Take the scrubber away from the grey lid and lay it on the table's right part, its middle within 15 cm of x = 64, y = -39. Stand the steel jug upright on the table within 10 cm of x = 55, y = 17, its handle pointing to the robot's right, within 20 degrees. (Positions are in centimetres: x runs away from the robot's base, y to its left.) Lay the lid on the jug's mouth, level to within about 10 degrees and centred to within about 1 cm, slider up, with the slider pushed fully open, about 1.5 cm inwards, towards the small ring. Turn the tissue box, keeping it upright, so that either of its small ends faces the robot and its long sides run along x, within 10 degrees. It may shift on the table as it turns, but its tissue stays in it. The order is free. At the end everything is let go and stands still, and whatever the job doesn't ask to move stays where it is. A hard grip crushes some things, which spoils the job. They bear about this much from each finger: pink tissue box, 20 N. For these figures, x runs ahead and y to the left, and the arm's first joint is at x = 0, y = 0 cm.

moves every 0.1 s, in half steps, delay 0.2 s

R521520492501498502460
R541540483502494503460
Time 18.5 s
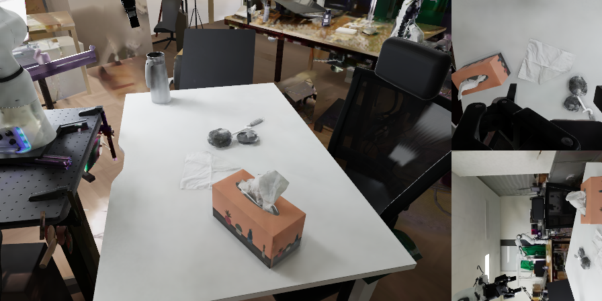C535 R441560470520596482473523593084e309487466

R556554476503492505460
R569564471502490506460
R576568466502490506460
R580564466500490507460
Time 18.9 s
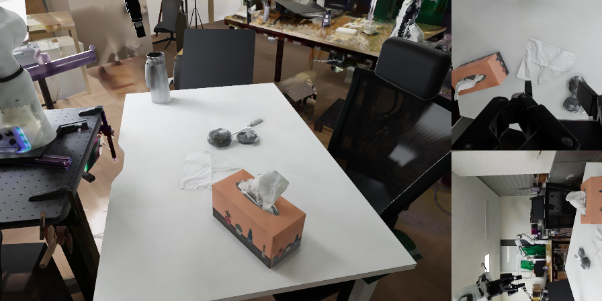C535 R446567468518597484471521593042e316485466

R582560465500490507473
R585558463499490506487
R585556463500490504500
R585558463500488504500
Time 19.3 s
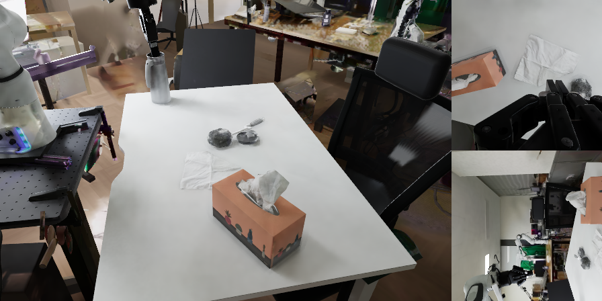C535 R455577464516598486466519592001e330482466

R585558466502488506500
R584558468503490505500
R585558470504490507500
R586560472506490506500
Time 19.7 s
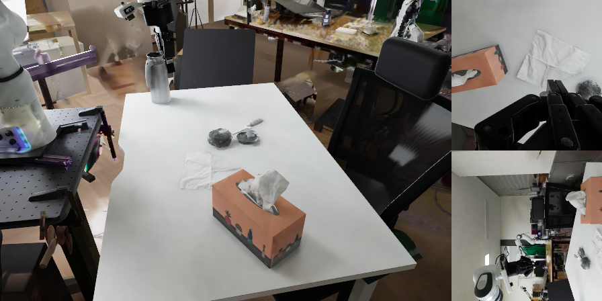C535 R465587459514598486461518590001e345481467

R586560472506490506500
R586562472506490506500
R586562472506490506500
R588562471507490503500
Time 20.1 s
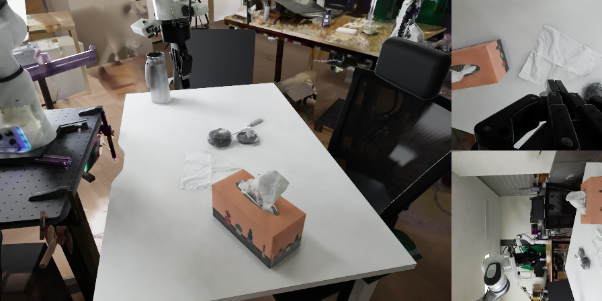C535 R474595455511599488457516589001e358483468

R588562471507490503500
R587562469507490503500
R587562469507490503500
R588562471507488503500
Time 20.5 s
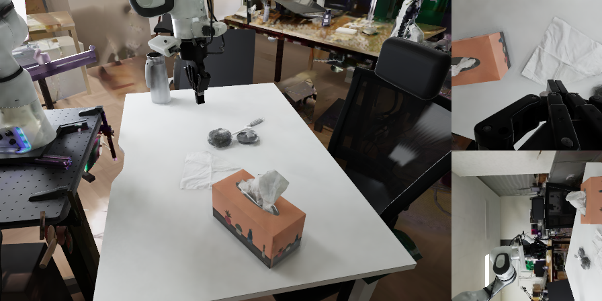C535 R486606450508599490452512587001e375488468

R589562472508488505500
R590562474508490505500
R588564475508490505500
R587564476508490505500
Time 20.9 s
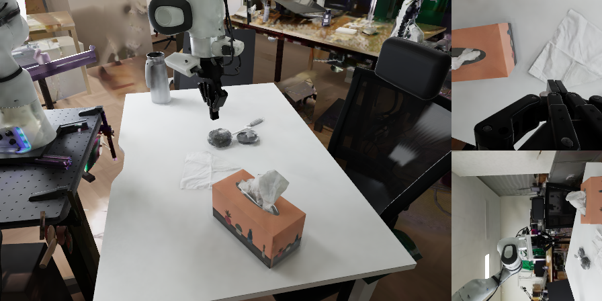C535 R495615446506599492447511584001e386495468

R584564480510490505500
R584562480510490505500
R586562479510490505500
R586562479510490505500
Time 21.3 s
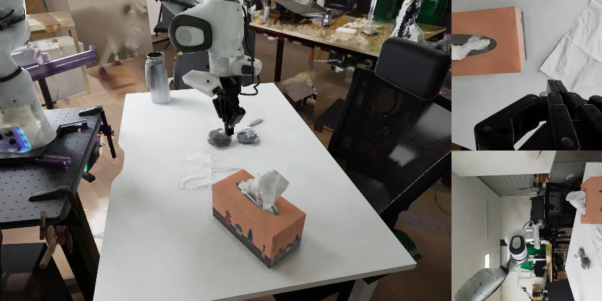C535 R505625441504600493443508582001e399505466

R565544487509492504500
R562540489510494501500
R555534494510494501500
R552528493510494501500
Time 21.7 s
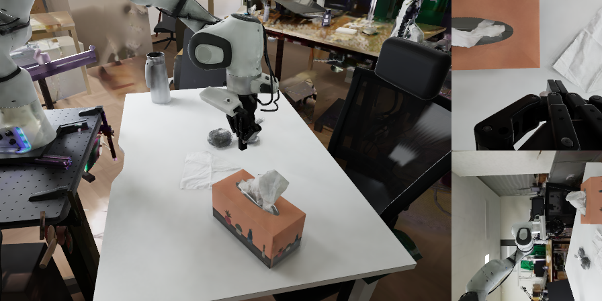C535 R514634437502600494440506580001e408516463

R548526493510494501500
R545522496510494501500
R538520497510496501500
R532514501510496501500
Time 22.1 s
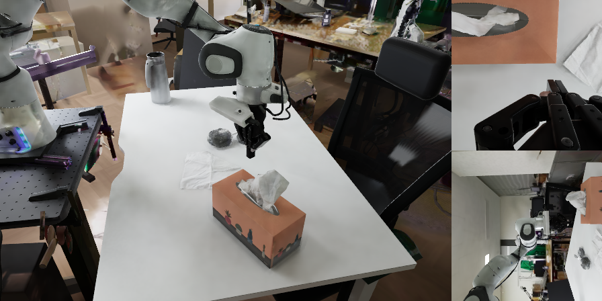C535 R520639435501600495438504578001e413525460

R528510503509496499500
R525508503509496499500
R524506504509496499500
R523508502510498501500
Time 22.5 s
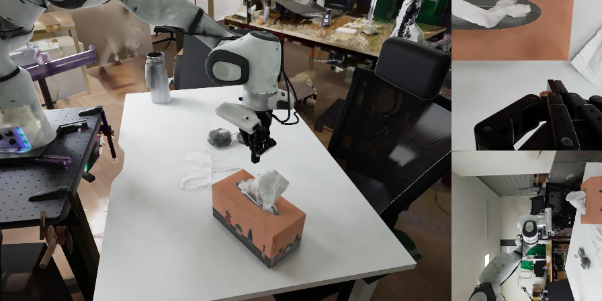C535 R523642434500600496437503578001e415530459

R521506503510498501500
R519504504509498499500
R516500507509498499500
R511498507507498500500
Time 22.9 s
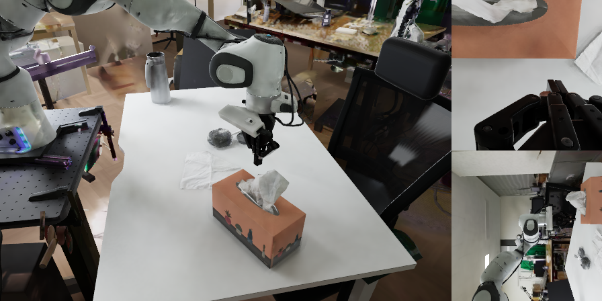C535 R525644433499600496437502577001e417533458

R508494509507498500500
R508494509509498499500
R507496507506498498500
R504498502
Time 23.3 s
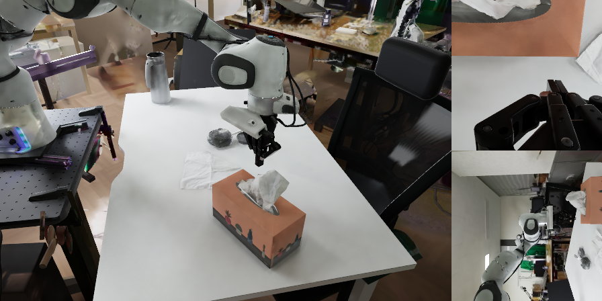C535 R526643434499600498436501577001e417534458

hold
hold
hold
hold
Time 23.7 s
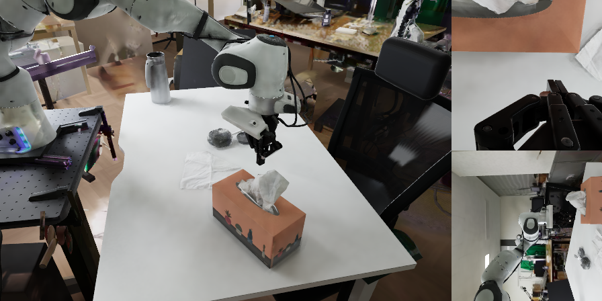C535 R526643434500600500436500577001e417535457

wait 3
R493528497
R486558492
R486566492
R481556486
R477536482
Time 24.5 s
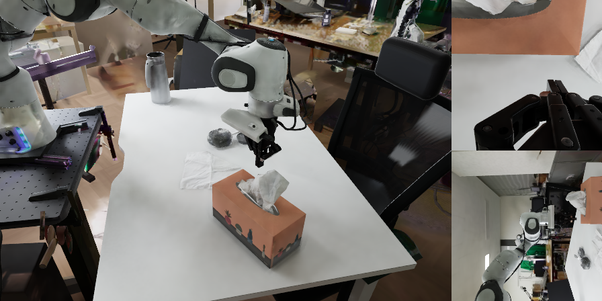C535 R526647434499600500436499577001e418536457

R469514477501498497500
R463500476501494497500
R450492477501486497500
R441488481501480497500
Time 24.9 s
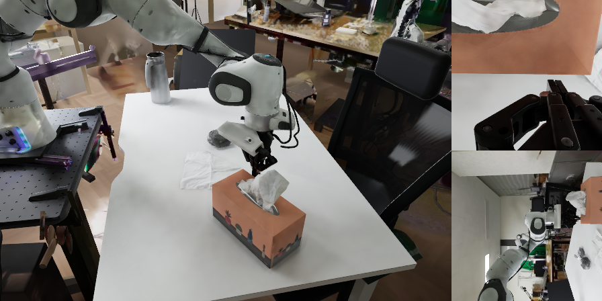C535 R523654431499600500435500576001e418538456

R423484480502472499500
R410482474500466500500
R399482464500460500500
R392482457497456499500
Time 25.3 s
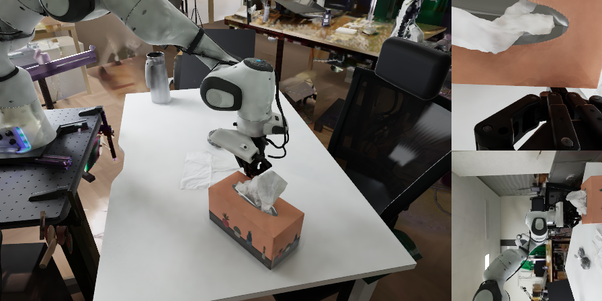C535 R518655427500600500427500569001e416534454

R391482451497454499500
R392484445496452500500
R396484440496450500500
R401484437494450499500
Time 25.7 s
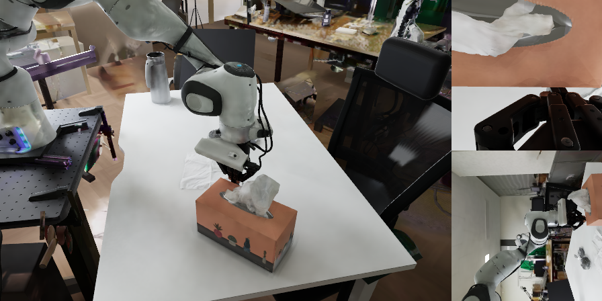C535 R507655420500600502415499552001e412526449

R408484433494450499500
R414484431493450500500
R421484427493450500500
R428484427494450499500
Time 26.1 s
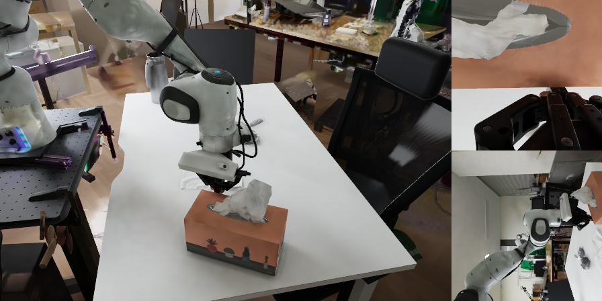C535 R494655408500600503404499527001e406520442

R445486450494464499500
R454486453494468499500
R461488461493470500500
R465488463494470502500
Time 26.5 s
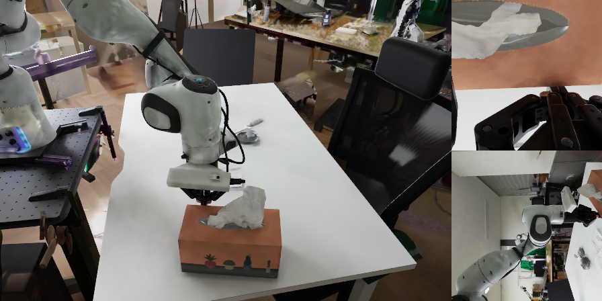C535 R488654398500600503400500510001e402519437

R468488468494474502500
R470488471496478500500
R474488474496480500500
R476488477494482502500
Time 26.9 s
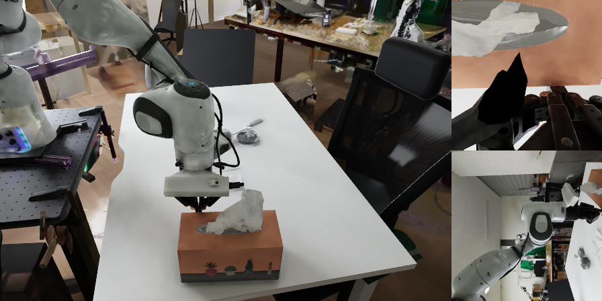C535 R485654392500600502400500498001e401518434

R479490478494484502500
R480490480494486502500
R483490480494486502500
R485490484494488502500
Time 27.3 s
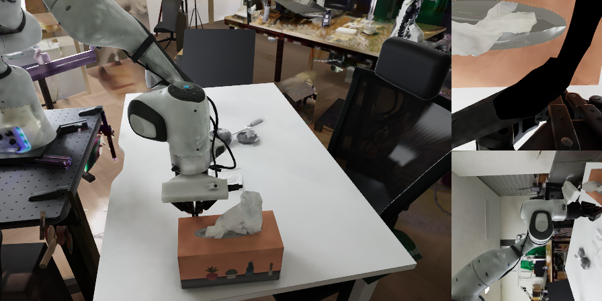C535 R483654388501600502400501490001e399518432

R486490485494490502500
R488490489494490502500
R487492491496492500500
R489492493496494500500
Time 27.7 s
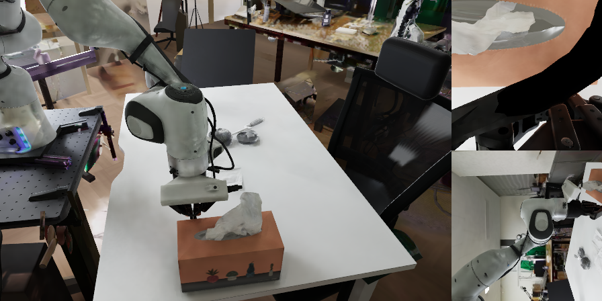C535 R482654387501600502401501487001e399518431

R490492495494494502500
R491492496494496502500
R491492496494496502500
R490492499
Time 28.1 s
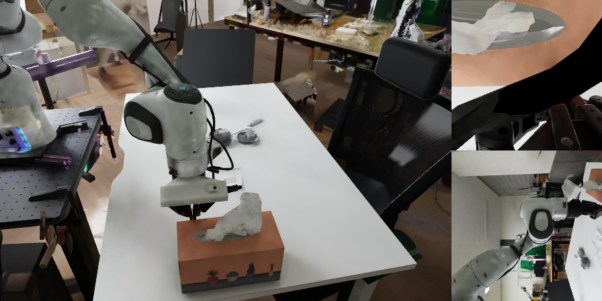C535 R482654386501600502401501486001e398518431

R490492499
R491494501
R492496503
R493498504
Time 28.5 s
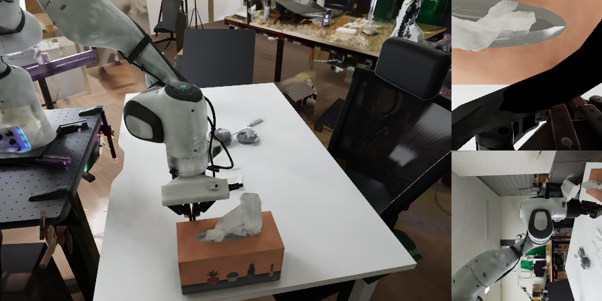C535 R482653385500600500401500483001e398518431

R496500505
R498500504
hold
hold
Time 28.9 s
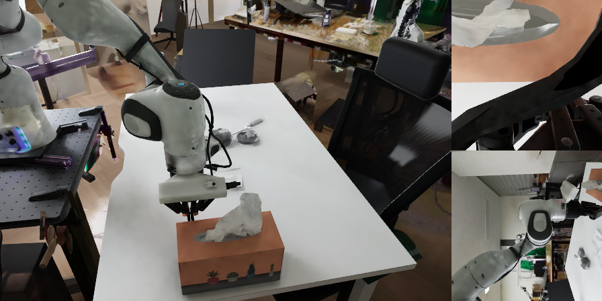C535 R481652386500600500401500484001e397517431

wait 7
R500474512
R499446524500502500500
R498422553501504502500
R492406578501506502500
R488420597502512503538
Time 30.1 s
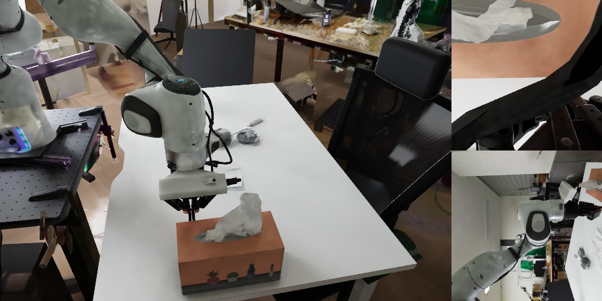C535 R482648387502600499401501485001e396514433

R487440607502516503538
R486462606502520503536
R489484606502520503524
R494498603504520502512
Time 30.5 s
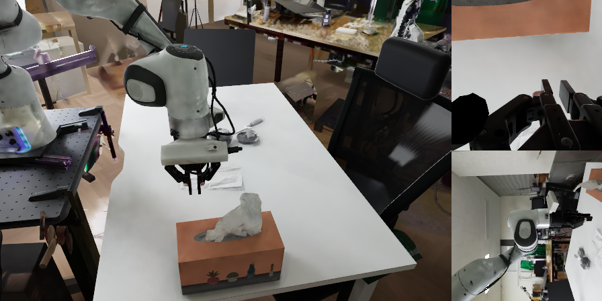C535 R483638399502600499400501491020e393507439

R499504600503520501500
R505508598503520501500
R508508599502520499500
R510506598502518499500
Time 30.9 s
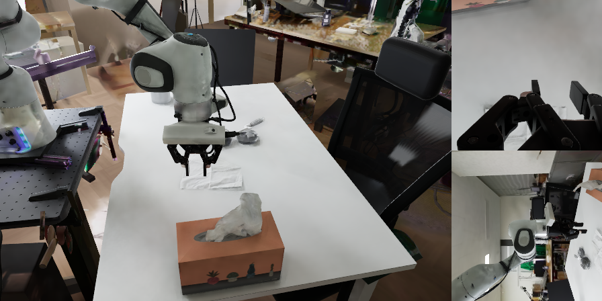C535 R483637415500600499400500500038e392503445

R514506597502518499500
R516506596502520499500
R516506594502520499500
R519508594502520499500
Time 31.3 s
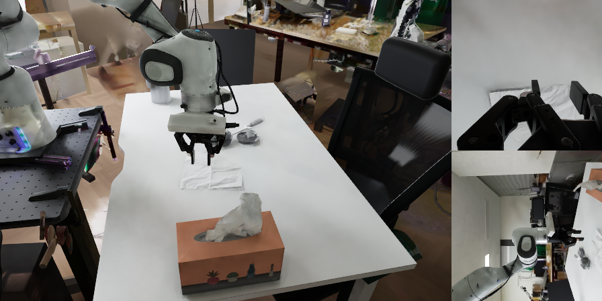C535 R485639429500600499400500509038e394503450

R523510592502520499500
R524512591503520498500
R529516591503520498500
R532520591504520500500
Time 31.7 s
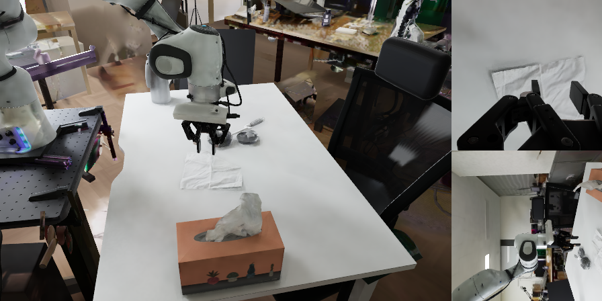C535 R488640446500600498402500520038e395503456

R536524591503520501500
R541526592503520501500
R547528593503520501500
R548530591503520501500
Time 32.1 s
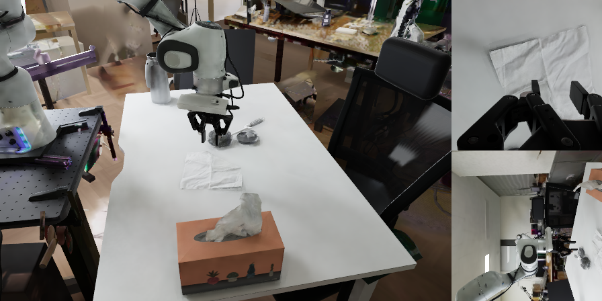C535 R490641458500600498404501528038e397503461

R547532589503520501500
R545532587503522501500
R545532587504522502500
R545534587502520503500
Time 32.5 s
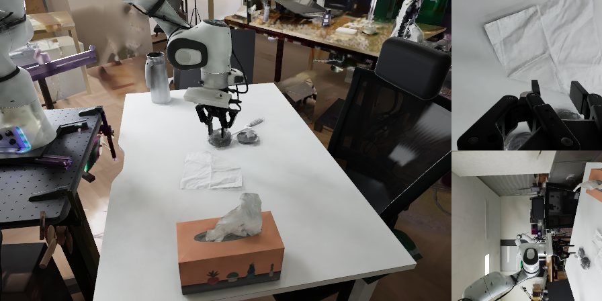C535 R494643472501600499407501537038e400506466

R545536587502520503500
R544538588502520503500
R542540589502520503500
R540542590502520503500
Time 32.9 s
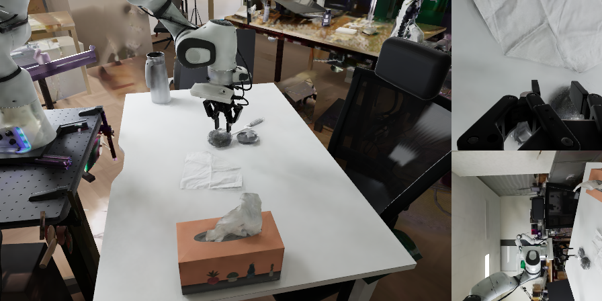C535 R499646486502600499411502545038e404510471

R539542589502520503500
R539544589502520503500
R538546590502520503500
R538546590503520505500
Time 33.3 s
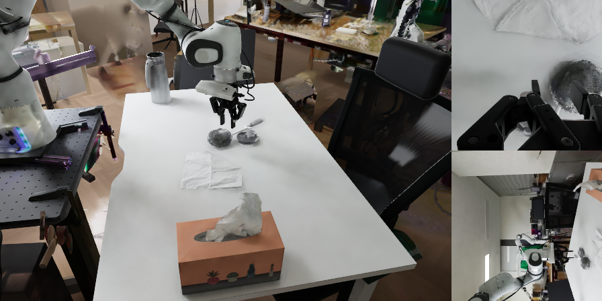C535 R502650499502600499415502553038e408516477

R536546586502518506500
R535544577503518505500
R532542565502516503500
R527538554502514503500
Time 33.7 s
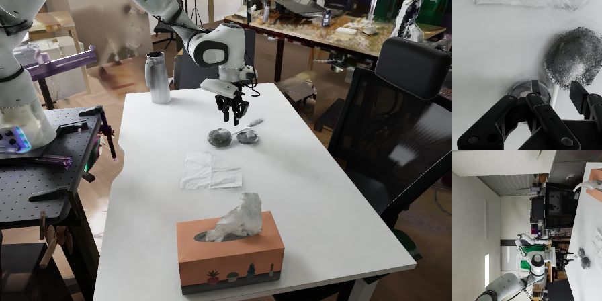C535 R506654512502600499420502560038e411523483

R521532544502512503500
R519528538503510505500
R514522526503506505500
R513524520503506505500
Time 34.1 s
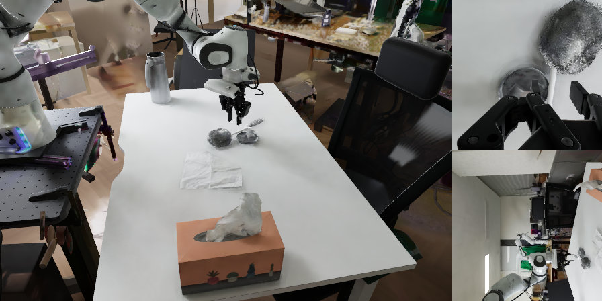C535 R508658519502600499424502565038e413528487

R510528515502504503500
R507530515502504503500
R505534516
R508534516
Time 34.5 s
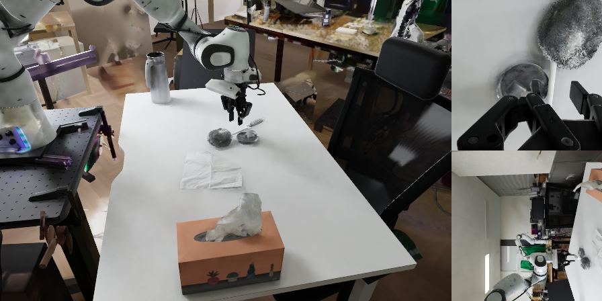C535 R509659521502600499425502566038e414531488

R508530516
R510524515
R510518512
R510516512
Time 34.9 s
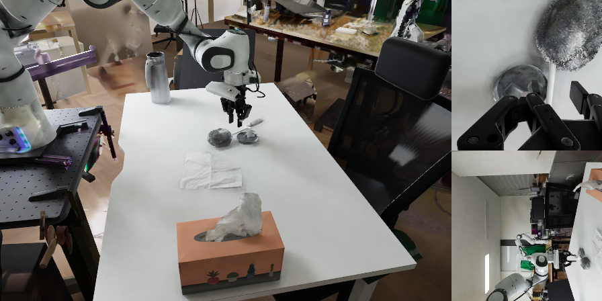C535 R509662521501600499425502566038e414532488

R509514511
R507516512
R506514510
R504512507
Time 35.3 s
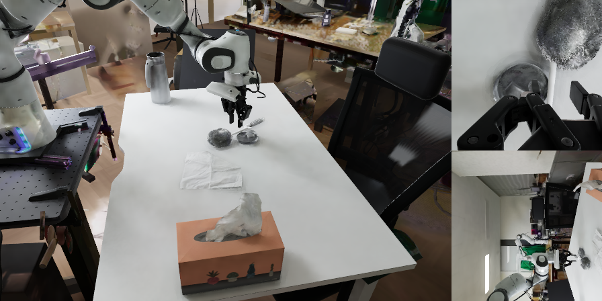C535 R510662522501600499426502567038e415533489

R502506503
hold
R498496497
R498494497
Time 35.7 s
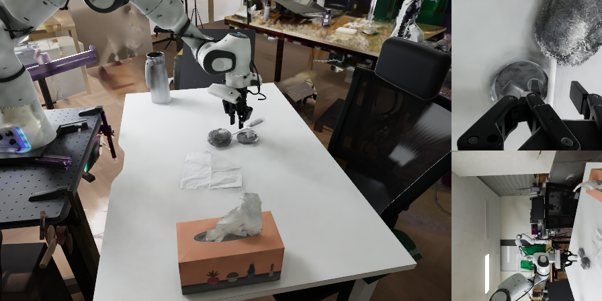C535 R510664523501600499427501568038e415536490

R496496498
R496496498
R496496498
R496496498
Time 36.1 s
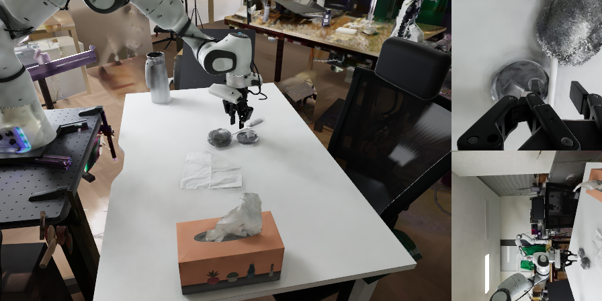C535 R511664523501600499426501567038e415536490

R496496498
R496496498
R492518498
R488540496
R489552497
R493556500
R501544502
R507530503
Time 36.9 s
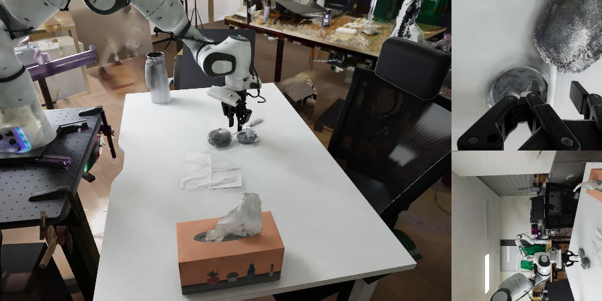C535 R508668522499600499426500567038e416537490

R510516505
R512510504
R510508505501502497462
R507508503502502499462
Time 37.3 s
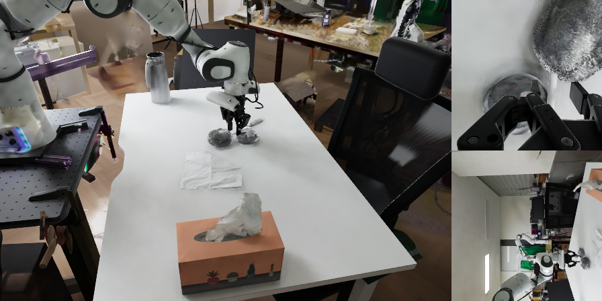C535 R508671522499600499426500567038e416539490

R507506503500502500464
R504504502500502500479
R501502502500500500494
hold
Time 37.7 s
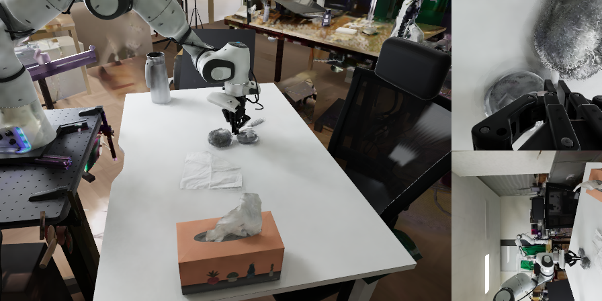C535 R509672522500600500426500567003e417540490

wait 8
R498456501
R498410501
R497396499
R494394494
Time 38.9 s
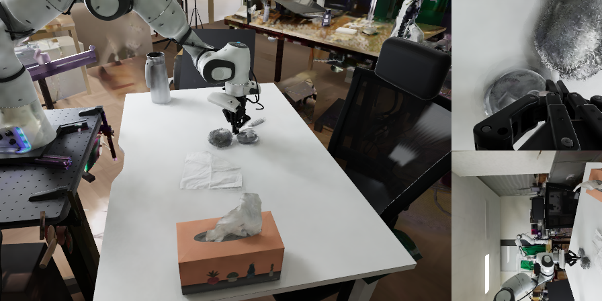C535 R510671523500600500426500567003e416540490

R486422490
R480454487
R478478488
R478488488
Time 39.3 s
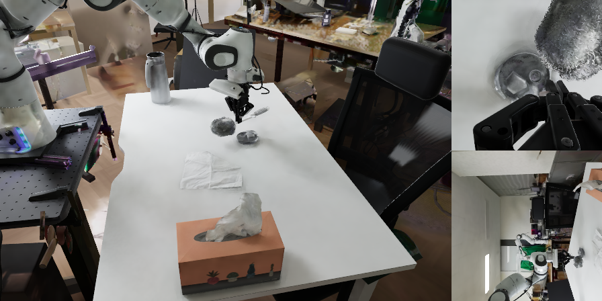C535 R512659524501600500426501567003e415534490

R480486491
R485484491
R489482493
R490484495
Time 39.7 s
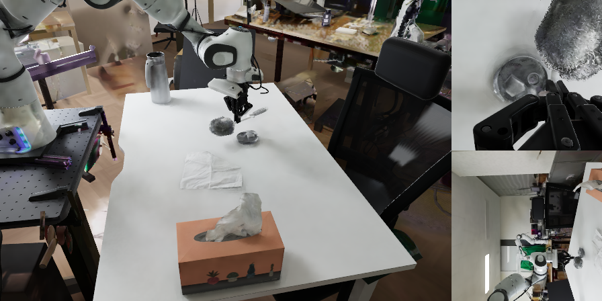C535 R511659523500600500426500567003e414533490

R492488495
R496496498
hold
R502504499
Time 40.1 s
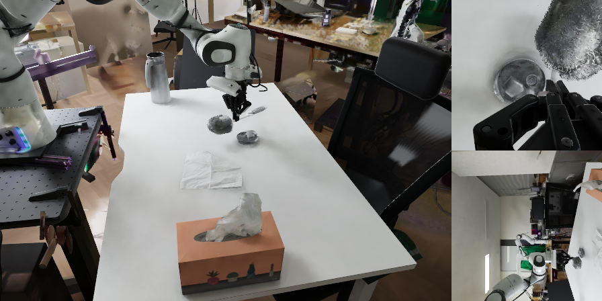C535 R509657522500600500426500567003e413530489

R503504501
R503504501
R506504501
R506504501
R506504501
R506504501
R506504501
R501504471500506500497
R499504442500512500497
R498504421500516500497
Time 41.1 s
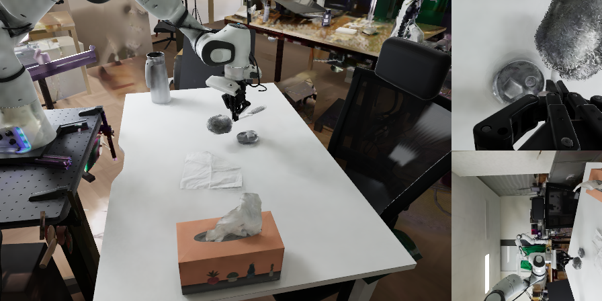C535 R509657522500600500426500567003e413529488

R493504407502518499497
R489498403501518497497
R484494404501518497497
R480488404501518497497
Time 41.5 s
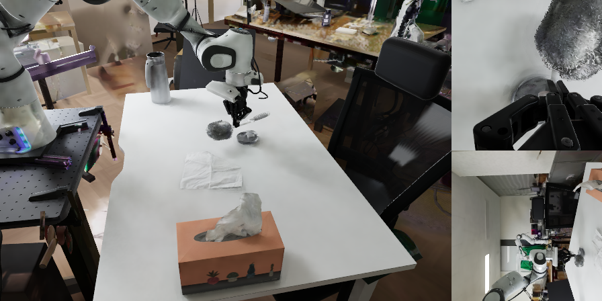C535 R510659509499600500431500573003e414529484

R480486404501518497497
R478486405501520497497
R478488405502520499497
R479488407502522499497
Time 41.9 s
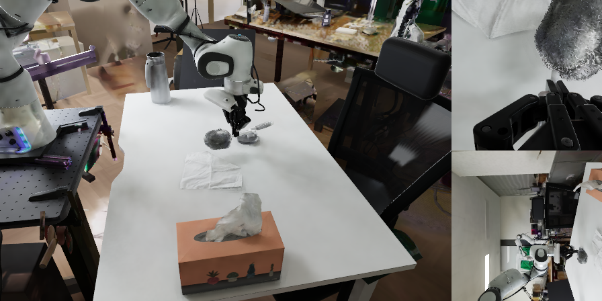C535 R509659496499600499437500577003e414527479

R481490406502522499497
R484490406502522496497
R484490406502522496497
R484490406502522496497
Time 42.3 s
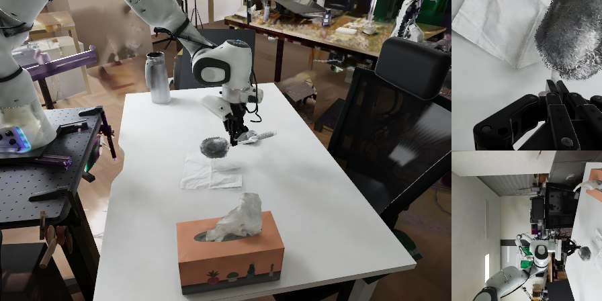C535 R507660481498600499444500583003e413525473

R482490405502522496497
R484490406502520496497
R484490406502520496497
R484488406501520497497
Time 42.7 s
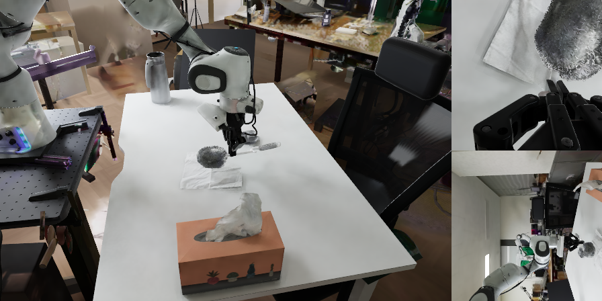C535 R506660465499600499455500589003e413524467

R485488405501520497497
R486486407502518496497
R487486409503518498497
R488486406503518498497
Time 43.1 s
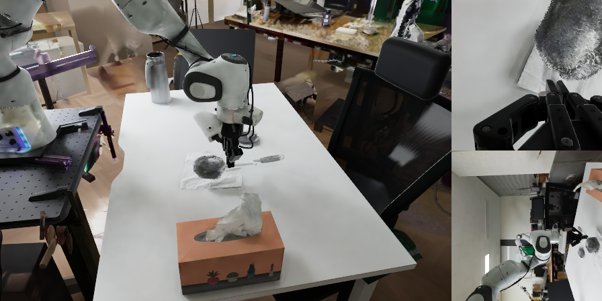C535 R504661452499600499463501593003e413523462

R491486407502516496497
R492492405502518496497
R495496406502520496497
R498500411502520496497
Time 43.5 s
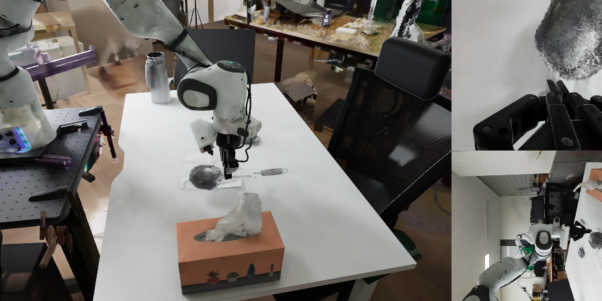C535 R502660435499600499474501596003e412523456

R503502437501514497497
R508520457502508499497
R512534474
R512544481
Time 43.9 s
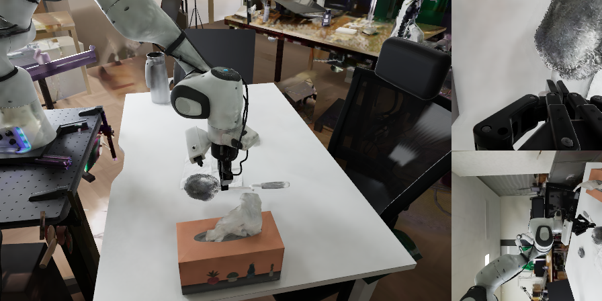C535 R500660424499600499482501598003e411524452

R512544481
R513538480502502496497
R515528479
R516520480
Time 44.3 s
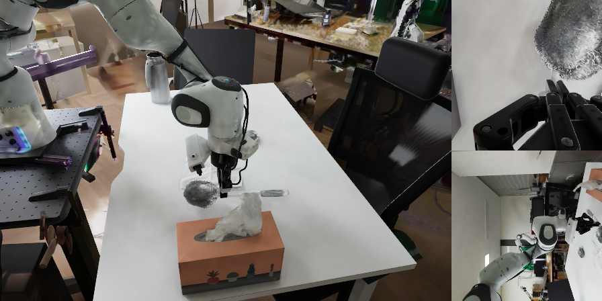C535 R500666422498600499483500599003e413527451

R515518486
R515518490
R516520492
R516518495
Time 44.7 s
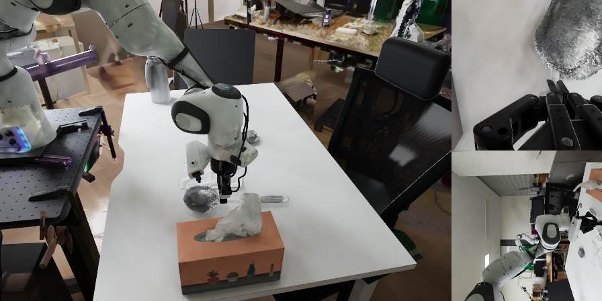C535 R500669421498600499484500599003e414530450

R516514495
R516508495
R516504495
R516502495
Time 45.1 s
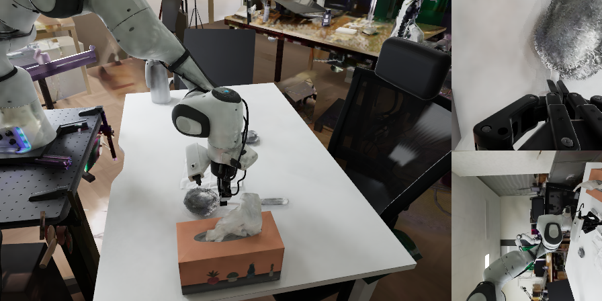C535 R500671420498600499484500599003e414532449

R513502494
R507504493
R503504493
R500502496
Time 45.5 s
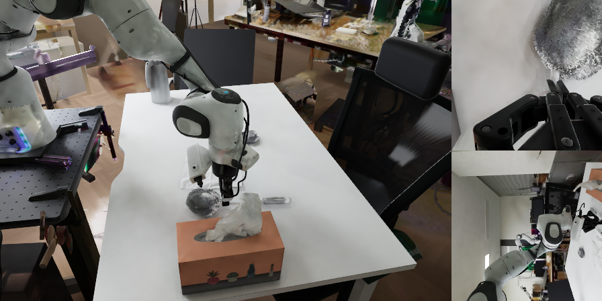C535 R501671420500600501484499599003e415532449

hold
hold
hold
hold
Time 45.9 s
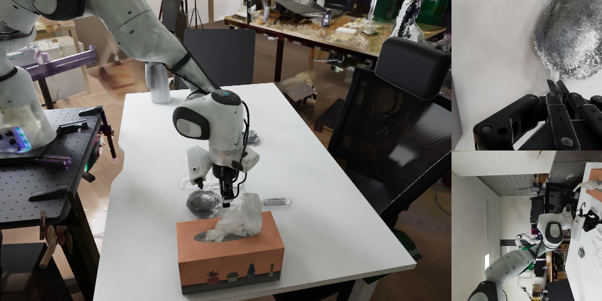C535 R502671419500600500484500599003e415533449

hold
hold
hold
R498500501500502500535
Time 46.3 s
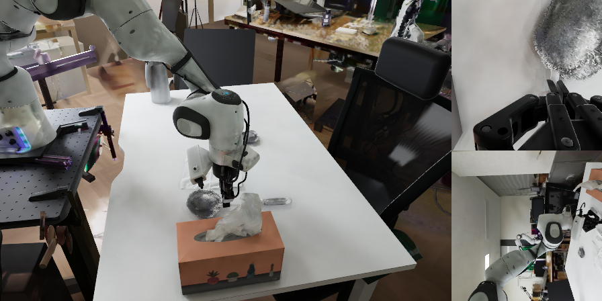C535 R502671420500600500483500599003e415533450

R498500501500502500535
R498500501500502500535
R498500501498502501522
R498500501498502501510
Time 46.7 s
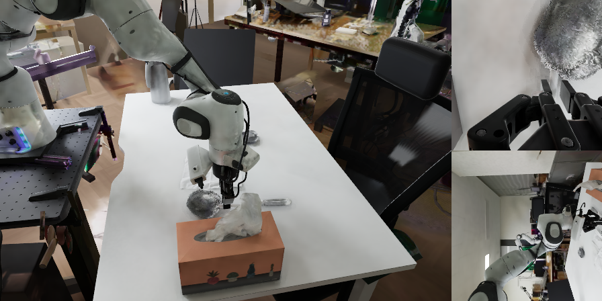C535 R502671420500600500483500599022e415533450

hold
hold
hold
hold
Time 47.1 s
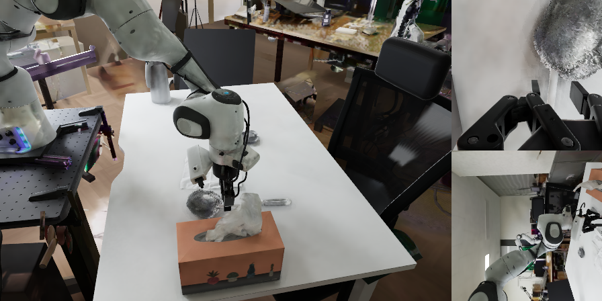C535 R502671420500600500483500599038e415533450

hold
hold
hold
R497470502
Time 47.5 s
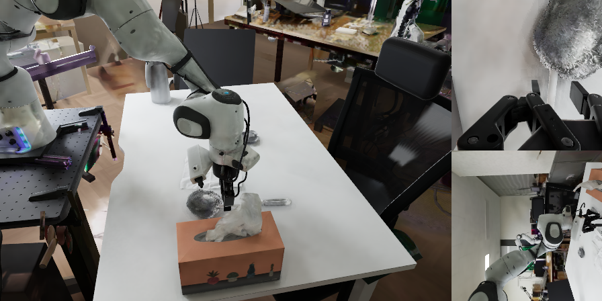C535 R502671420500600500484500599038e415533450

R494440506
R483408530
R469382555
R451388576
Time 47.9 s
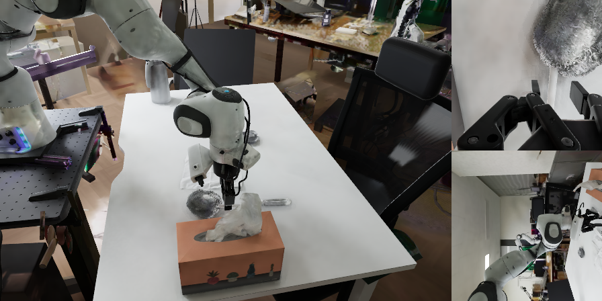C535 R503668420501600499485501599038e414530452

R439404588
R432424588
R433440585
R435446581
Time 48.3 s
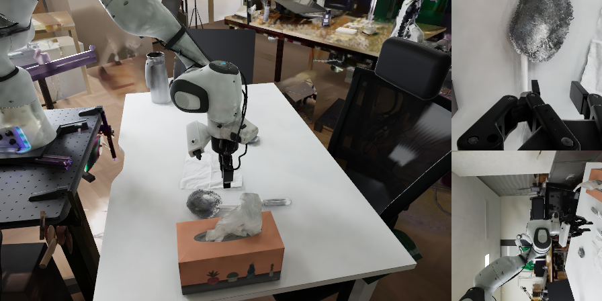C535 R501656430502600500485500599038e410520456

R442446577
R444446576498500501500
R444444576
R445444575
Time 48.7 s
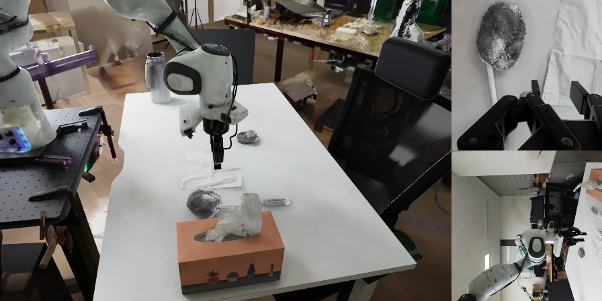C535 R493649445499600501486499599038e404510463

R446444576
R448444578
R449446577
R449448577
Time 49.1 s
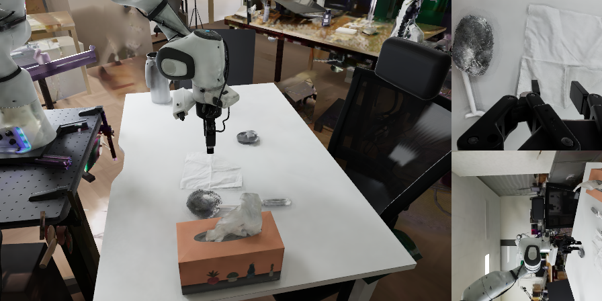C535 R487644457499600501487499599038e398504467

R449448577
R449450577
R450450579
R450450579496498498500
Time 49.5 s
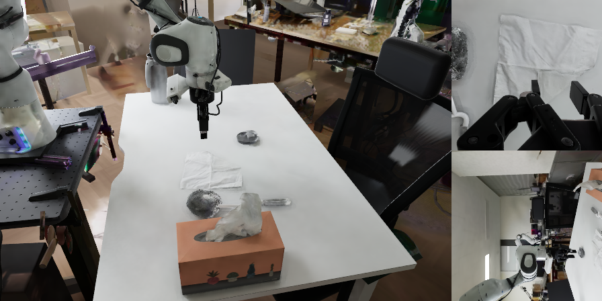C535 R481638470499600501487499599038e392498472

R450452579
R450454579
R450454579
R452456578
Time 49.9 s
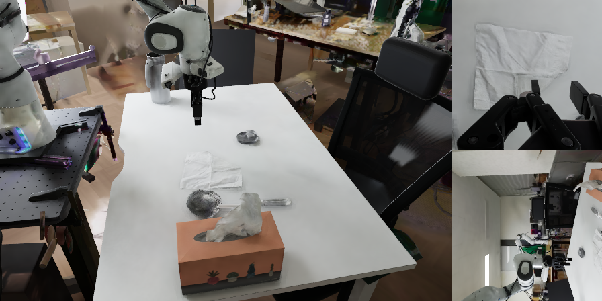C535 R476634482499600501488499599038e386495475

R452456578
R450456579
R451458576
R449458577
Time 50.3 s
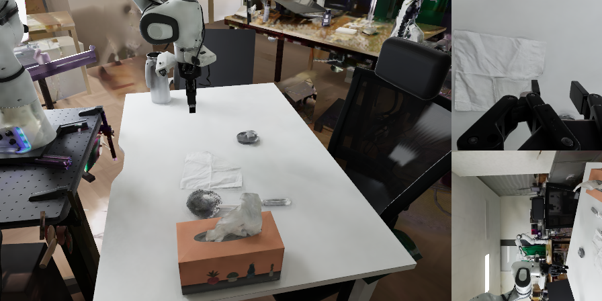C535 R470630497500600502489498599038e380491478

R451460576
R451460576494498499500
R453460575
R453462575
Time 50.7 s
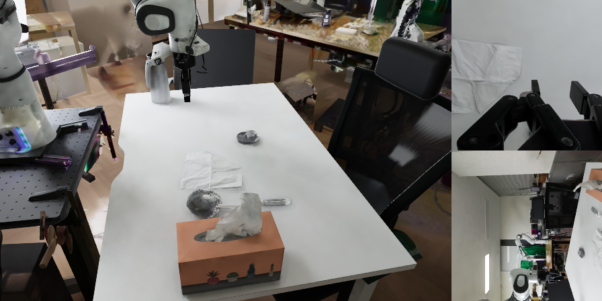C535 R464627510499600502489498599038e376489481

R452462573
R453462572494496499500
R454462574494496499500
R456462573494496499500
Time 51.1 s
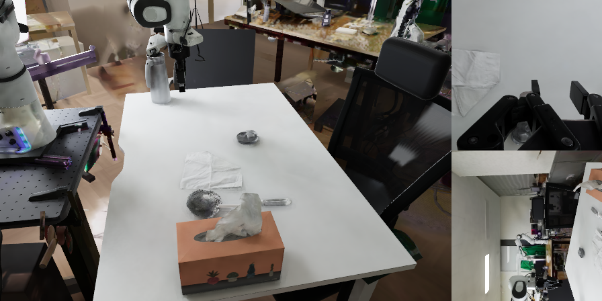C535 R459624522499600502490498599038e372488483

R459462573494496499500
R461462574494496499500
R465462576494496499500
R466464578494496499500
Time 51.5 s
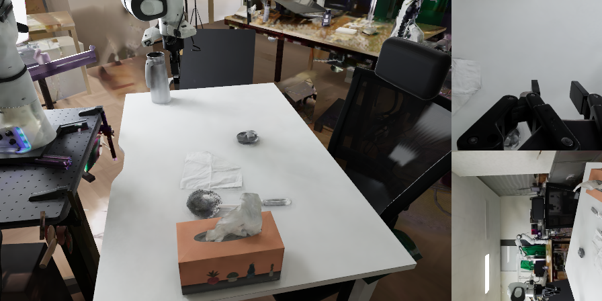C535 R452621535499600502490498599038e370488485

R467464580493498497500
R469466579493498497500
R470468580493498497500
R471472582496496498500
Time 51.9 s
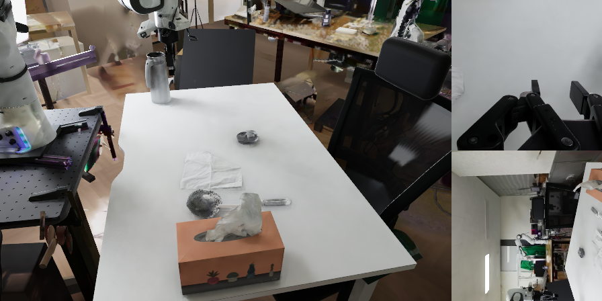C535 R445618550499600502491498600038e367487487

R474476583496496498500
R475480584494496499500
R476484586494496499500
R478488589494496499500
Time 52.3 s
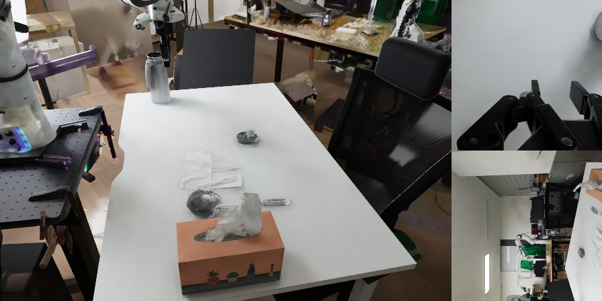C535 R439614563499600503491497600038e366488490

R479490591493498497500
R479492591493498497500
R480492593494498499500
R480492593494496499500
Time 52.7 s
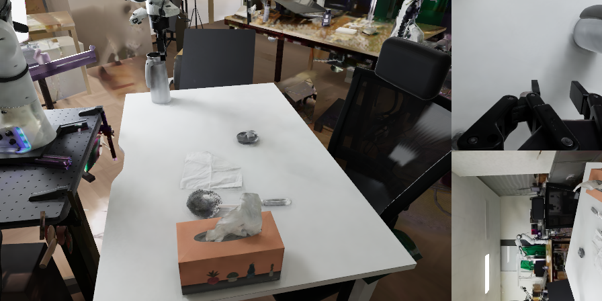C535 R434613574499600502491498600038e367489493

R480492593494496499500
R480492593496498498500
R482492594
R482492594495498496500
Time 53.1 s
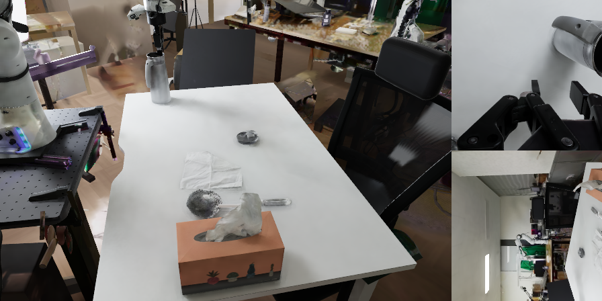C535 R428612587499600502491498600038e369492499

R482492594493498497500
R482492594493498497500
R484494591
R489494580
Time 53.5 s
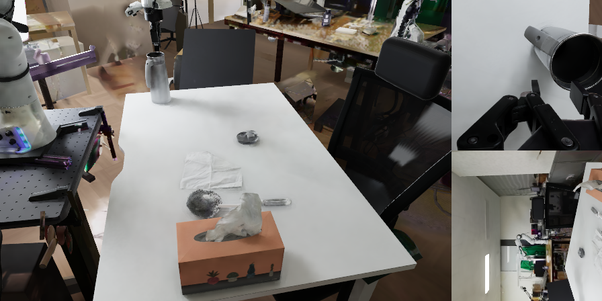C535 R422612601499600501492498600038e370495505

R496494569
R504494547
R506502536
R508508528
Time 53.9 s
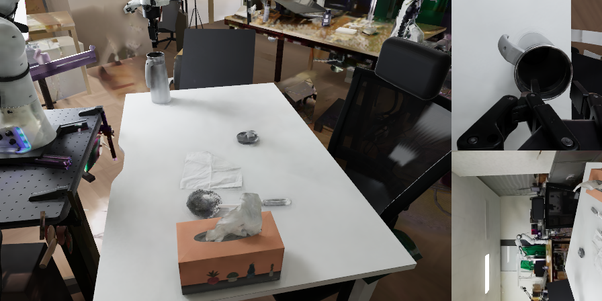C535 R418612612498600501492499600038e372499511

R508510524
R508510521
R508508521
R510506520
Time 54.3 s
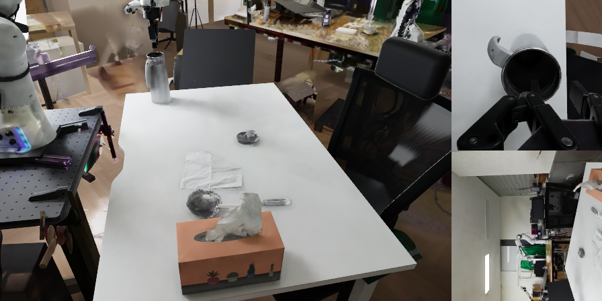C535 R417614615498600501492499600038e373502514

R511506517
R513508513
R514504510
R514500508
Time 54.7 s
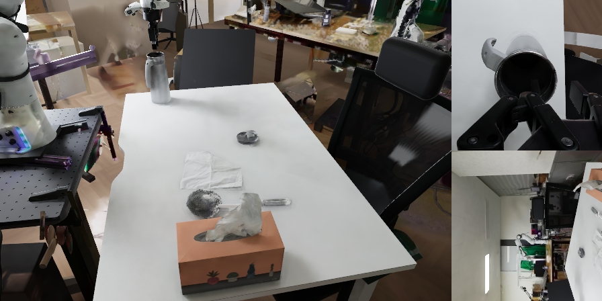C535 R416616617498600500492500600038e373504515

R514496508
R514494508
R514492508
R514492508
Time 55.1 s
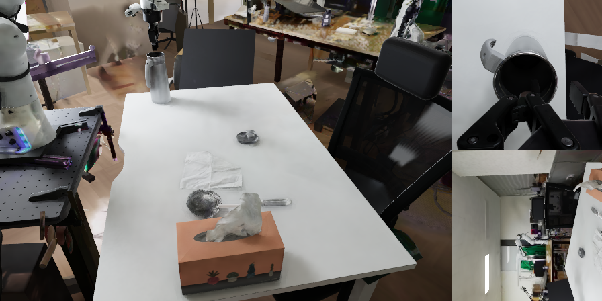C535 R416617617498600500492500600038e374504516

R511494507
R506498506
hold
hold
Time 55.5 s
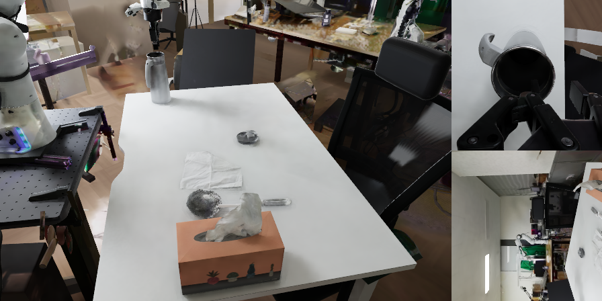C535 R417616619500600500491500600038e374505516

hold
hold
hold
hold
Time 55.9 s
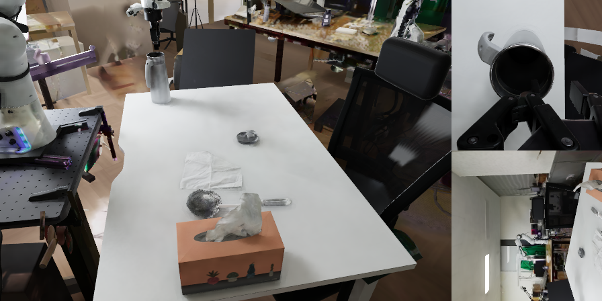C535 R418616618500600499491501600038e375505516

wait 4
R493522500
R487544501
R487556501
R490560504
R495542503
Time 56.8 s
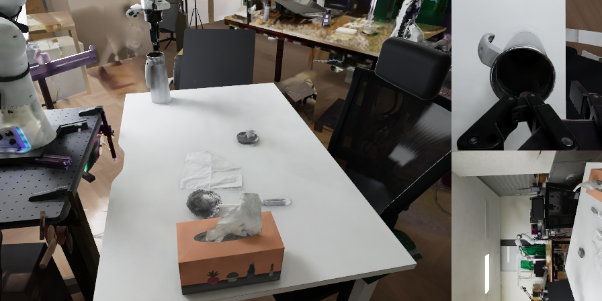C535 R417618618499600498491502600038e375506517

R498524504
R499510503
hold
R499502503505502497462
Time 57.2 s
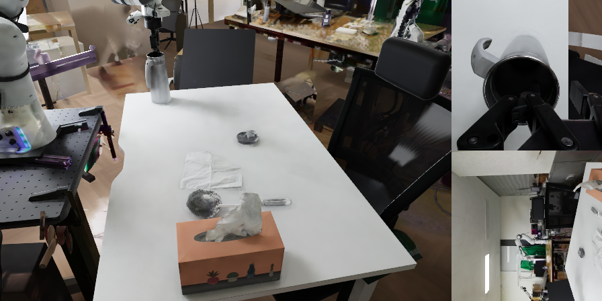C535 R416625618499600498490502600038e376508519

R499502503505502497462
R499502498503500498464
R498502494501500497479
R500498493499500498494
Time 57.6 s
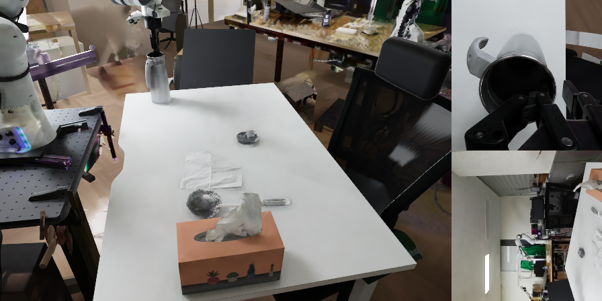C535 R416625619499600500491500600014e376508519

R500498496499500498495
R500498496500500500495
R501498494500500500495
R502498496
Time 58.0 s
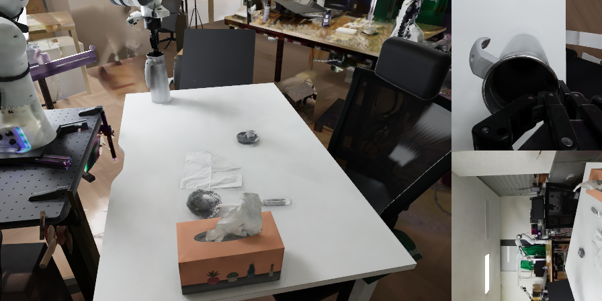C535 R416625619500600500491500600006e376508519

R502500496
hold
hold
hold
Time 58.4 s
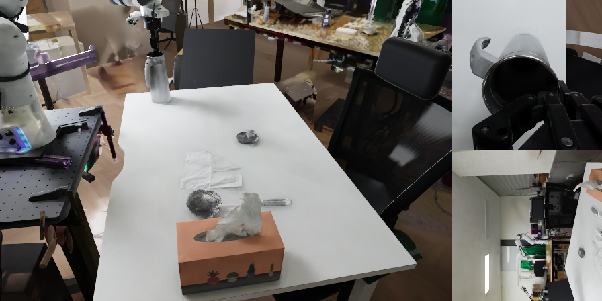C535 R416625619500600500491500600006e375507518

hold
R499464498
R497428499
R497424499
R496428500
R492448503
R490468504
R489482505
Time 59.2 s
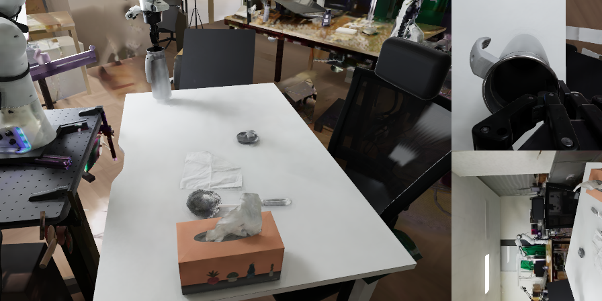C535 R417618618502600500491501600005e374505517

R489486505
R490484506
R493484507
R495486508
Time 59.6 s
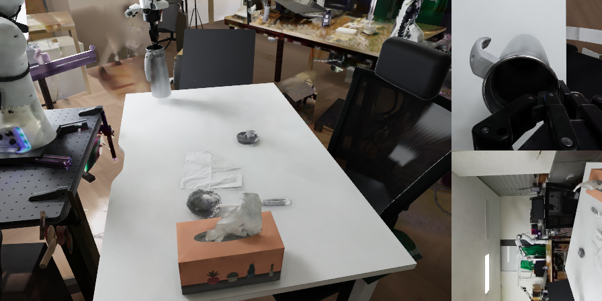C535 R417617618501600499492501600005e374504516

R500492507
R502498503
R504504502
R503506501
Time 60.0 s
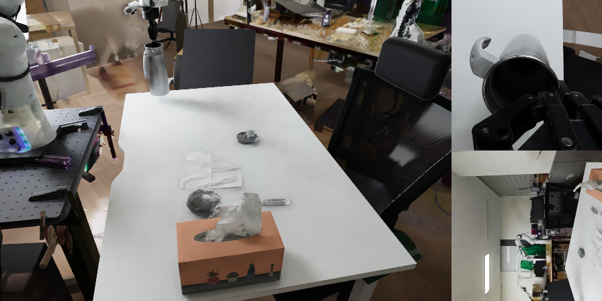C535 R416614619500600499491501600005e373504516

R501506502
R499506503
R499506503
R499506503
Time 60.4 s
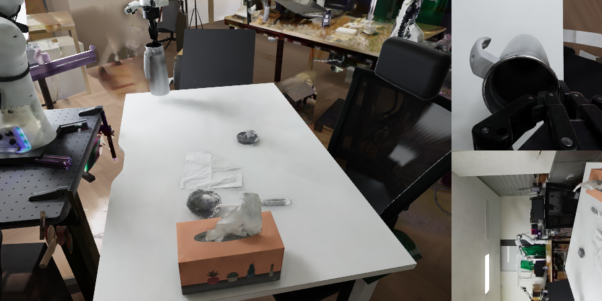C535 R416614618500600500491500600005e374504515

R499506503
R501504502
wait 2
R502500503
R502498503
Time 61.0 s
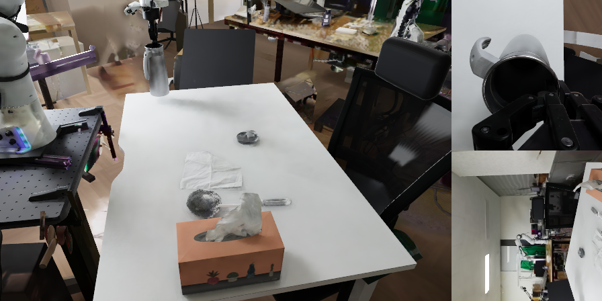C535 R416615618499600499491501600005e374504515

R514500477502496499495
R526500448502492499495
R532502428502488499495
R534500408502486499495
R529494396501486497495
R524488392501484497495
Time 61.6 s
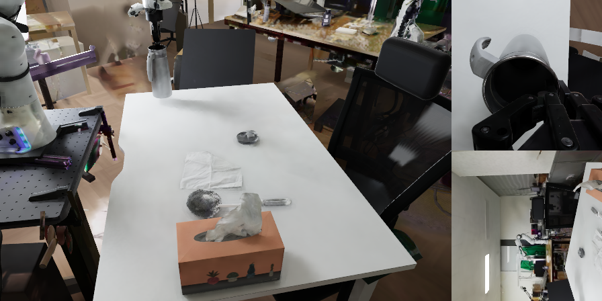C535 R421616614499600500487500599005e375503514

R522486389501484497495
R519486388501484497495
R521486387501484497495
R522488389501484497495
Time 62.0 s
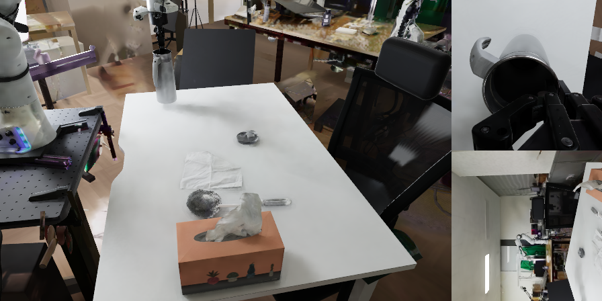C535 R427617601498600499479500598005e376499507

R521488390502484496495
R522488392502484496495
R522488392502484496495
R521486390502484496495
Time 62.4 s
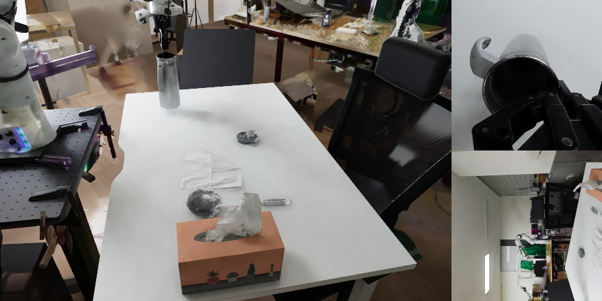C535 R434617586498600499470500595005e374495500

R522486392501484494495
R523486391501484494495
R523486391501484494495
R524488392501484494495
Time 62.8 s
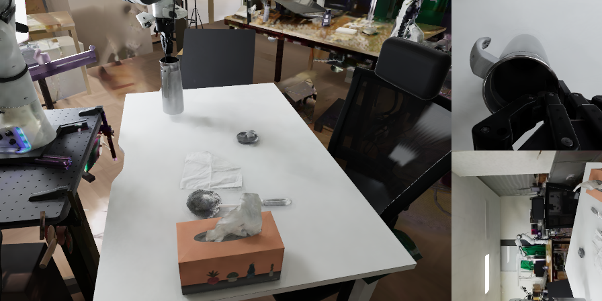C535 R439617574498600499463500593005e373492495

R525488390501484494495
R523490391501484494495
R524490392500486496495
R523494393500484496495
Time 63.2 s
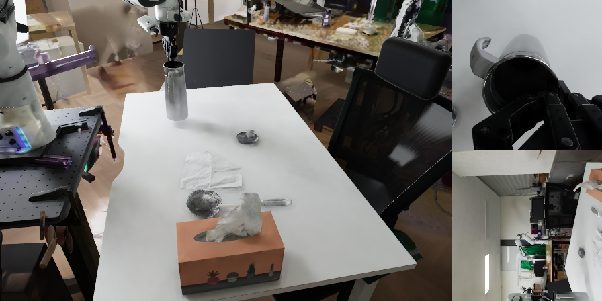C535 R445617558498600500453499589005e371490490

R521496399501484494495
R518498408501484494495
R511498424501488494495
R503506441501492494495
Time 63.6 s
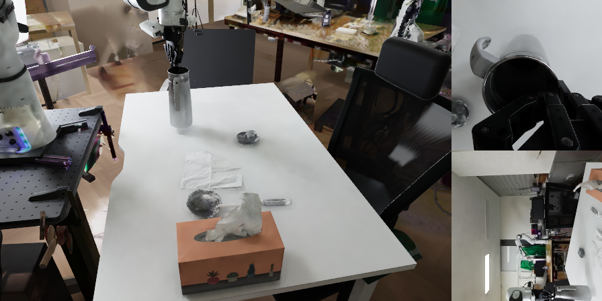C535 R450618544498600499446500584005e371489486

R498512459502496496495
R496516467
R495518473
R497514476
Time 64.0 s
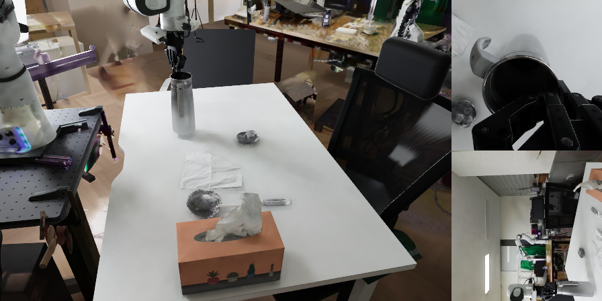C535 R452620539498600499443500582005e371488485

R497516481501498494495
R499518484
R499520487
R499520487
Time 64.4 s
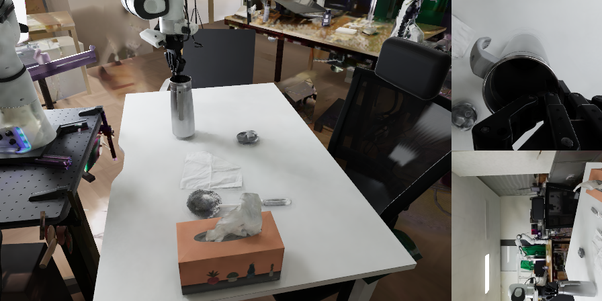C535 R452622537498600500443499582005e372488485

R500516486
R500514486
R500508486
R500506486
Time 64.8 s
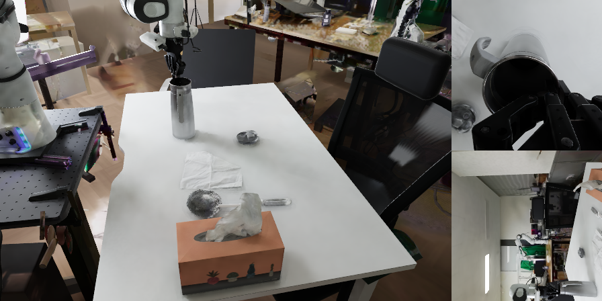C535 R452625537499600500443499582005e373489485

R500506486
R500506486
R500506486
R500506486
R499506487
R495506489
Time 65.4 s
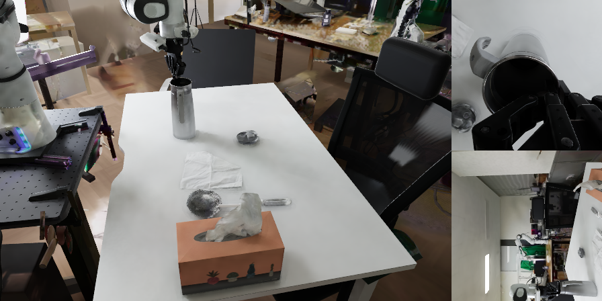C535 R452625537500600501443499582006e373489485

R491506489
R492504491
R492504491
R492504491
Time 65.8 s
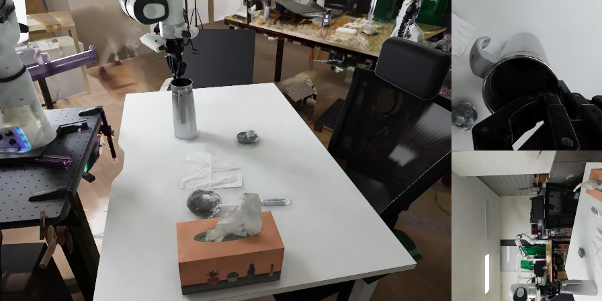C535 R453625536500600501443499582006e373489485

R494504490
R495504492
R495504492
R497504495
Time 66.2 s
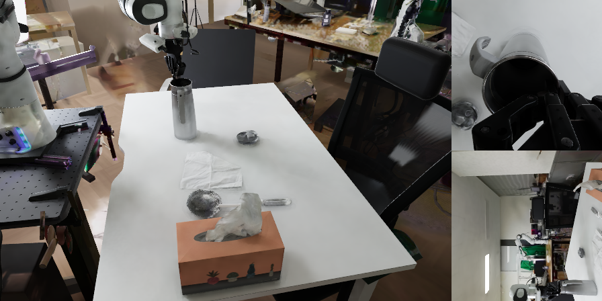C535 R452625536501600501442500582006e372489485

R498504497
R498504497
R498504497
R498504497
R498504497
R499504498
R499504498
R499504498
R499504498
R499504498
R499504498499500503535
R499504498499500503535
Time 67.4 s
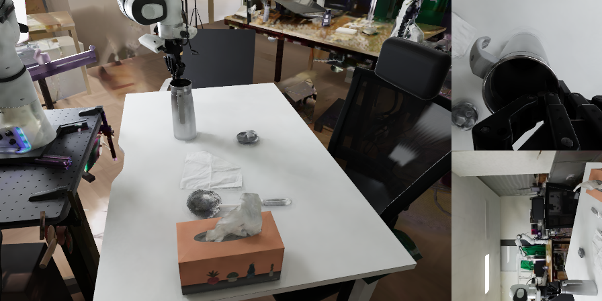C535 R452625535501600500442500582006e372489485

R499504498499500503535
R503498505500500500523
R510492512500500500511
R511490514
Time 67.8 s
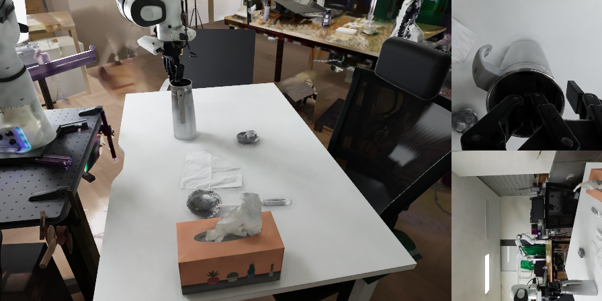C535 R450627533500600499442500582041e372489485

R510490512
R507494512
R504498510
R500502507
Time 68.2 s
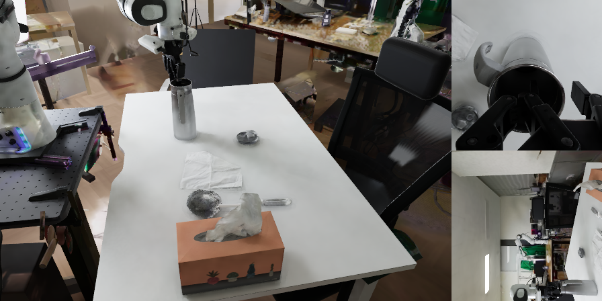C535 R452626534500600500442500582041e372489485

R498504504
R498504501
R500472500
R502440499499498498500
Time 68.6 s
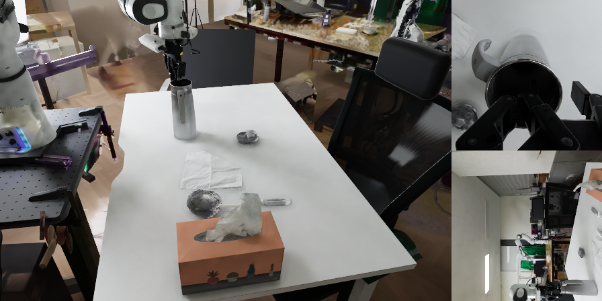C535 R452625535500600500442500581041e372489485

R532412499498492497540
R560394498497486495540
R580426492497482495540
R590470488498482497530
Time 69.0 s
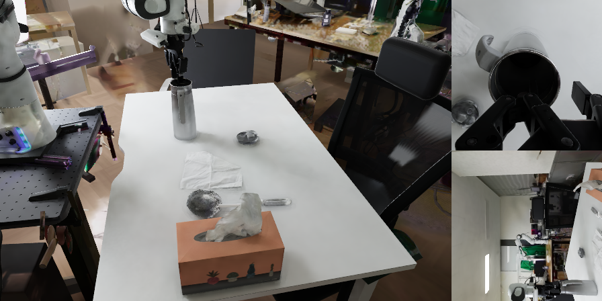C535 R455618536500600498440501580055e372489485

R591512487498482497518
R592546489497482499506
R595560492497482499500
R596562494499484498500
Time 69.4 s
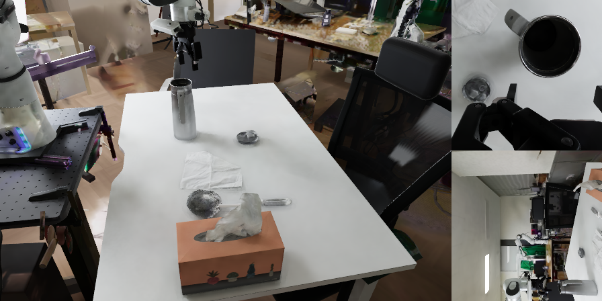C535 R466613535503600497435504576084e375490484

R596560494499484498500
R597558493498482497500
R596556491500482496500
R593558491500482496500
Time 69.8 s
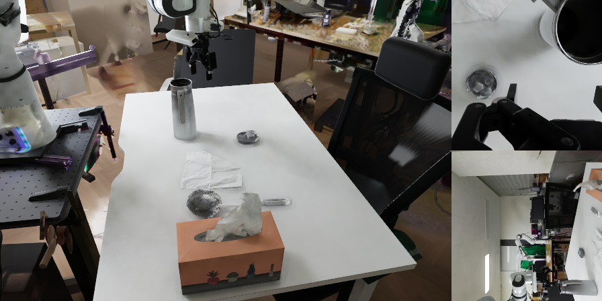C535 R480623534503600494429506570084e387498487

R592560489500482496500
R590562488500482496500
R589564487500482496500
R587568485500482496500
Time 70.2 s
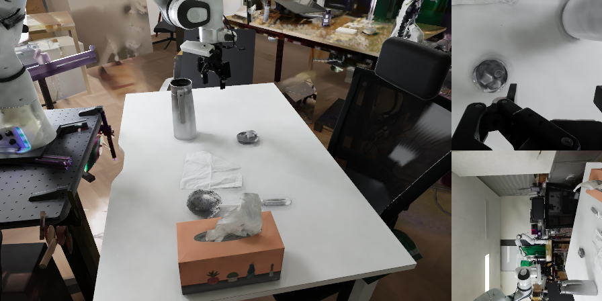C535 R490630532503600493424507565084e396506489

R584568483498482494500
R580572480497482495500
R577574480497482495500
R576574478498482497500
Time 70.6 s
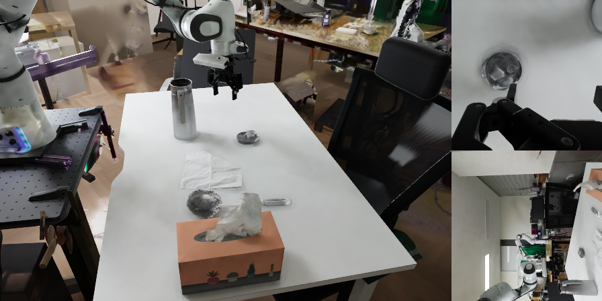C535 R500640529505600492420509559084e404516490

R575576476500480496500
R572572476500482496500
R564566478498484494500
R556552484498486494500
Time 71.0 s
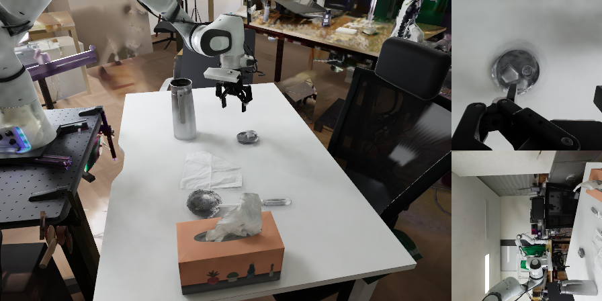C535 R510653525506599490415510552084e412528490

R546544490500486496500
R539534494500488496500
R533528493500490496500
R529522494500492496500
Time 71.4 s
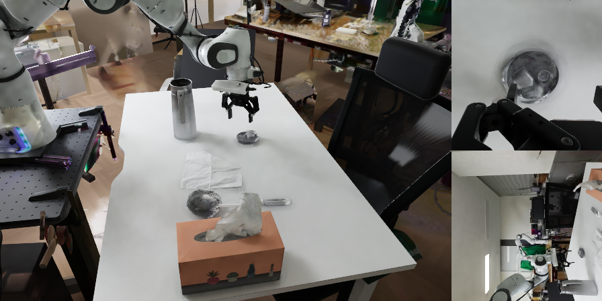C535 R515661523507599489413511548084e415536490

R525518494501492497500
R523514495501492497500
R520514494501492497500
R520514494501492497500
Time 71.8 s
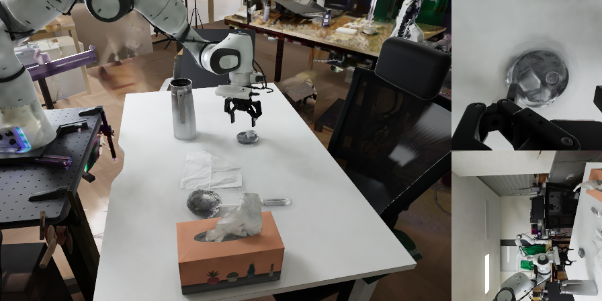C535 R517665522507599489412512547084e417541491

R517512494501492497500
R514508496501494497500
R512504497501494497500
R511500498501494497500
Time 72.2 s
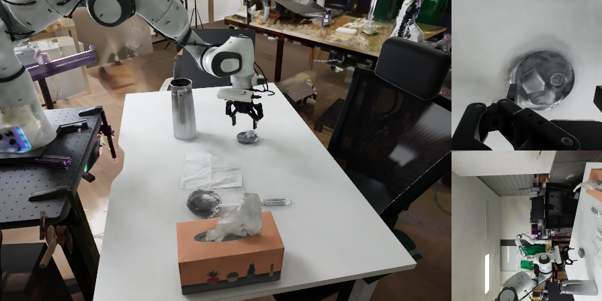C535 R519668521508599489412512546084e418544490

R511496498501494497500
R511496498501494497500
R511496498501494497500
R509498499
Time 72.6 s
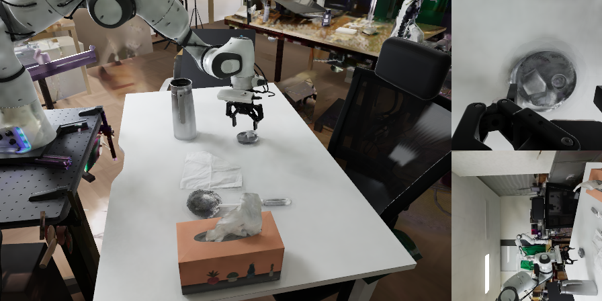C535 R519668521508599489412512545084e418545490

R506500498
R503500501
hold
hold
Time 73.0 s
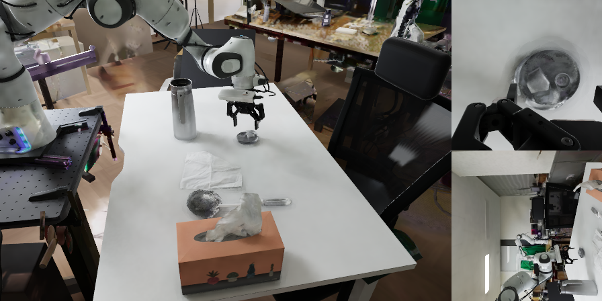C535 R520667521509599489411513543084e418545490

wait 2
R498516501
R498528501500498500500
R498536501
R501536502
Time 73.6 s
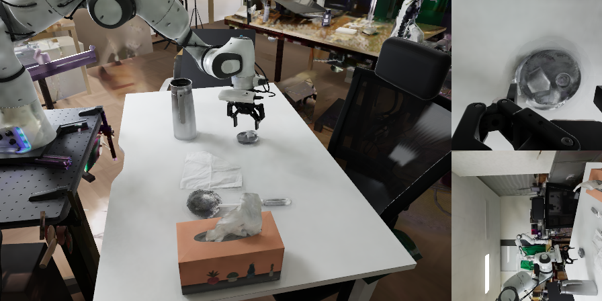C535 R520669521509599489411513543084e418546490

R504530500500496500500
R507522500
R507518500
R507512500
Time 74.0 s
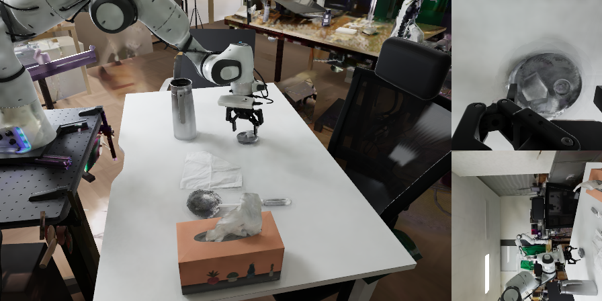C535 R519674521509599490410512542084e419548490

R506508501
R506506501
R504506500
R504508500
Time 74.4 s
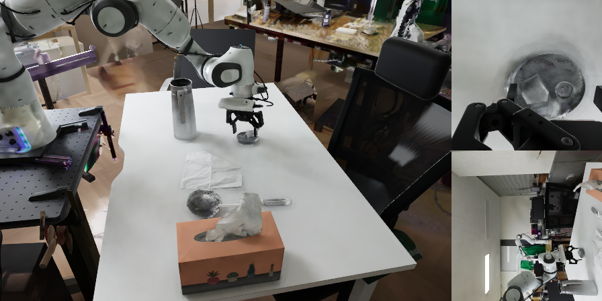C535 R520676521509599490410512541084e419550490

R504508500
R504506500
R504502500
R504500500
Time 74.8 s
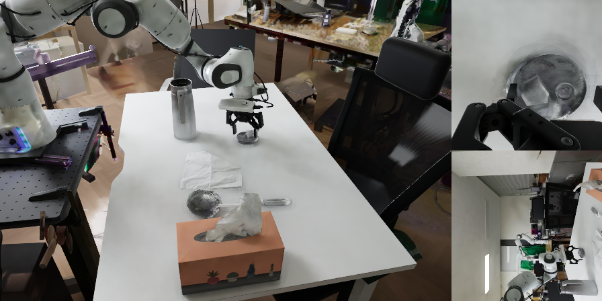C535 R520677521509599490410512541084e419551490

R504500500
R503500501
hold
R500500500499500498460
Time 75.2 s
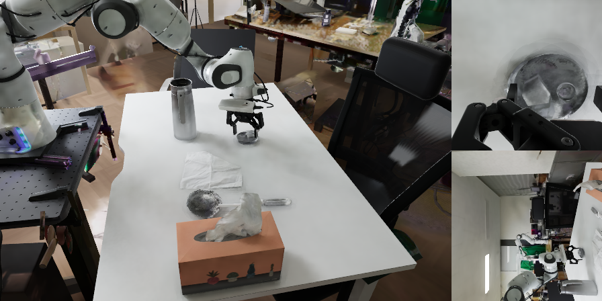C535 R520677521509599490410512541084e419552490

R500500500499500498460
R498500501500500500460
R498500501500500500460
R490508499499500503460
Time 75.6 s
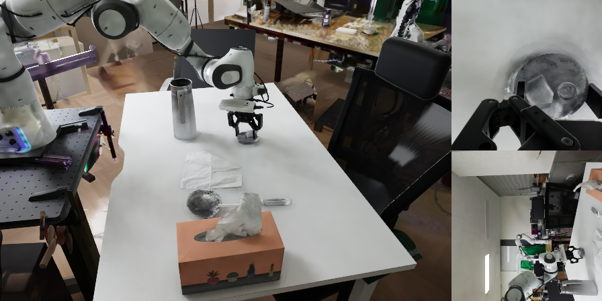C535 R521676521511599490410514541054e419552490

R490508499499500503460
R490508499499500503460
R490508499
R490508499
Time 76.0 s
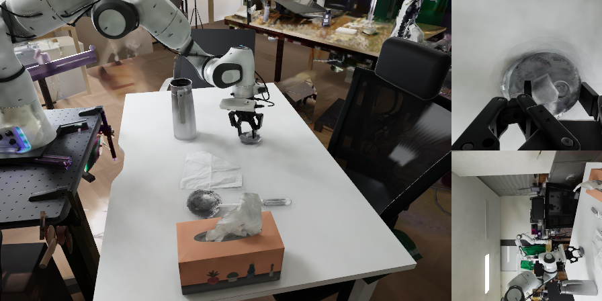C535 R521676521511599490410514541054e419551491

R490508499
R490508499
R492508498
R492508498
R490508499
R492508498
R492508498
R492508498
R490508499
R492508498
R492508498
R490508499
R492508498
R492508498
R492508498
R489478497
R486448497
R469402496
R455358493
R461364494
R444346490
R430340487
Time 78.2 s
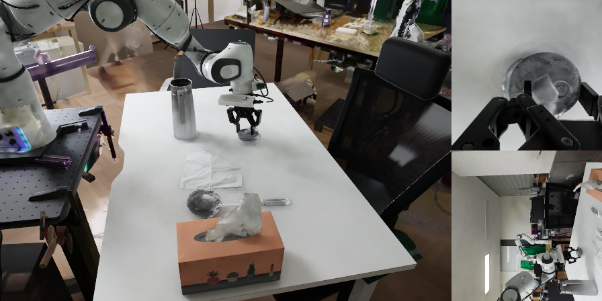C535 R519667521510599489409514540054e417543490

R415332485
R429364488
R424358489503506501490
R413358493503506501490
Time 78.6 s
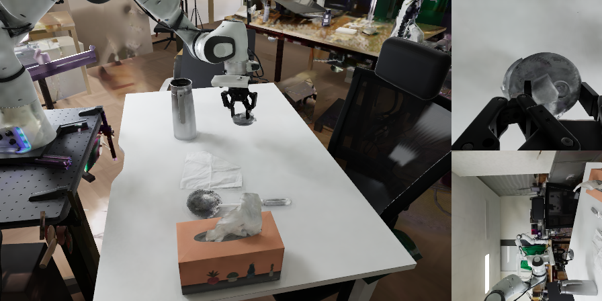C535 R513651520510599489409514538054e412527489

R402348498504506500490
R420376501504506500490
R408374504504506500490
R397374508504508500490
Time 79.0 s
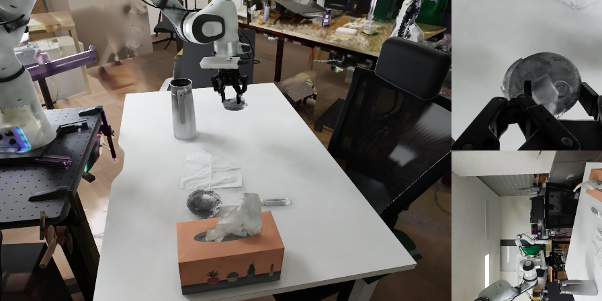C535 R502633519510599488408514538054e401511486

R381372518507508500490
R404396516507508500490
R399394516506508498490
R401412520506508498490
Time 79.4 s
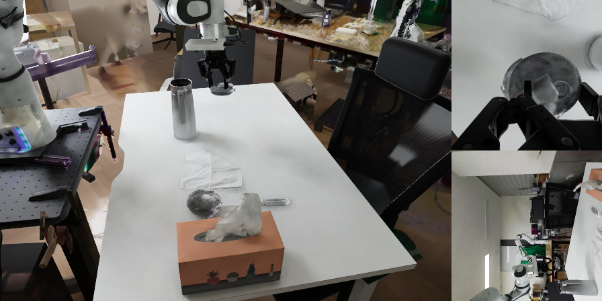C535 R492621520510599487408514537054e391500484

R396424526506508498490
R394430531506508498490
R395448536506508498490
R402462536506508498490
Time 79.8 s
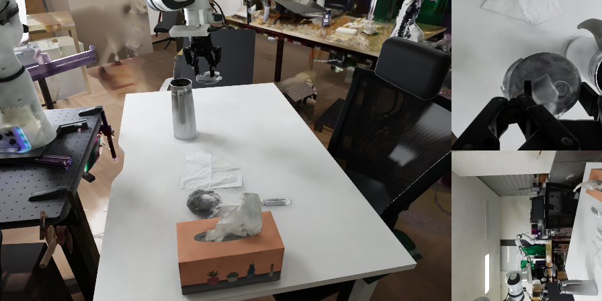C535 R479613523510599487408514537054e380492483

R413472534506508498490
R427476530506508498490
R449476525508508497490
R462476522508508495490
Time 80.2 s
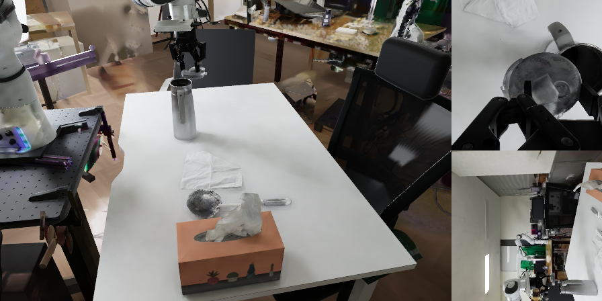C535 R465611528508599486408513537054e371488483

R469478522508508495490
R471478521508508495490
R473478522508508495490
R475476520508508495490
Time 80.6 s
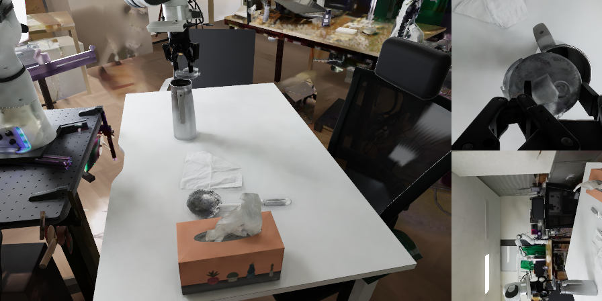C535 R461612529508599486408513537054e369487483

R477474519508508495490
R480472517508506495490
R486474516508506495490
R488476515508508495490
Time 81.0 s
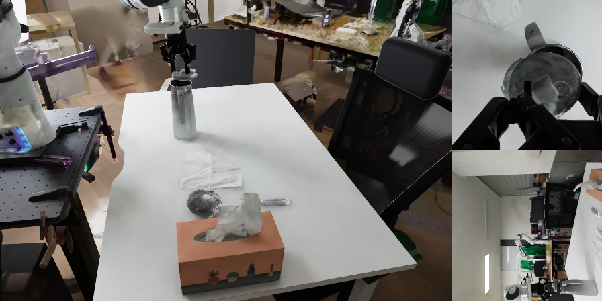C535 R458613531508599487408513538054e368487483

R491476513507508496490
R493474511507508496490
R494472513507508496490
R495470515508506495490
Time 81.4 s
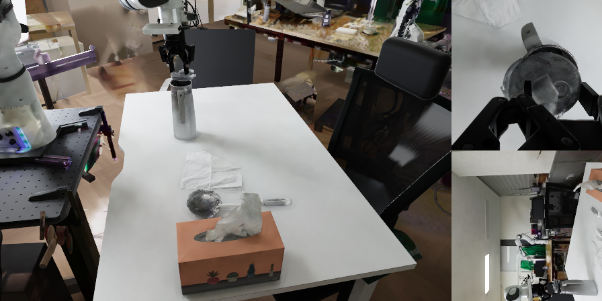C535 R457614531508599487408512538054e368487483

R495470515508506495490
R495470515507506496490
R495474510507506496490
R493480504503504498490
R496488500
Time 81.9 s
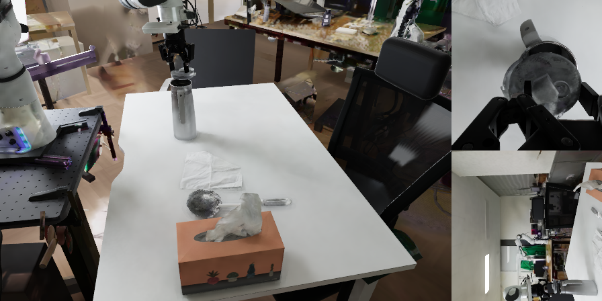C535 R457612532509599488409513539054e367486483

R499498498
hold
R502506499
R504504500
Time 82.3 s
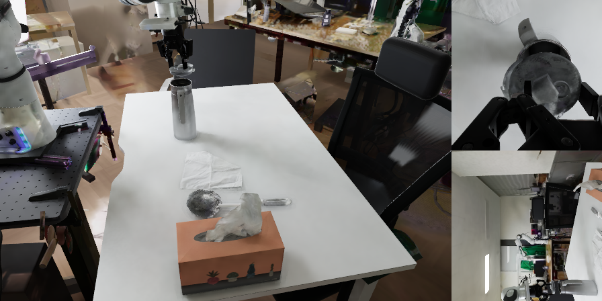C535 R456610533510599490410513541054e364485482

R504504500
R504504500
R504504502
R504504502
R502504503
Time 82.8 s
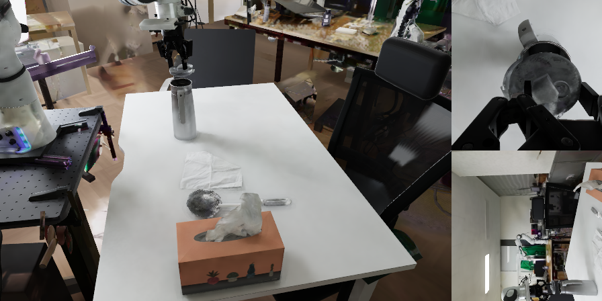C535 R456610532510599489410513541054e364485482

R504504502
R501522494
R499540487
R499540487
R499534487
R501520490
R502508492
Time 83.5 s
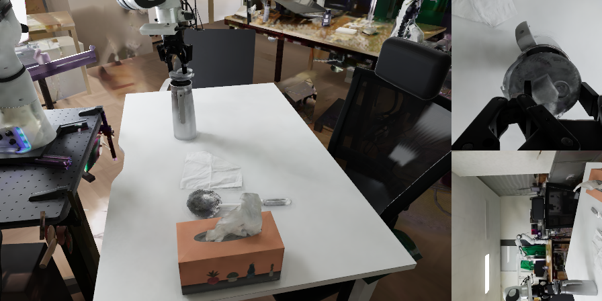C535 R455614531508599490410512541054e366486482

R503504493
R503504493
R503504493
R503506493
R503508493
R503508493
R503508493
R505508492
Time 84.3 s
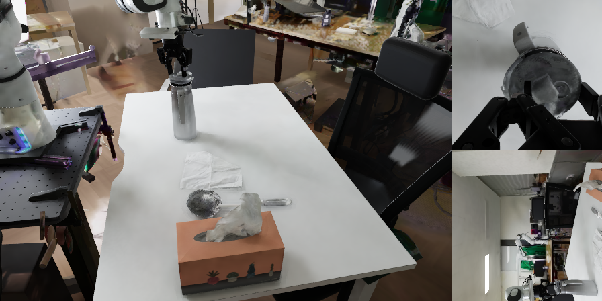C535 R455617531508599490410511542054e368486483

R505506492
R505504492
R505504492
R505502492
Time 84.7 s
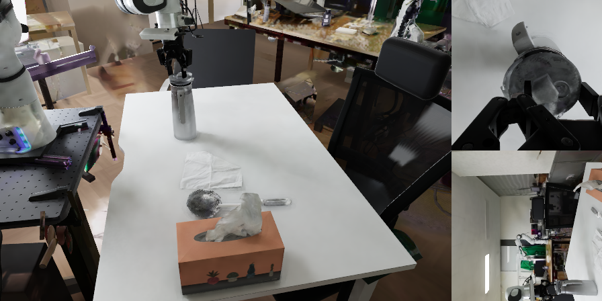C535 R455617531507599490410511542054e368487483

R505502492497498495516
R505502492498500497516
R503500493498500497516
R502498496499500498510
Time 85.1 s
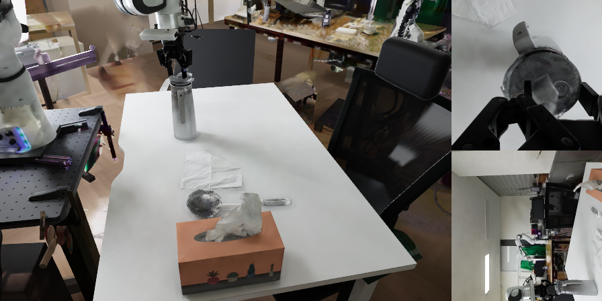C535 R455618531509599490409512541057e368487483

hold
hold
hold
hold
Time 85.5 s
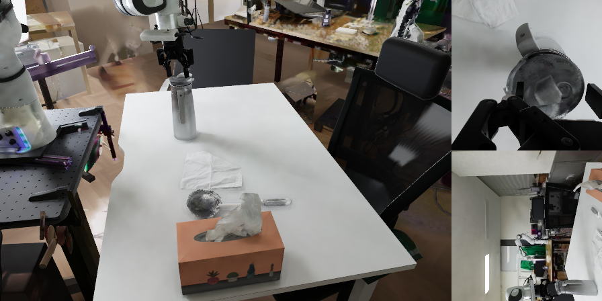C535 R455618530510599490410513541070e368487483

hold
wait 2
R499468498
R499438498
R499394498
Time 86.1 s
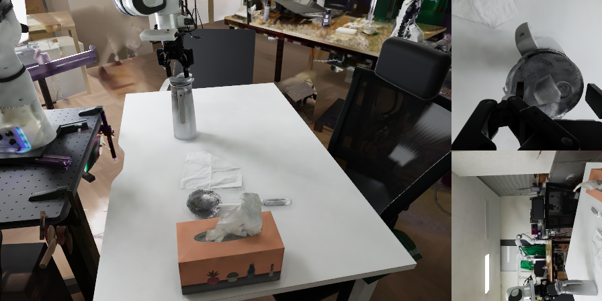C535 R455618530510599490410513541070e367486482

R496362498
R492382503
R485418507503498505500
R482460509504496507500
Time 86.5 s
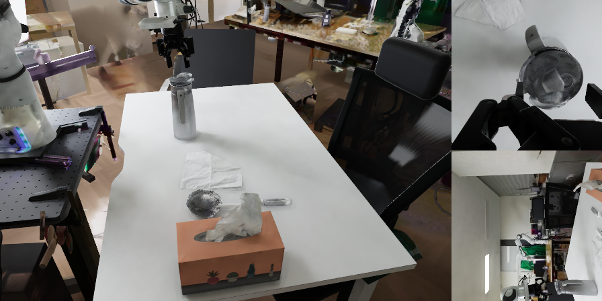C535 R457606529512598488411516542070e362485481

R483490511505496508500
R485500510505496511500
R485502510505496511500
R488502510506496510500
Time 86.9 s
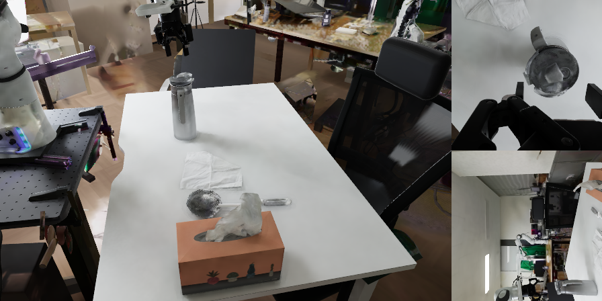C535 R457598529514598487411518542070e356483479

R488502510506496510500
R491500508505496508500
R496498505503498505500
R500498504
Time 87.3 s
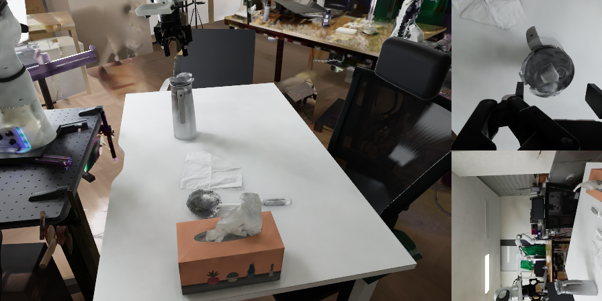C535 R456598530511599489410515542070e356483479

R504498502
hold
hold
hold
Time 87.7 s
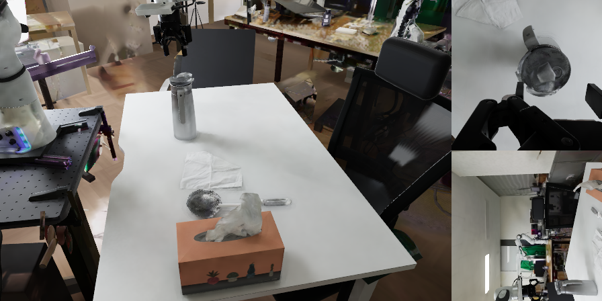C535 R455598530510599490410513541070e356483479

hold
hold
hold
hold
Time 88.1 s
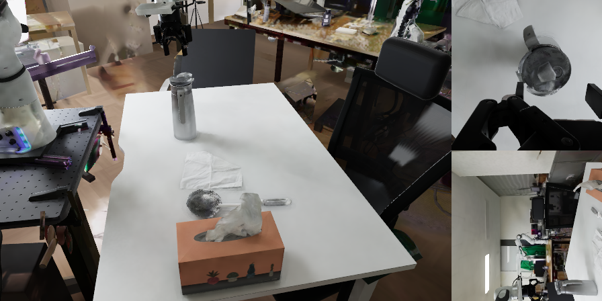C535 R455598530510599490410513541070e357483479

hold
hold
hold
hold
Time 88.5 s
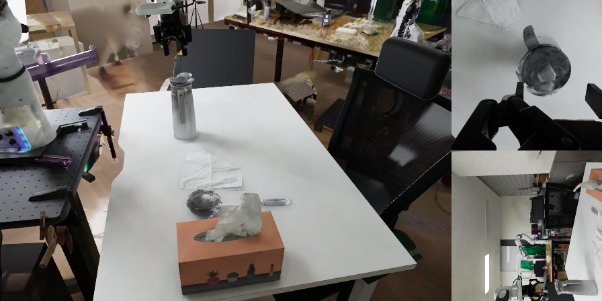C535 R455598530510599490410513541070e357483480

hold
hold
hold
hold
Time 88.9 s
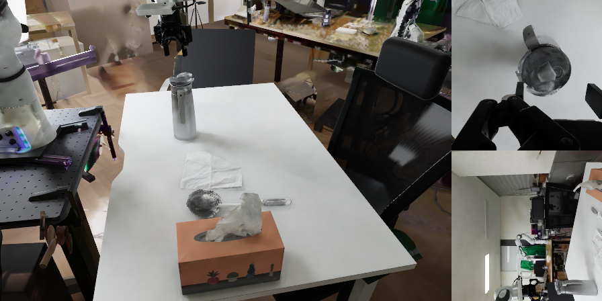C535 R455598530510599490410513541070e357483480

hold
hold
hold
hold
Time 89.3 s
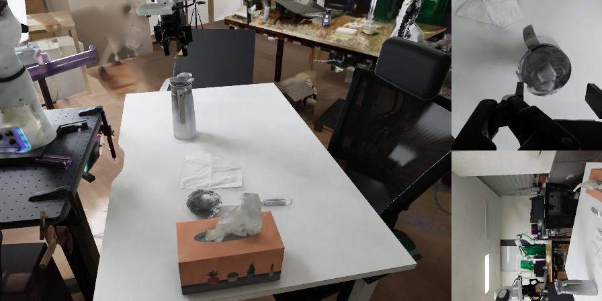C535 R455598530510599490410513541070e357483480

done
